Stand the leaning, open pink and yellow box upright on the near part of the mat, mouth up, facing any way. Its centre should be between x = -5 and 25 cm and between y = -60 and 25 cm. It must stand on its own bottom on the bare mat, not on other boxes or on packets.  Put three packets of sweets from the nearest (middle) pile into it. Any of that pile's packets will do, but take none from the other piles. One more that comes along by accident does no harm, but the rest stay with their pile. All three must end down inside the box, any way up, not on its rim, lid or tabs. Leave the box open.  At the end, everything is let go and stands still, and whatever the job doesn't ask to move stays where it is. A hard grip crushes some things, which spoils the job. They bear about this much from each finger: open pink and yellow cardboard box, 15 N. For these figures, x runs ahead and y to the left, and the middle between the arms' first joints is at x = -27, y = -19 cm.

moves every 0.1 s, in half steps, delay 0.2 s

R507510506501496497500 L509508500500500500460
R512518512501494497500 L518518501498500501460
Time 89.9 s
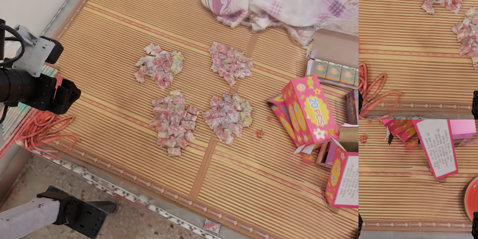C571 R597615240517588545592502461094 L435616310516589543593501463094

R527540525503488492500 L538536500496500502468
R539550537508482488500 L556544503498500501488
R537542538509480487500 L551536505500498500493
R539536546515478484500 L549534511502494499500
R541534556519474483500 L552536514504492498500
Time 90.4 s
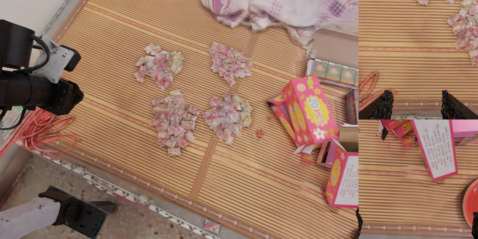C571 R601625242516589543594499466094 L443625308516592537591501459043

R544548559517472484500 L563550513502494499500
R536530550516476486500 L548538513501492497500
R537530553515476484500 L548538518501492497500
R537530553515476484500 L548536518502492499500
R537538551514476487500 L551542512500494500500
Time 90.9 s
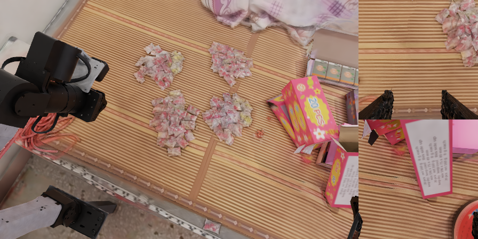C571 R607634248517586548597494477094 L452633308515592535591501459043

R534536546513478490500 L547540512
R524520538514482492500 L532526512500492500500
R518512534514484492500 L527518512502494499500
R516510530512486492500 L525516511
R514512526509488496500 L524516509
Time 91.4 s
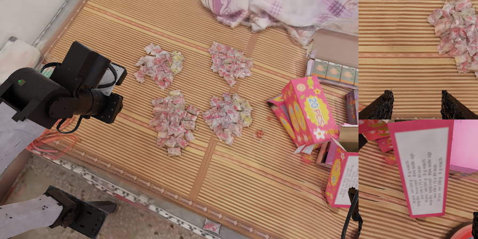C571 R613642254517583553598488486094 L460640309514593534592501460043

R513514523507488497500 L520518506
R510514522507490497500 L519518507500496500500
R508512518507490497500 L518518505
R508514518506490499500 L518516505
R508512518506490499500 L517516503
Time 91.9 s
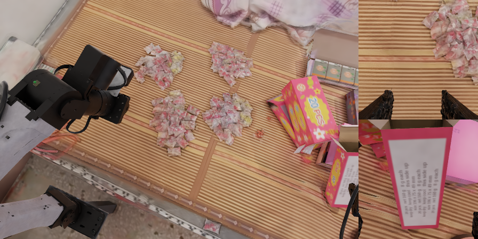C571 R616644257518581556598484491094 L463642310514593534592501460043

R505508515507492501500 L512512503
R501504513505494502500 L508510503
R498502510505496502500 L506506504
R498500510505496502500 L504506505
R497502508505496502500 L503506503
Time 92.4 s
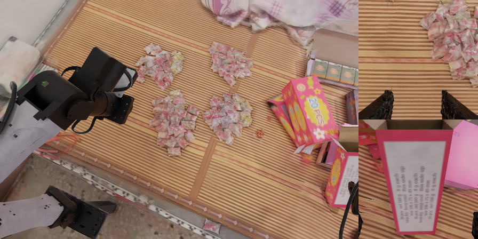C571 R617646258518580557598483493094 L465644310514593534592501461043

R497502508503496503500 L503506503
R496502506 L503504503
R498500505 L503504501
hold
hold
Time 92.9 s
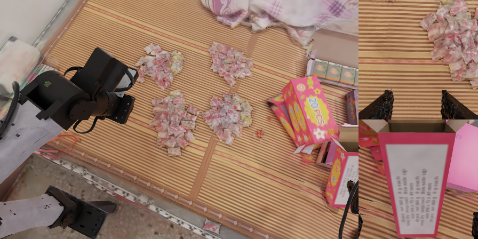C571 R617646259516580558599484494094 L465645310513593534592501461043

hold
hold
R504510505502500499500 L513506499498500501500
R506522508 L523512498
R509546516506500499500 L548524498496500502500
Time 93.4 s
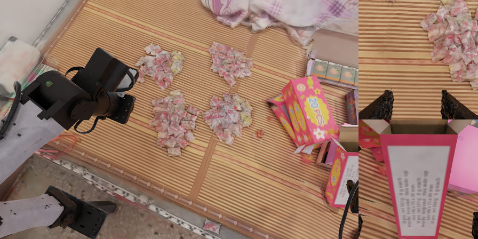C571 R617646260516580558599484495094 L465645310513593534592501462043

R511564519507498501500 L565530499
R511556519506500499500 L560526501
R514544522510500498500 L563520504501496497500
R515530524511500495500 L560514510503494497500
R513530523512500497500 L561514509503496497500
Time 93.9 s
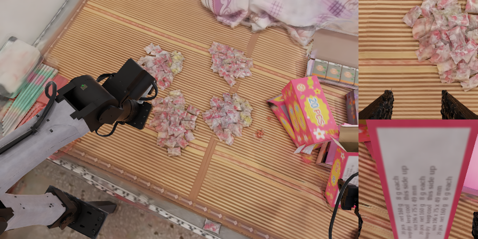C571 R618658262514579560599485495094 L476652308511595530591502460043

R511530519510500498500 L558506511504496494500
R507520515508500499500 L542494514506496493500
R508516512506500499500 L535488515506496493500
R508516512506502499500 L533488514505496496500
R505522511 L532490512505498496500
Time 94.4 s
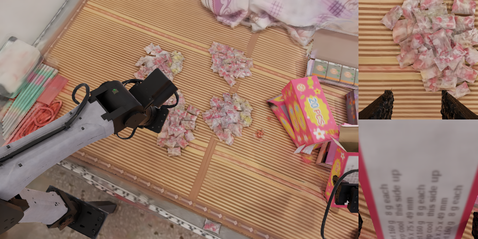C571 R620663264515576563599484496094 L484658307510595529592502460043

R501524508 L531492510
R501520508503502503500 L526492510
R501516508 L525490511
R501518506 L525490511
R500518504503502503500 L523488512
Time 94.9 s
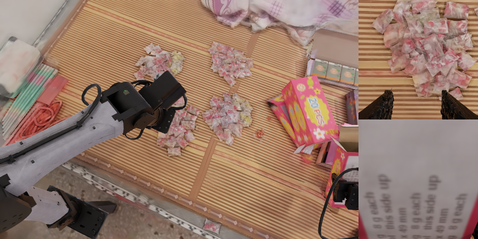C571 R621666266515575565598483496094 L489660307510595529592502461043

R499514503 L520486511
R498508501 L516484510
R498504501 L511482510
R498504501 L509482511
R497506499 L509482511
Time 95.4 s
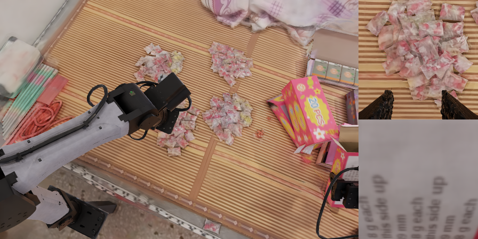C571 R621668267515574566598483497094 L491661308510595529592502461043

R497506499 L506486508
R497504499 L502494504
hold
hold
hold
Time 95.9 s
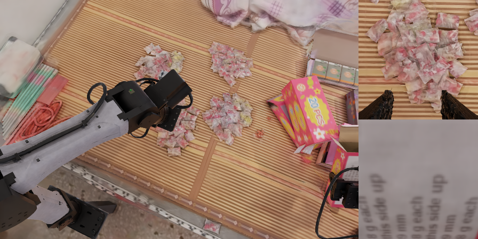C571 R621668267515574566599484495094 L492658309512594531592501461043

L497500497
hold
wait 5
R500500500500500500495
R499500498500500500495
R500500500500500500495
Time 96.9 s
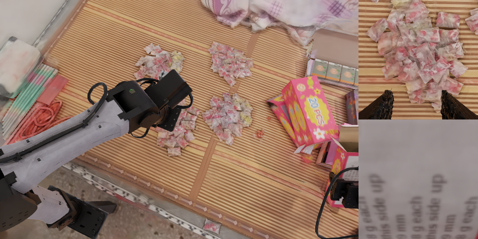C571 R621668267515574566599484495093 L492658309512594531592501461043

R500500500500500500495
R500500500500500500495
R499500498500500500495
R500500500500500500495
R500500500500500500495
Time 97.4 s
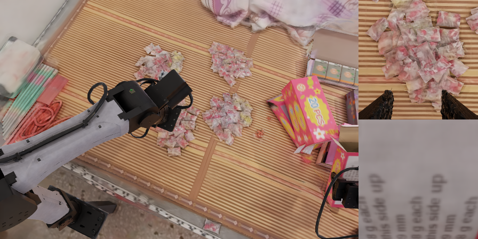C571 R621668267515574566599484495084 L492659309512594531592501461043

R500500500500500500495
R500500500500500500495
R500500500500500500495
hold
hold
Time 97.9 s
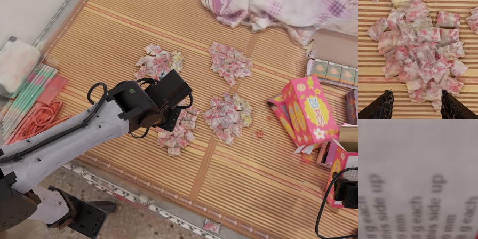C571 R621668267515574566599484495076 L492659309512594531592501461043

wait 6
R498494496
R497486493
R492472486
R485454481
R477438473502498490500
R472422473506498480500
R466416478510498469500 L500502500498502501500
R461426478508498465500 L501502502499504503500
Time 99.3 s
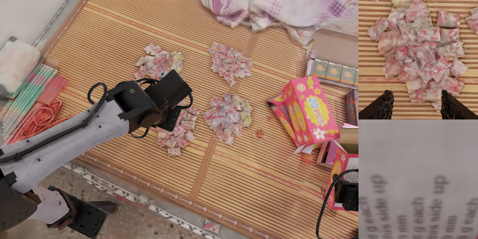C571 R619665265515573566599484495075 L492659309512594531592501461043

R455438488506498460500 L503508501498512505500
R458440495509502456500 L503512503497520508500
R459444506512504453500 L507518506495534513500
R462442513515506451500 L510526508492544517500
R466444518519508450500 L514536507489552520500
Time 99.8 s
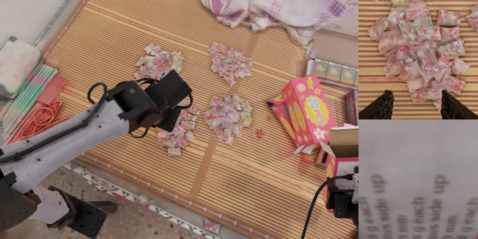C571 R607656263522567571595469499075 L492659309511594531591503458043

R471446522521510449500 L512542503488556521500
R472450526523514450500 L510540502488558521500
R474450529526514451500 L509538505488558521500
R476450529529516452500 L509538505488558521500
R479450531530516451500 L509540505486558522500
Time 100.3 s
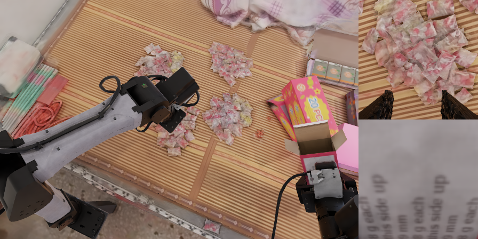C571 R591656268532557575584446505075 L495663310508596526573512432043

R478456534530516451500 L505542502486558522500
R479468536529516452500 L505542502483558521500
R480472533529516452500 L503540501483558521500
R483468530531516453500 L503540501483558521500
R486462528532516459500 L501540497485552520500
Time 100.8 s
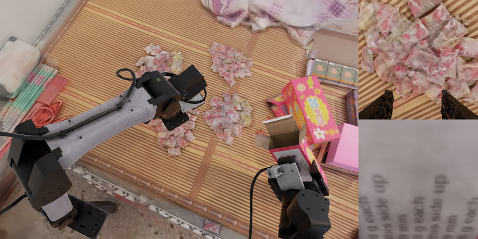C571 R580658274541543580570429503075 L497667312503598521549517414043

R491458524531516466500 L498536496484544518500
R498456519530516473500 L498532496485538516500
R500458513528514479500 L498528496486532513500
R507460506524514485500 L495526494487524510500
R506464504519514489500 L495526494489518509500
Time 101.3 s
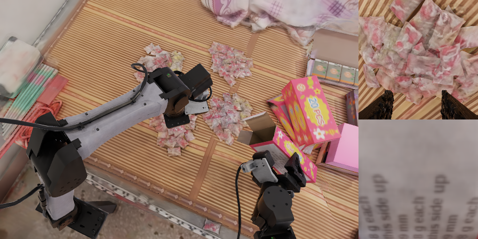C571 R573662280547529584555417498075 L498671313498598517524517405043

R505468502517514490500 L495526494489516509500
R502476504515512489500 L498526495489516509500
R500480504513510490500 L498526495489516509500
R500478504513510490500 L498526495489516509500
R502474504514512492500 L495524494491514509500
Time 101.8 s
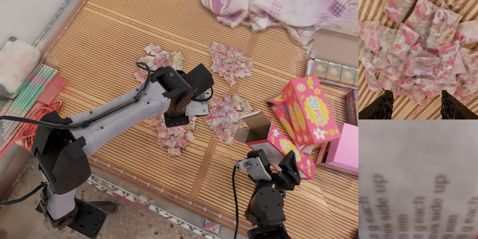C571 R571662282549522584550414493075 L498672313497599516516516403043

R505474502515512493500 L495524494490512507500
R509470500513512494500 L495522494490510507500
R511468499514512496500 L493522494490508507500
R511468499512510497500 L494522492490506507500
R510470498510510498500 L494520492491504504500
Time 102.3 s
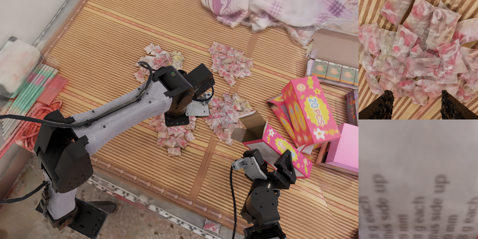C571 R570663282550520585548412492075 L499672314496599516511516402043

R508476499508508499500 L497512493495504502500
R506480499508506499500 L498504496
R503482503506504499500 L498502496
R502486504 L498502496
R499492503
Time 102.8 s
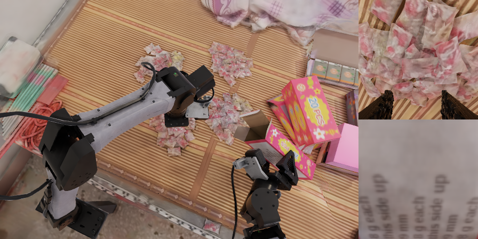C571 R572660282554515583546412487075 L498675313494599513507514401043

R497494503
R497494503
R499496503
hold
hold
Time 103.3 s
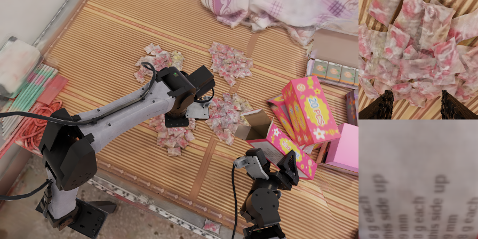C571 R572660282554515583546412486075 L498675313494599512507513401043

hold
hold
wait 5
L501512502
L499526503
L500540504
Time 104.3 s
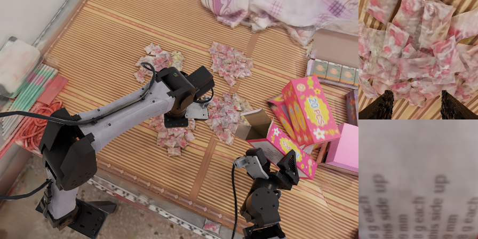C571 R572660282554515583546412486075 L498676312493599512507512401043

L506540513
L512536517506498493500
L516528517506500493500
L516526515504500494500
L515526513505500496500
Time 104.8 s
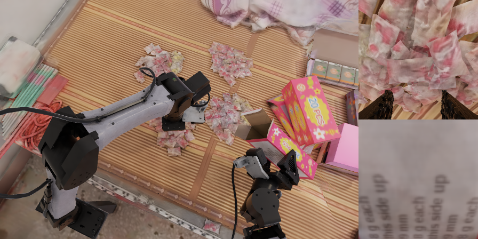C571 R572659282554514583546412485075 L495682311492599510508511401043

L512530512
L509532511
L510530513
L510528513
L510522513
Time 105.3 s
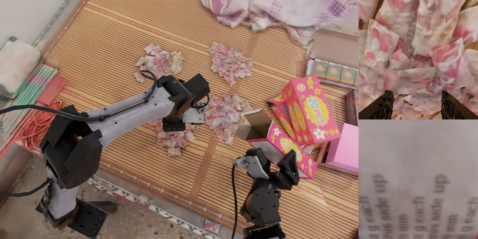C571 R572659282554514583546412485075 L496685312493599511508511401043

L509518511
L511514510
L510512508
L509512509
L509512509
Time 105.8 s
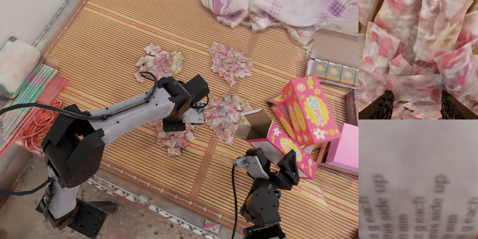C571 R572659282554514583546412485075 L496686312493599511509512401043

L508510507
L505510506
L505508506
L505508506
L504508505
L504506505
L504506505
L504506505
L504506505
L504506505
L504506505
L504506505
L504506505
L504506505502500499495
L504506505502500499495
L504506505502500499495
L504506505502500499495
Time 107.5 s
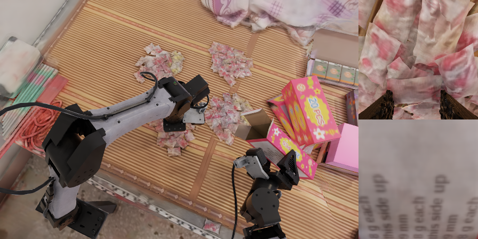C571 R572659282554515583546412486075 L496687312493599511508511401040

L504506505502500499495
L505506506502500499495
L504506505502500499495
L505506506502500499495
L503504507502500499508
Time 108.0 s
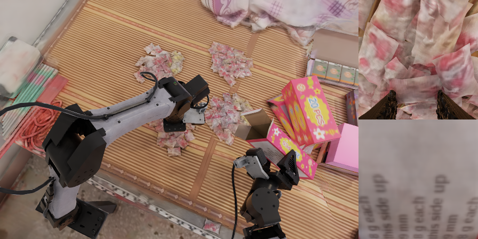C571 R572659282554515583546412486075 L496687312494599510508511401036

L505504506
L503504507
L503504507
L503504507
L503504507
L502504505
L503504507
L503504507
L502504505
L502504505
L503504507
L503504507
L504490505
L506476504
L510446502501496497500
L511416499498494495500
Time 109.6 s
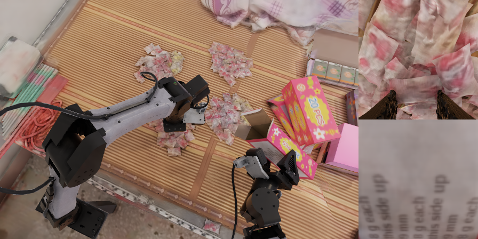C571 R572659282554515583546412486075 L497687313494599511508511401035

L511398491490482487500
L506392480480470480500
L500396467472462478500
L501394460468458473500
L510386454467456471500
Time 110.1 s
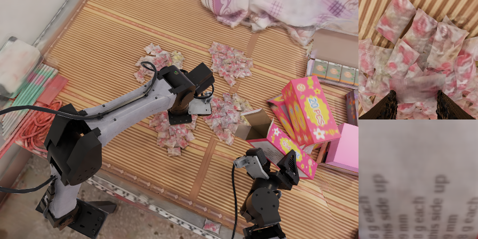C571 R572659282554515583546412486075 L502678316501600510515509402035

L517380451468454468500
L525374449467454467500
L527372448468454464500
L529370447468454464500
L531368447468452464500
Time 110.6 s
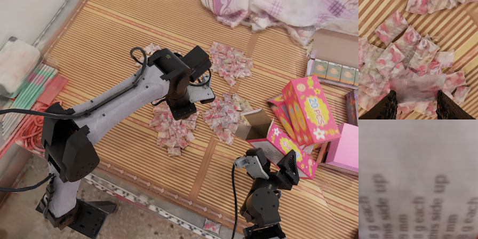C571 R572659282554515583546412486075 L506668313516599496538490408035

L537364446469452461500
L541362446471452460500
L548364445472454458500
L554366445474454457500
L562376448476454456500
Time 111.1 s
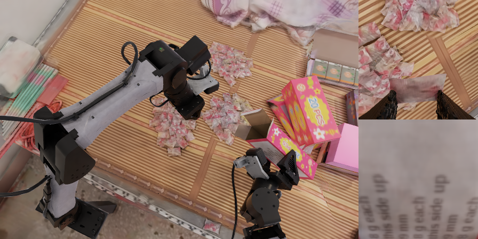C571 R572659282554515583546412486075 L513657308534593486558468425035

L567386443474456457500
L571402444473458455500
L572410450473458455500
L551414462481468463500
L552412470487472462500
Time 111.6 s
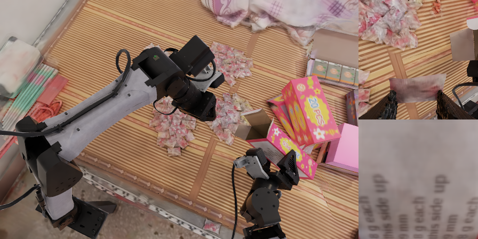C571 R572659282554515583546412486075 L524649302555582486569446453035

L549414473490476463500
L545418469491478465500
L542418468491482467500
L531414473496488471500
L526414475498492472500
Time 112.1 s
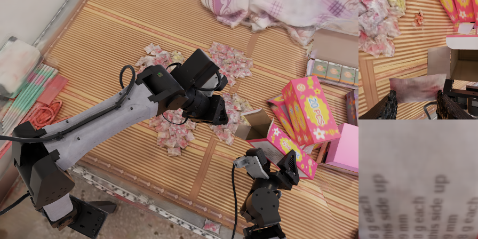C571 R572659282554515583546412486075 L531649300564576489570436468035

L522414477499492474500
L521420473499492474500
L522422470500492476500
L522422472500492476500
L518418476503494477500
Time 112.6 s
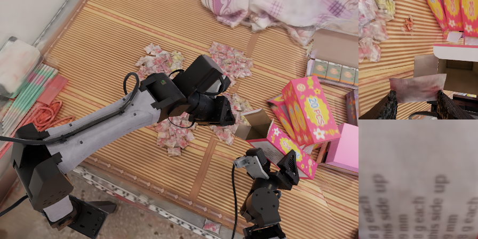C571 R572659282554515583546412486075 L536649299570571491568431477035

L511418480503496479500
L505418482505498482500
L502418481505500482500
L501420482506500484500
L501420482508500483500
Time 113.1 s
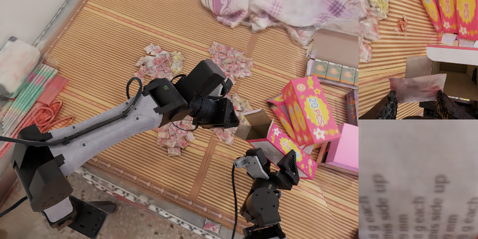C571 R572659282554515583546412486075 L538649299572569492567428480035

L501424482506500484500
L500440487505500487500
L499468494503500492500
L499496498
L500510500
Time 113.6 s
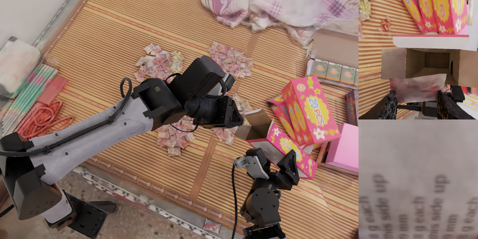C571 R572659282554515583546412486075 L538638297577563494561424477035

L499510498
L500508500
L500506500
L500506500
L500504500
L500504500
L500504500
L500504500
L512510497496504500500
L521518493493508499500
L543530487487514495500
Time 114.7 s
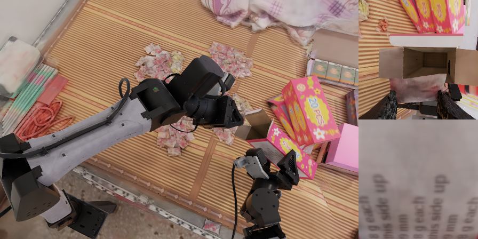C571 R572659282554515583546412486075 L538638296577563494561424478035

L556538483483518492500
L554528484485518491500
L551514486488514488500
L547498487493510485500
L541492493496508486500
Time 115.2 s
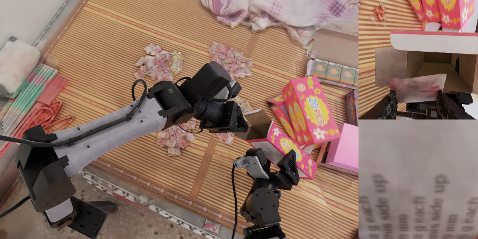C571 R572659282554515583546412486075 L544647293577562482559421480035

L539496493496504486500
L535500495497500488500
L534502498497498488500
L527510497497498493500
L522520495496498495500
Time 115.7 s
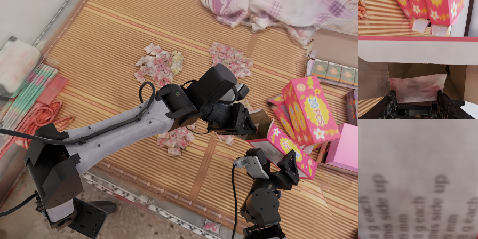C571 R572659282554515583546412486075 L549645292581555479551416480035

L520526495494498496500
L522530495494498496500
L522528495494498496500
L518526496
L514522498
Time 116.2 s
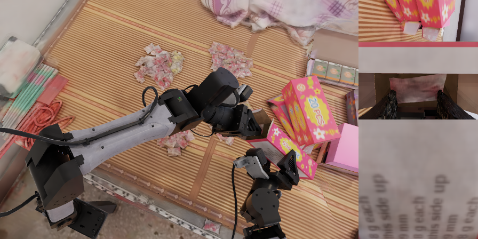C571 R572659282554515583546412486075 L552646291584551480548414482035

L511520499
L508520499
L508522499
L508522499
L505520498
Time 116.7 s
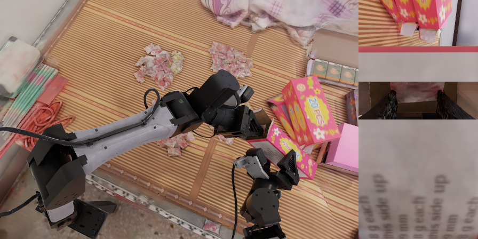C571 R572659282554515583546412486075 L553646291585549480546413483035

L504510498
hold
L500494500
L500496500
L500496500
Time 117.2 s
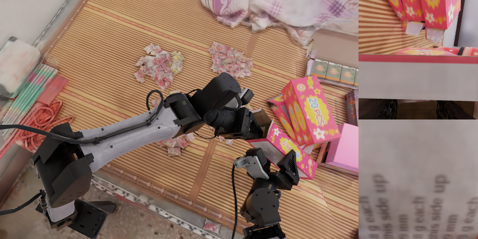C571 R572659282554515583546412486075 L554649291584551479548414484035

L500496500
L500496500
L500496500
L500496500
hold
hold
L500496500502500499514
L500496500502500499507
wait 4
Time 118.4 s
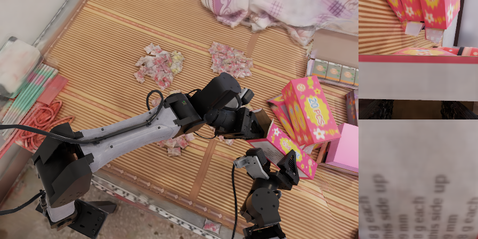C571 R572659282554515583546412486075 L554649291584550479548414484043

hold
L493488503502502505500
L483480506504502509500
L466464511514498516500
L448454517523494522500
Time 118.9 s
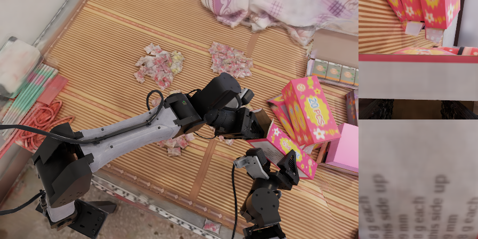C571 R572659282554515583546412486075 L554649291583551479548414484043

L427448522530484528500
L414436528536478530500
L407446531527472536500
L405468532517468543500
L404498535506464548500
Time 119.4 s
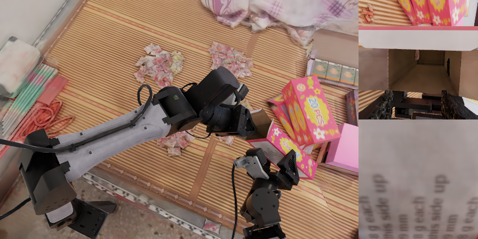C571 R572659282554515583546412486075 L546642292578562489559422478043

L399520533500462553500
L394532533495458553500
L395532530495456551500
L396538532495456551500
L397540534495454551500
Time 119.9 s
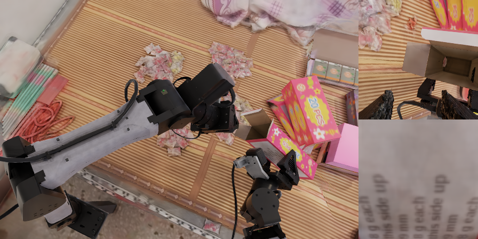C571 R572659282554515583546412486075 L532644295559581503581442490043

L400544537495454551500
L402554536495452553500
L406568534494452553500
L407582531491452557500
L410584530490454560500
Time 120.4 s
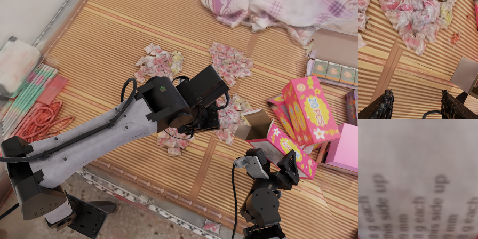C571 R572659282554515583546412486075 L521650299540591511591459508043

L414578528492454559500
L419574524494458553500
L422568518494462549500
L425560514494468545500
L433550513496472539500
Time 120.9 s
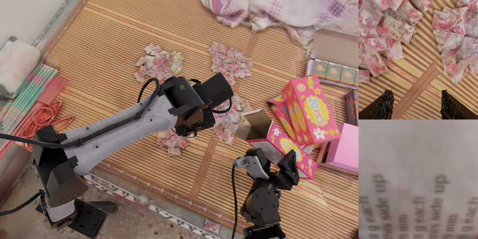C571 R572659282554515583546412486075 L513665302512599511593485532043

L438540513499476536500
L442534513499480531500
L444530512498484529500
L445528510498486529500
L445528510498486529500
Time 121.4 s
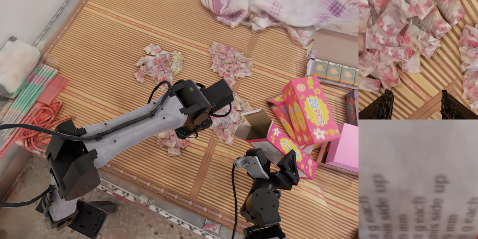C571 R572659282554515583546412486075 L510672303502599510591494542043

L445528510496486530500
L446528507496486530500
L446520507497488528500
L448514506498490525500
L448508506497492523500
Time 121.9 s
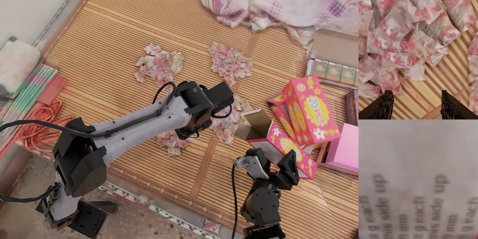C571 R572659282554515583546412486075 L510675304498600509589498545043

L448508506497494523500
L450508505497494523500
L450508505497494523500
L454508501497494521500
L463506497498496519500
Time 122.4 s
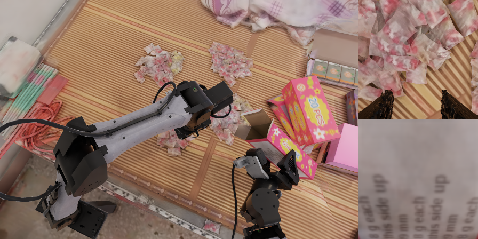C571 R572659282554515583546412486075 L508676304496599510589499546043

L475502494497498512500
L486498493497500508500
L493498494
hold
hold
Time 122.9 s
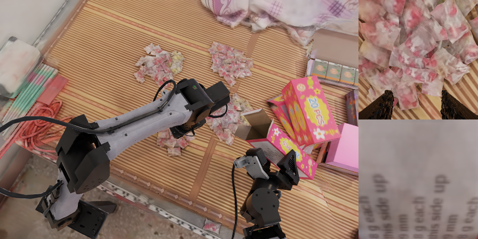C571 R572659282554515583546412486075 L503676305487599509587507548043

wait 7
L504508498500504500500
L505516496499508503500
L510532493501518508500
L511542491501524511500
L512536492502524510500
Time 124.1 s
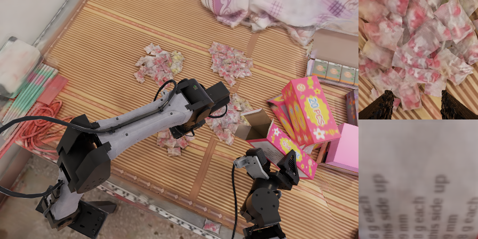C571 R572659282554515583546412486075 L503677304486599508587509548043

L513532494502522505500
L511528499503520503500
L508528503503516503500
L503532501503514503500
L502532499503512501500
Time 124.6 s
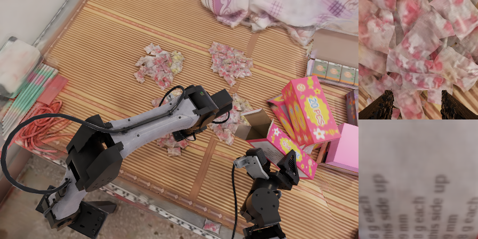C571 R572659282554515583546412486075 L503683304481598509590514541043

L502528499503510501500
L504526500502510499500
L503526503502508499500
L501528502502508499500
L501522502502508499500
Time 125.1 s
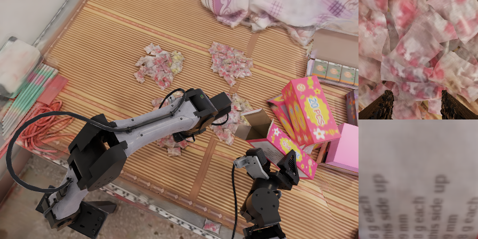C571 R572659282554515583546412486075 L503687304480598509591515539043

L501516502502508499500
L503512501502506499500
L503510501503506501500
L500510500503506501500
L500508500
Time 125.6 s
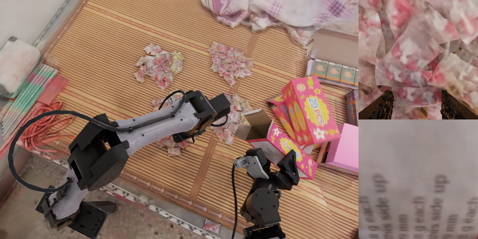C571 R572659282554515583546412486075 L503689304481598510591514538043

L500506500
hold
hold
hold
hold
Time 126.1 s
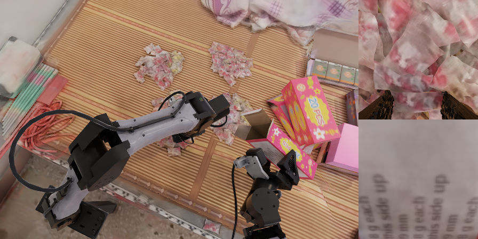C571 R572659282554515583546412486075 L503690304480597511592515536043

L502500499499500498495
L502502499499500498495
L499500498497500499495
L498500496498500501495
L497500497498500501495
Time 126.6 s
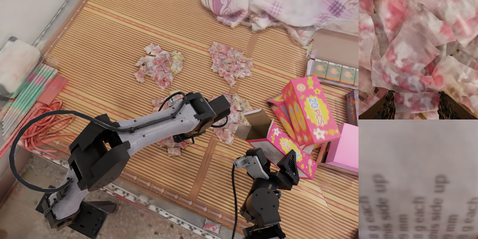C571 R572659282554515583546412486075 L503690304481597512592514536037

L497500497498498501495
L497500497498498501508
L497500497
L497500497
L497500497
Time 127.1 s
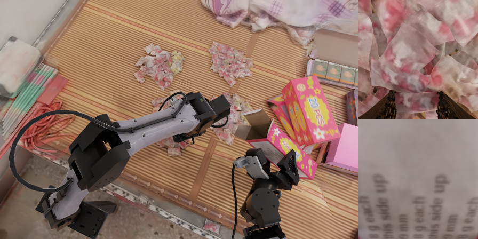C571 R572659282554515583546412486075 L504690304481598512593513536036

L497500497
L497500497
L498500496
L498500495
L498500495
L497500497
L497500497
L497500497
L498500496
L498500496
L498486496
L498470496
L501440497498502496500
L505410498499506492500
L519388502502514475500
L535366510509524456500
L544356511511530447500
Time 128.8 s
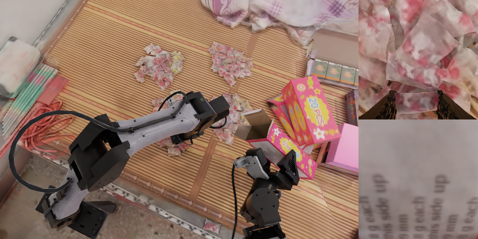C571 R572659282554515583546412486075 L502687301479598507592518534036

L545362512511534442500
L557378518510534440500
L560388517510536440500
L570388514511536438500
L576380512514536434500
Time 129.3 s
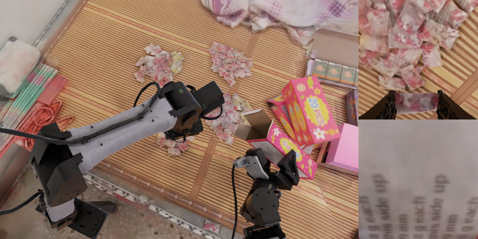C571 R572659282554515583546412486075 L505667300506600507598493520036

L585376512515536432500
L586374511517536431500
L593376511517536431500
L598376508519536430500
L603380508518536428500
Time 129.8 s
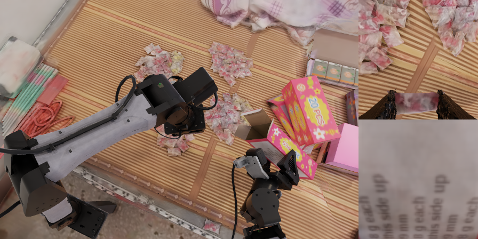C571 R572659282554515583546412486075 L513656297531595502595469506036

L604382507519536426500
L585392512521528435500
L581404514521524440500
L576410514521522444500
L576412514523520444500
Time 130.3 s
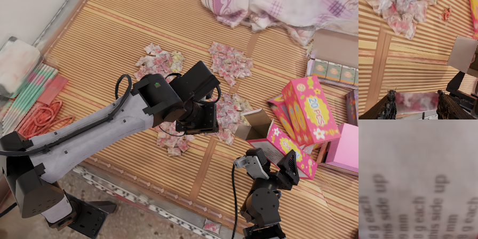C571 R572659282554515583546412486075 L524650295553584493584446493036

L572416513522520448500
L565424512522518452500
L561422514521516455500
L559430513521514460500
L556436512520514462500
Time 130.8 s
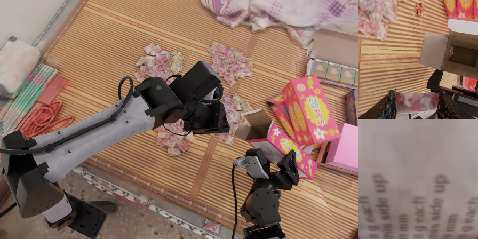C571 R572659282554515583546412486075 L532647294566575489573433487036

L554440513520514462500
L552446514519512465500
L548448513519510469500
L544448515518510472500
L540450515519508474500
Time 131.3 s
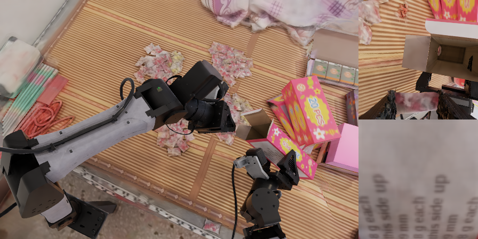C571 R572659282554515583546412486075 L535646294571570488568429485036

L539450513517508475500
L537448514519508474500
L537450514517508475500
L534452513516508477500
L529458511513506481500
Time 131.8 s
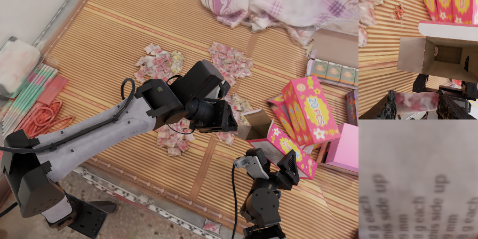C571 R572659282554515583546412486075 L536645295573568488565426483036

L525464511512504483500
L517472508508502490500
L511482504506500493500
L505490502
hold
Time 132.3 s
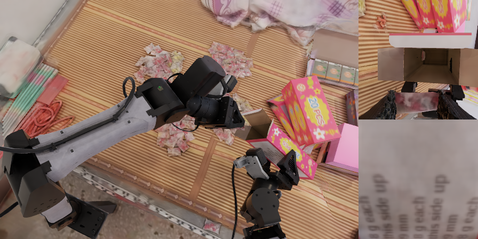C571 R572659282554515583546412486075 L540639296578562490559423476036

L496502500
L496504500
L496504500
L496504500
L496504500
L496504500
L496504500
L496504500
L496504500
L508510499494502501500
L518518496491504500500
L537530494484510499500
L552536494481514498500
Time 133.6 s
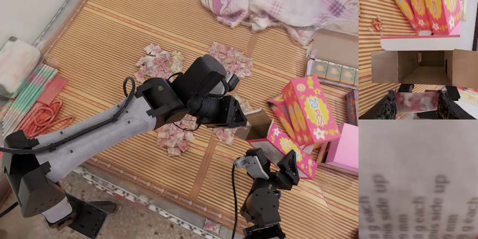C571 R572659282554515583546412486075 L541639296578561490558422476036

L552524494482514495500
L545512488485510491500
L539500484488506488500
L533492490491504489500
L533498491492502488500
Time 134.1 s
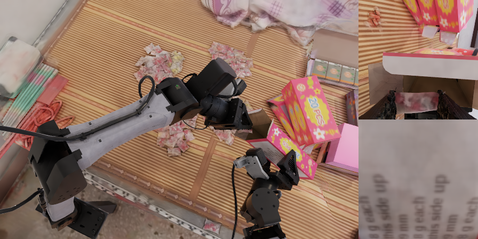C571 R572659282554515583546412486075 L547647296577561481557421479036

L530506493492500488500
L530508493492500488500
L526514490491498491500
L525518488492498493500
L524522489492498493500
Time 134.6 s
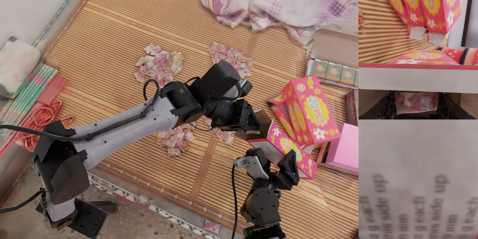C571 R572659282554515583546412486075 L551646295581555480551417480036

L523522492493498494500
L516518497494498496500
L513516499495500498500
L509516500
L506518499
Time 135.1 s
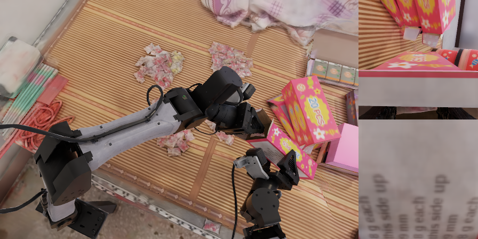C571 R572659282554515583546412486075 L554646293584551481548414482036

L505518498494500501500
L505518498494500501500
L503516497
L503512497
L501506497
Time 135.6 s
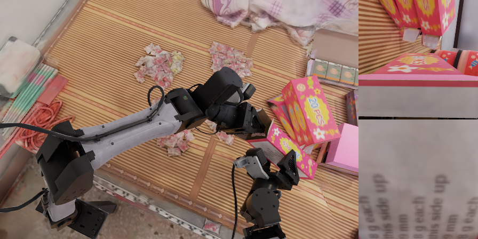C571 R572659282554515583546412486075 L555648294584550480548414483036

hold
hold
hold
hold
hold
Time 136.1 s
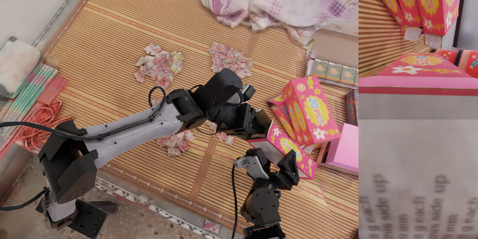C571 R572659282554515583546412486075 L555649293584550479548414484036

L500500500501500502514
L500500500501500502507
hold
hold
hold
hold
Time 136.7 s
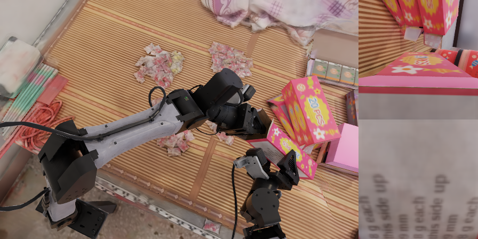C571 R572659282554515583546412486075 L555649293584550479548414484044

hold
L490490502502502505500
L483480506504502509500
L464462508514498516500
L445450510524494520500
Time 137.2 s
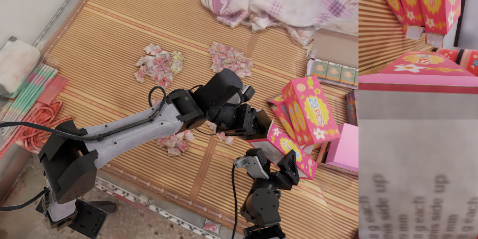C571 R572659282554515583546412486075 L554649293583552479549414485044

L422446511533486524500
L407426514539480524500
L398426522536480521500
L392450527526482523500
L386488534515482528500
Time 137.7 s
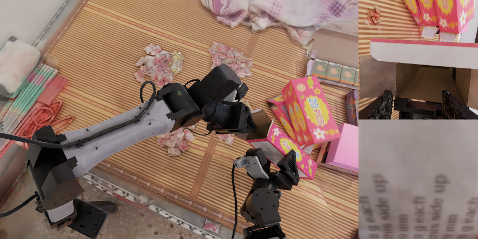C571 R572659282554515583546412486075 L546644294576564488561423479044

L385518541510482531500
L381528548507480530500
L382520545508482527500
L409504532511488519500
L413504531510488517500
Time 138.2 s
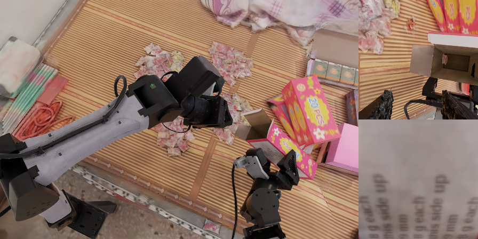C571 R572659282554515583546412486075 L529644299566575498574435482044

L410512530511488519500
L399522535510486522500
L415512530508488518500
L417514529510488517500
L415520530511488519500
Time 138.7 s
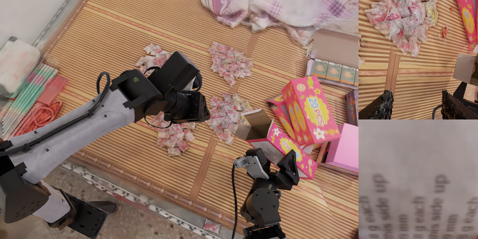C571 R572659282554515583546412486075 L516649304557582504582444487044

L403530533510486522500
L419518530508488518500
L420522528509488520500
L421526525510488522500
L409542528510486526500
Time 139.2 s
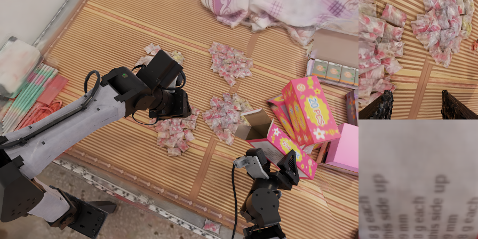C571 R572659282554515583546412486075 L504657310547588508588454494044

L424526526509488520500
L429530528511488519500
L437534526512490517500
L438542524510490517500
L444538528511492515500
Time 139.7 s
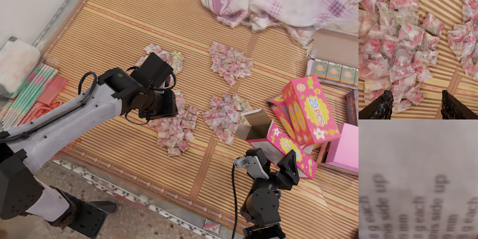C571 R572659282554515583546412486075 L494665312536593510593464499044

L460522527511494510500
L465522525510494508500
L468524521509496509500
L466528518509496509500
L466526518507496510500
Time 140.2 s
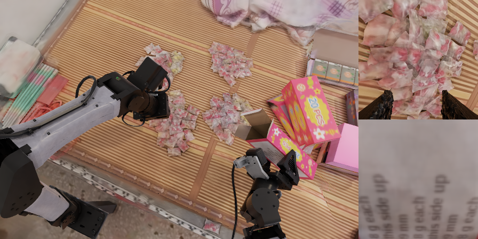C571 R572659282554515583546412486075 L489671314531594513595469502043

L466526518506496508500
L469524519506494508500
L468526517504496509500
L469526514504496509500
L473520512504496509500
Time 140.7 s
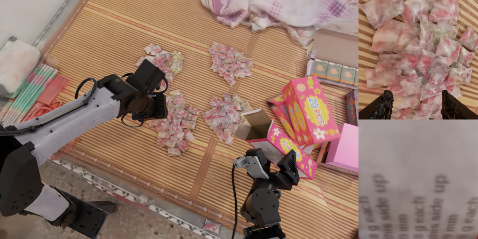C571 R572659282554515583546412486075 L487675316529595514595470503044

L472516511504496509500
L476512511505498506500
L476510509505498506500
L476510509505498506500
L475510507503498507500
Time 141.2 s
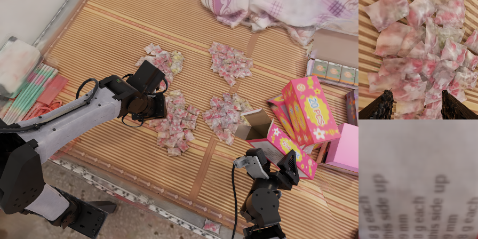C571 R572659282554515583546412486075 L486676316528595515596471503043

L479506507502498505500
L487500506
L495498502
hold
hold
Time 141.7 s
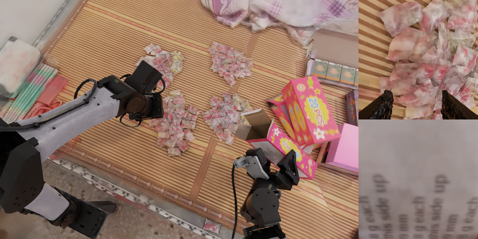C571 R572659282554515583546412486075 L483678317525595516596474504043

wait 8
L503510503
L506522504
L510536507
L510544507
L512548508
L509542505
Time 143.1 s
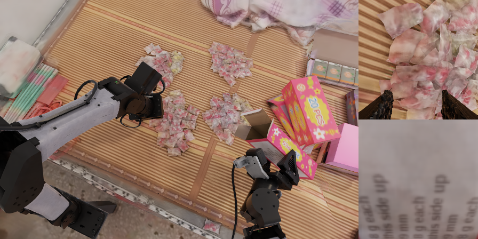C571 R572659282554515583546412486075 L483680318526595517596473504043

L511536506
L511534504
L510534502
L509536500
L509538500
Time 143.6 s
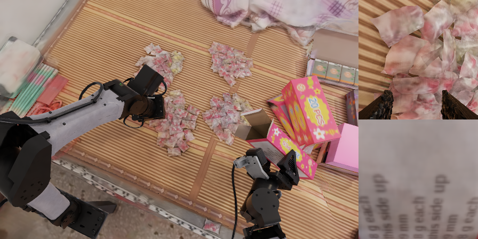C571 R572659282554515583546412486075 L484684319526595517596473503043

L509536500
L506532499
L504524498
L504520498
L503520497
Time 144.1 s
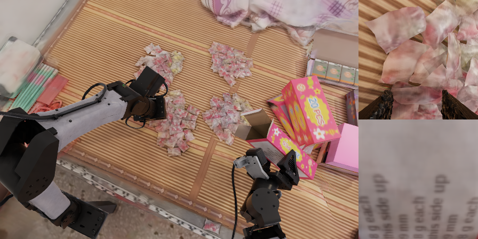C571 R572659282554515583546412486075 L485687320526595517596473503043

L505520496
L501518497
L501512497
L502504499
hold
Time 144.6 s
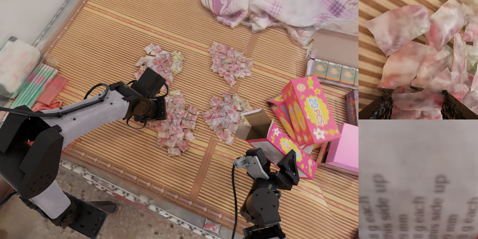C571 R572659282554515583546412486075 L485689320525595516596474504043

hold
hold
hold
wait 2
L501500497501500502495
L499500498501500502495
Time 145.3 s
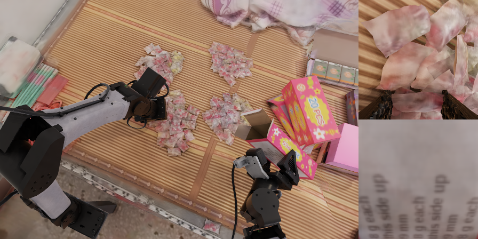C571 R572659282554515583546412486075 L485689320525595516596474504043

L499502498501500502495
L497502499500500500495
L496502500500500500495
L496502500500500500495
L496500500500500500508
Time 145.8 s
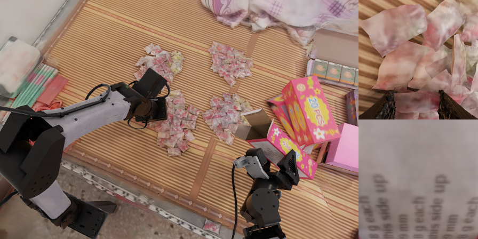C571 R572659282554515583546412486075 L486689320525595517596474504037

L497502499
L497500499
L497500497
L497500497
L497500497
L497500497
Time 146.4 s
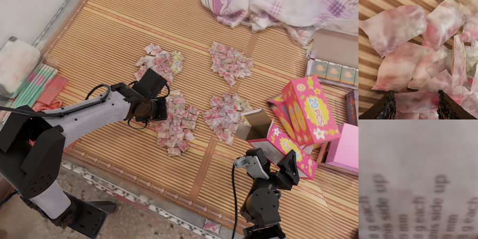C571 R572659282554515583546412486075 L486689320526595517596473504037

L497500497
L497500497
L498500496
L498500496
L498500496
L497500497
L498486496
L500474496
L508440494
L515406493
L536366492502508486500
L561334494506514469500
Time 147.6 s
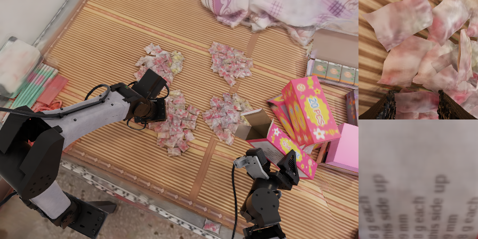C571 R572659282554515583546412486075 L484688317522597513597477505037

L553364496506512469500
L564370482501516464500
L578374469497522464500
L602360458498526457500
L588376471502522462500
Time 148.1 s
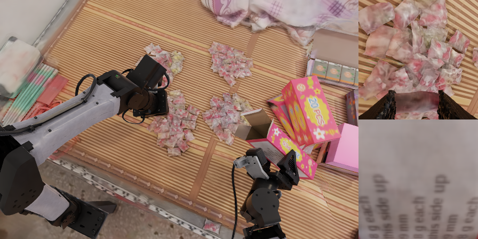C571 R572659282554515583546412486075 L489671316532594513595468501037

L590374466501520460500
L596376461499520459500
L619366452500524452500
L600388463501518458500
L590406466498516461500
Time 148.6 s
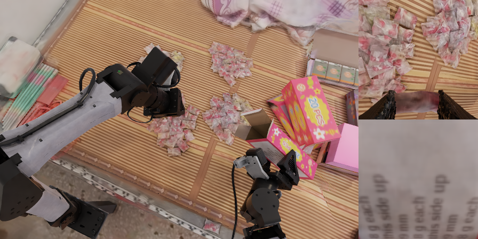C571 R572659282554515583546412486075 L505654309550587506587451489037

L589416473498514461500
L602410473501516458500
L617418471502518455500
L616432476501518458500
L608444482501514460500
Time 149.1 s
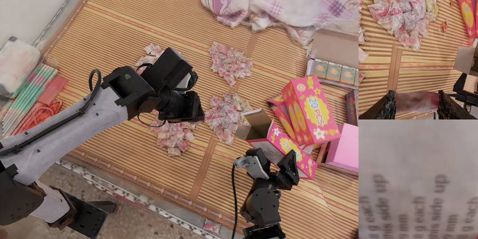C571 R572659282554515583546412486075 L518645301561579498578440484037

L596446489502512462500
L579440495504510465500
L572444498505510467500
L567446498504510470500
L569448497504510470500
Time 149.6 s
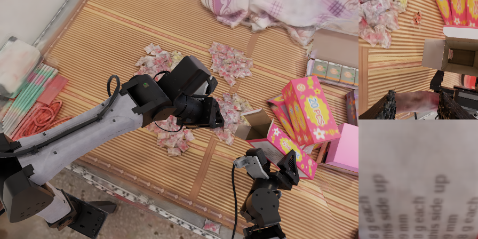C571 R572659282554515583546412486075 L527645297567574494572433482037

L566446496504510470500
L563446498505508472500
L561444499505508472500
L561446499505508472500
L559446499505508472500
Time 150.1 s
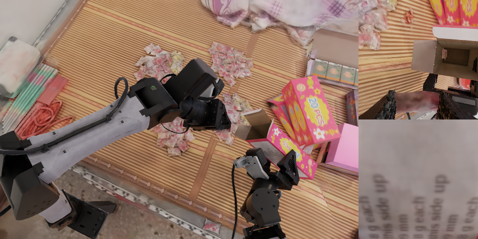C571 R572659282554515583546412486075 L532646296570571492569430481037

L553444500505508473500
L547444501506508475500
L543444502506508475500
L543444502506508475500
L543444502506508475500
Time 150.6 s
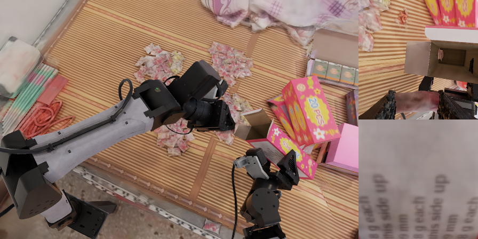C571 R572659282554515583546412486075 L534646296571570491567429481037

L536450501506506480500
L524466500504504485500
L513484499501502493500
L504498500
hold
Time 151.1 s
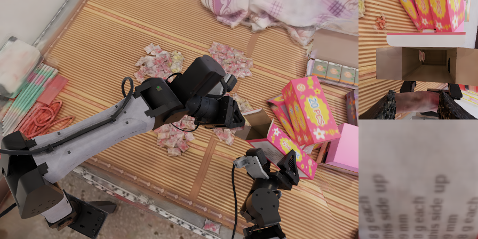C571 R572659282554515583546412486075 L539639296578562491559423477037

hold
hold
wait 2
L509508500497502499500
L522514499495506498500
L540528497489512496500
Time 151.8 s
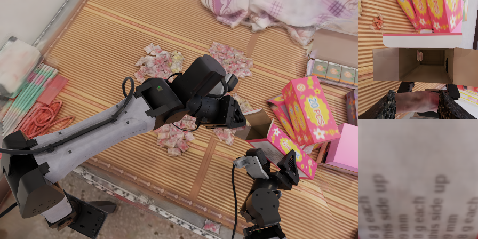C571 R572659282554515583546412486075 L540639296578562490558422477037

L548532494485514496500
L542528490487514495500
L535520486489510494500
L531510486491508491500
L524502489494504492500
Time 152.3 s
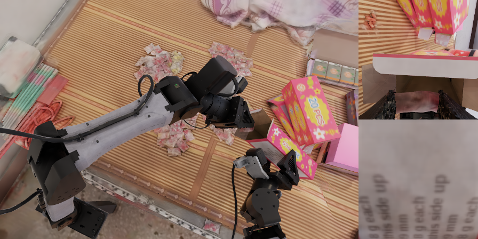C571 R572659282554515583546412486075 L547645296578560482557420479037

L523502492495502489500
L519504494496500491500
L519508494496498491500
L516520491495498494500
L512530488494498496500
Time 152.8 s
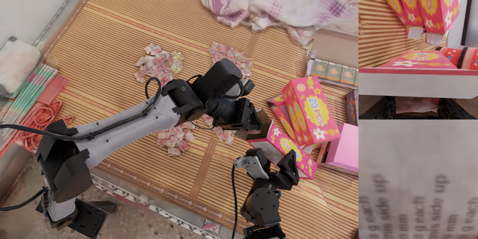C571 R572659282554515583546412486075 L553644295582554480550416480037

L510536489492498497500
L509534491495498498500
L504530494
L500526496
L496524495
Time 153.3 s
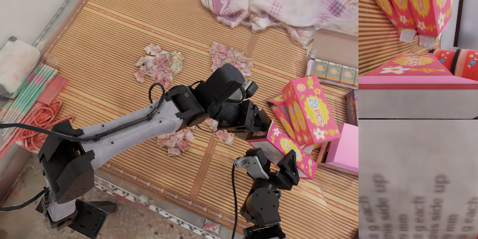C571 R572659282554515583546412486075 L555645294584550480547414482037

L494526496
L493528494495500504500
L493528494496500506500
L493524494495500504500
L497514497
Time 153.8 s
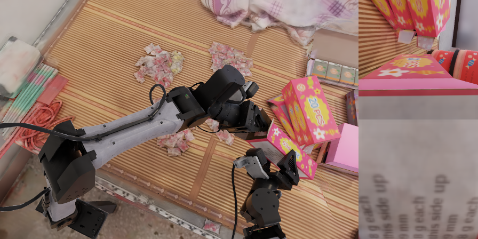C571 R572659282554515583546412486075 L556646294585549480546413482037

L497508497
hold
hold
hold
hold
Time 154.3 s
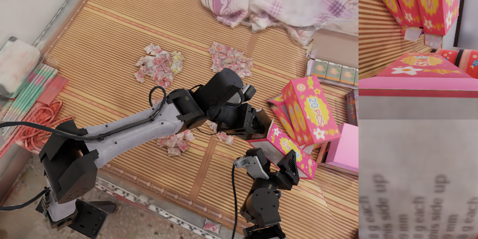C571 R572659282554515583546412486075 L555649293584550479548414484037

L500498500500500500514
L500498500500500500508
hold
hold
hold
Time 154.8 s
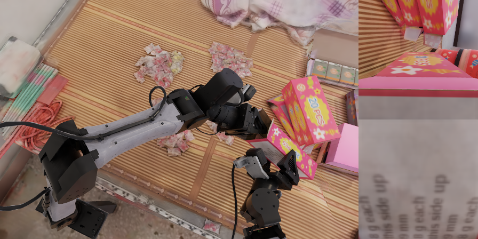C571 R572659282554515583546412486075 L555649293584550479548414484046

hold
hold
L491488504502502505500
L483478506505504511500
L467466509515498518500
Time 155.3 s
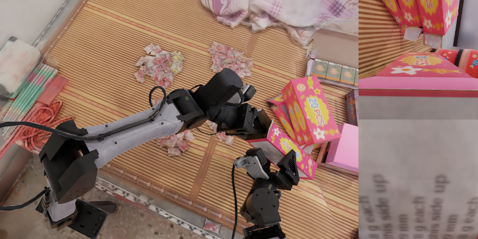C571 R572659282554515583546412486075 L555649293584550479548414484046

L455454512527492521500
L442456513538482525500
L434436515546476523500
L438424513548476518500
L440436512545478517500
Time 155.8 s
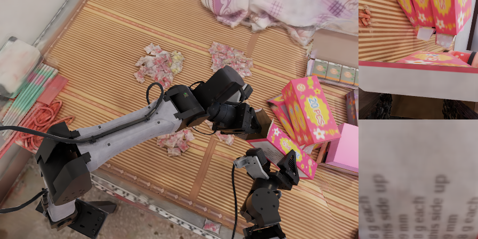C571 R572659282554515583546412486075 L551647294578561485558421480046

L452468515532482516500
L461494516521486517500
L469502514515492513500
L474498510511494510500
L478492505510496508500
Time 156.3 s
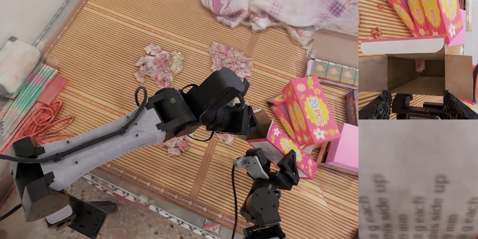C571 R572659282554515583546412486075 L546638294576565503564428473046

L480490505510498507500
L484486503508498503500
L487482501506500499500
L494482501
L497492499
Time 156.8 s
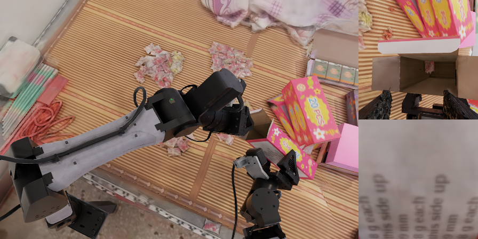C571 R572659282554515583546412486075 L543639295573569506567432471046

hold
L501506502
L501506502
L503506501
L501506502
L501506502
L501506502
L501504502
L501504502
L501504502
L493500508502498505500
L486494513506498508500
R498500501501500502500 L467482524513496518500
R498500501502500505500 L451466533518496525500
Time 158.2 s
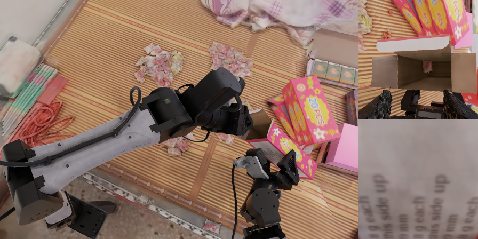C571 R572659282554515583546412486075 L542638295572569507567432470046

R498500501508502512500 L434456539526496532500
R496500502514502520500 L416466543527494540500
R496500502512502517500 L426490531521494537500
R495500502516500526500 L417500520520494539500
R493500503521500532500 L407502514523494540500
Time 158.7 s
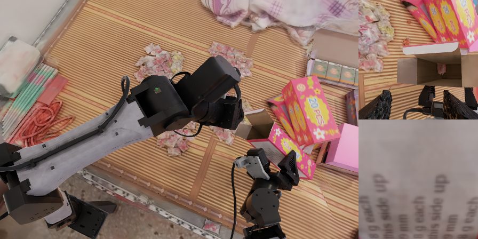C571 R572659282554515583550416482075 L533631299560578518577448463046

R493500503520500528500 L422492511519494533500
R493500503523500531500 L413480507523494531500
R491502504526500537500 L404476502526494532500
R491502504524500533500 L417478501523496527500
R490506502525500535500 L407486498523494531500
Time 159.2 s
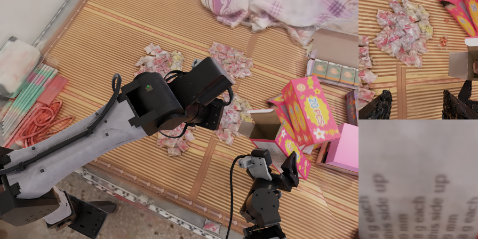C571 R571659282553514584563427473075 L519633301542586528587470462046

R490508502523500536500 L411492497524496533500
R490510502521498532500 L419498495521496532500
R487512501522498534500 L428494496520496530500
R487514501522498534500 L435490497519496527500
R487516501519498533500 L442492498515496524500
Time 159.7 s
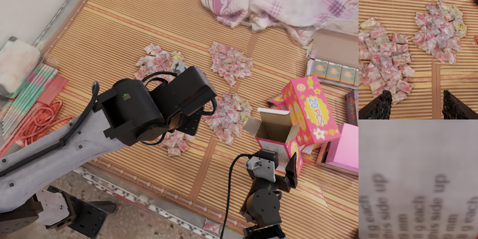C571 R571658283552512585573443463075 L507633301528588538591488461046

R487514500521498537500 L454492497512498517500
R485514500525498541500 L469490499507498510500
R485516500529498544500 L479490497505500506500
R485518500530498548500 L483490497504500505500
R487516500527498545500 L485490496504498505500
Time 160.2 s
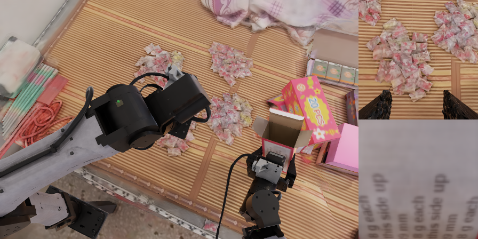C571 R569658284550510586583468455075 L501633301520588544592499462046

R487512500528498542500 L485490496504498505500
R489516501521498532500 L488490497
R488526499513498523500 L492492497
R490526498507496515500 L496496500
R492526497503496507500
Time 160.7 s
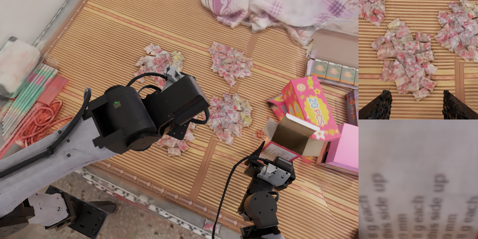C571 R569658284549508587587493451075 L499632301518587545592501462046

R492526497
R492530497
R494528496
R494522496
R494516496
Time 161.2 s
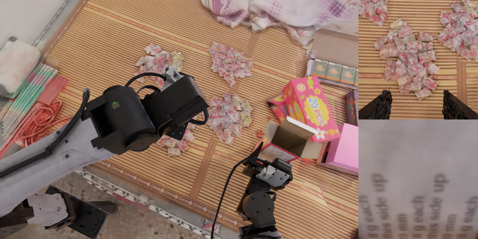C571 R568662284549508587587497451075 L498632300517587546592502462046

R494512496
R494514496
R494516496
R494514496
R495508498
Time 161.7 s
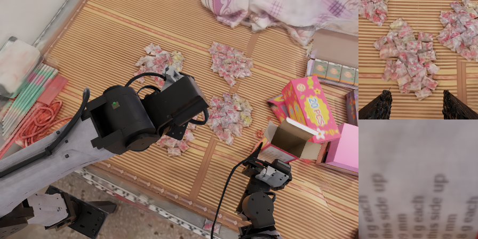C571 R568663284548508587587498452075 L498632300517587546592502462046

R496502500
hold
hold
hold
hold
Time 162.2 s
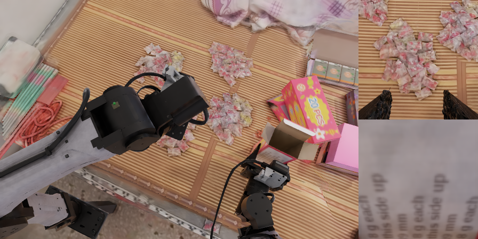C571 R567664284547508588588498453075 L498632300517587546592502462046

R500500500500502500519
R500500500500500500519
R502500499500502500512
hold
hold
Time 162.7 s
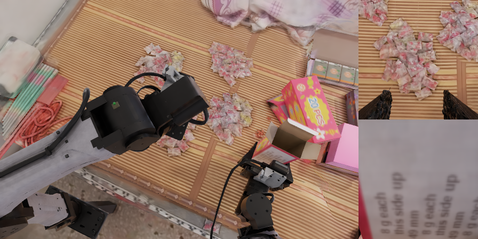C571 R567664284547508588588498453093 L498632300517587546592502462046

hold
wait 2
R497496493495500502500
R493492485491500504500
R483478468480500509500
R478462451474502514500
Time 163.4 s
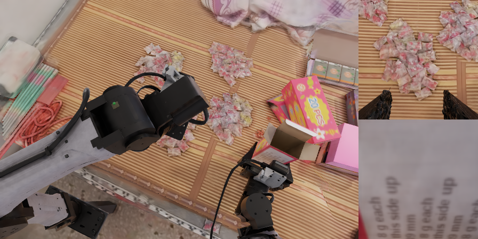C571 R567664284547509588588498453093 L498631301517587546592502462046

R480458432466502518500
R488476420455504516500
R511494414450500510500
R526498411452494504500
R528504426461492500500
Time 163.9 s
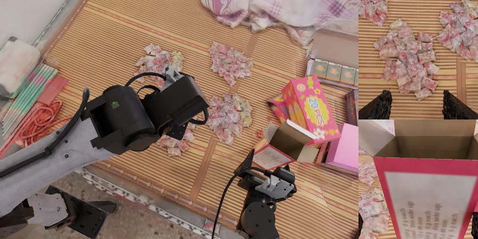C571 R561652275541522589590505457093 L498631301517587546592502462046

R527500428465486501500
R525500434468484502500
R524490436472482502500
R516482444477482502500
R506488460479482498500
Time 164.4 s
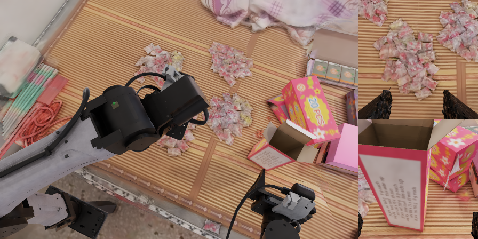C571 R566649262536538585592502461093 L498631301517587546592502462046

R502488466482484499500
R504486470486486498500
R506478471490488498500
R506472475495488498500
R505470478496488500500
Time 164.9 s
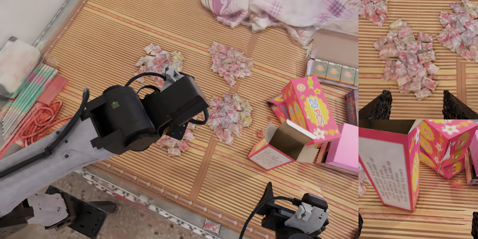C571 R568649255529548583594500467093 L498631301517587546593502462046

R503472479496490500500
R503470479497490499500
R500470480497490499500
R501472484499492498500
R499474489501494497500
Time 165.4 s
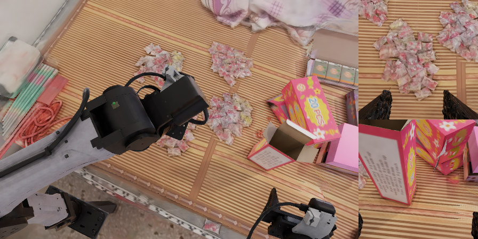C571 R570647252526551582595500470093 L498631301517587546593502462046

R500476491503496497500
R501474493
R501474493504496498500
R500474496
R501484497
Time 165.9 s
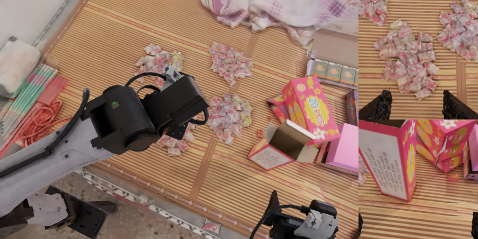C571 R570646251524551582596500472093 L498631301517587546593502462046

R499496498
hold
hold
hold
hold
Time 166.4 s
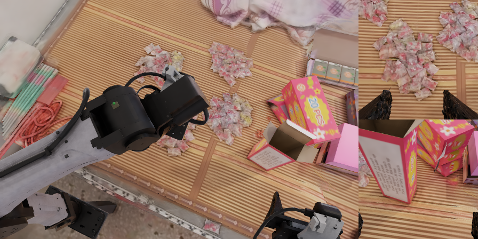C571 R569644251524551583596500473093 L499631301517587546593502462046

hold
hold
hold
hold
hold
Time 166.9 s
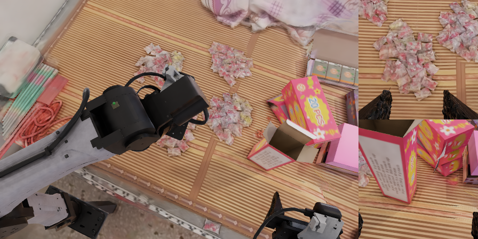C571 R570644251524551583596500473093 L499631301517587546592502462046

hold
hold
hold
hold
hold
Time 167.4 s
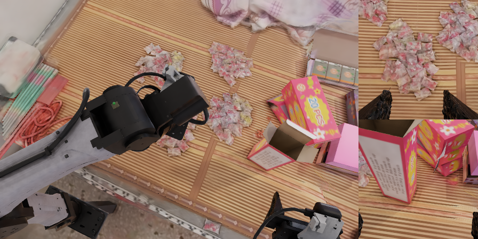C571 R570644251524551583596500473093 L499631301517587546592502462046

hold
hold
hold
hold
hold
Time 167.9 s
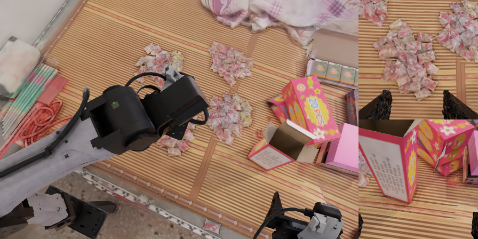C571 R570644251524551583596500473093 L499631301517587546592502462046

done
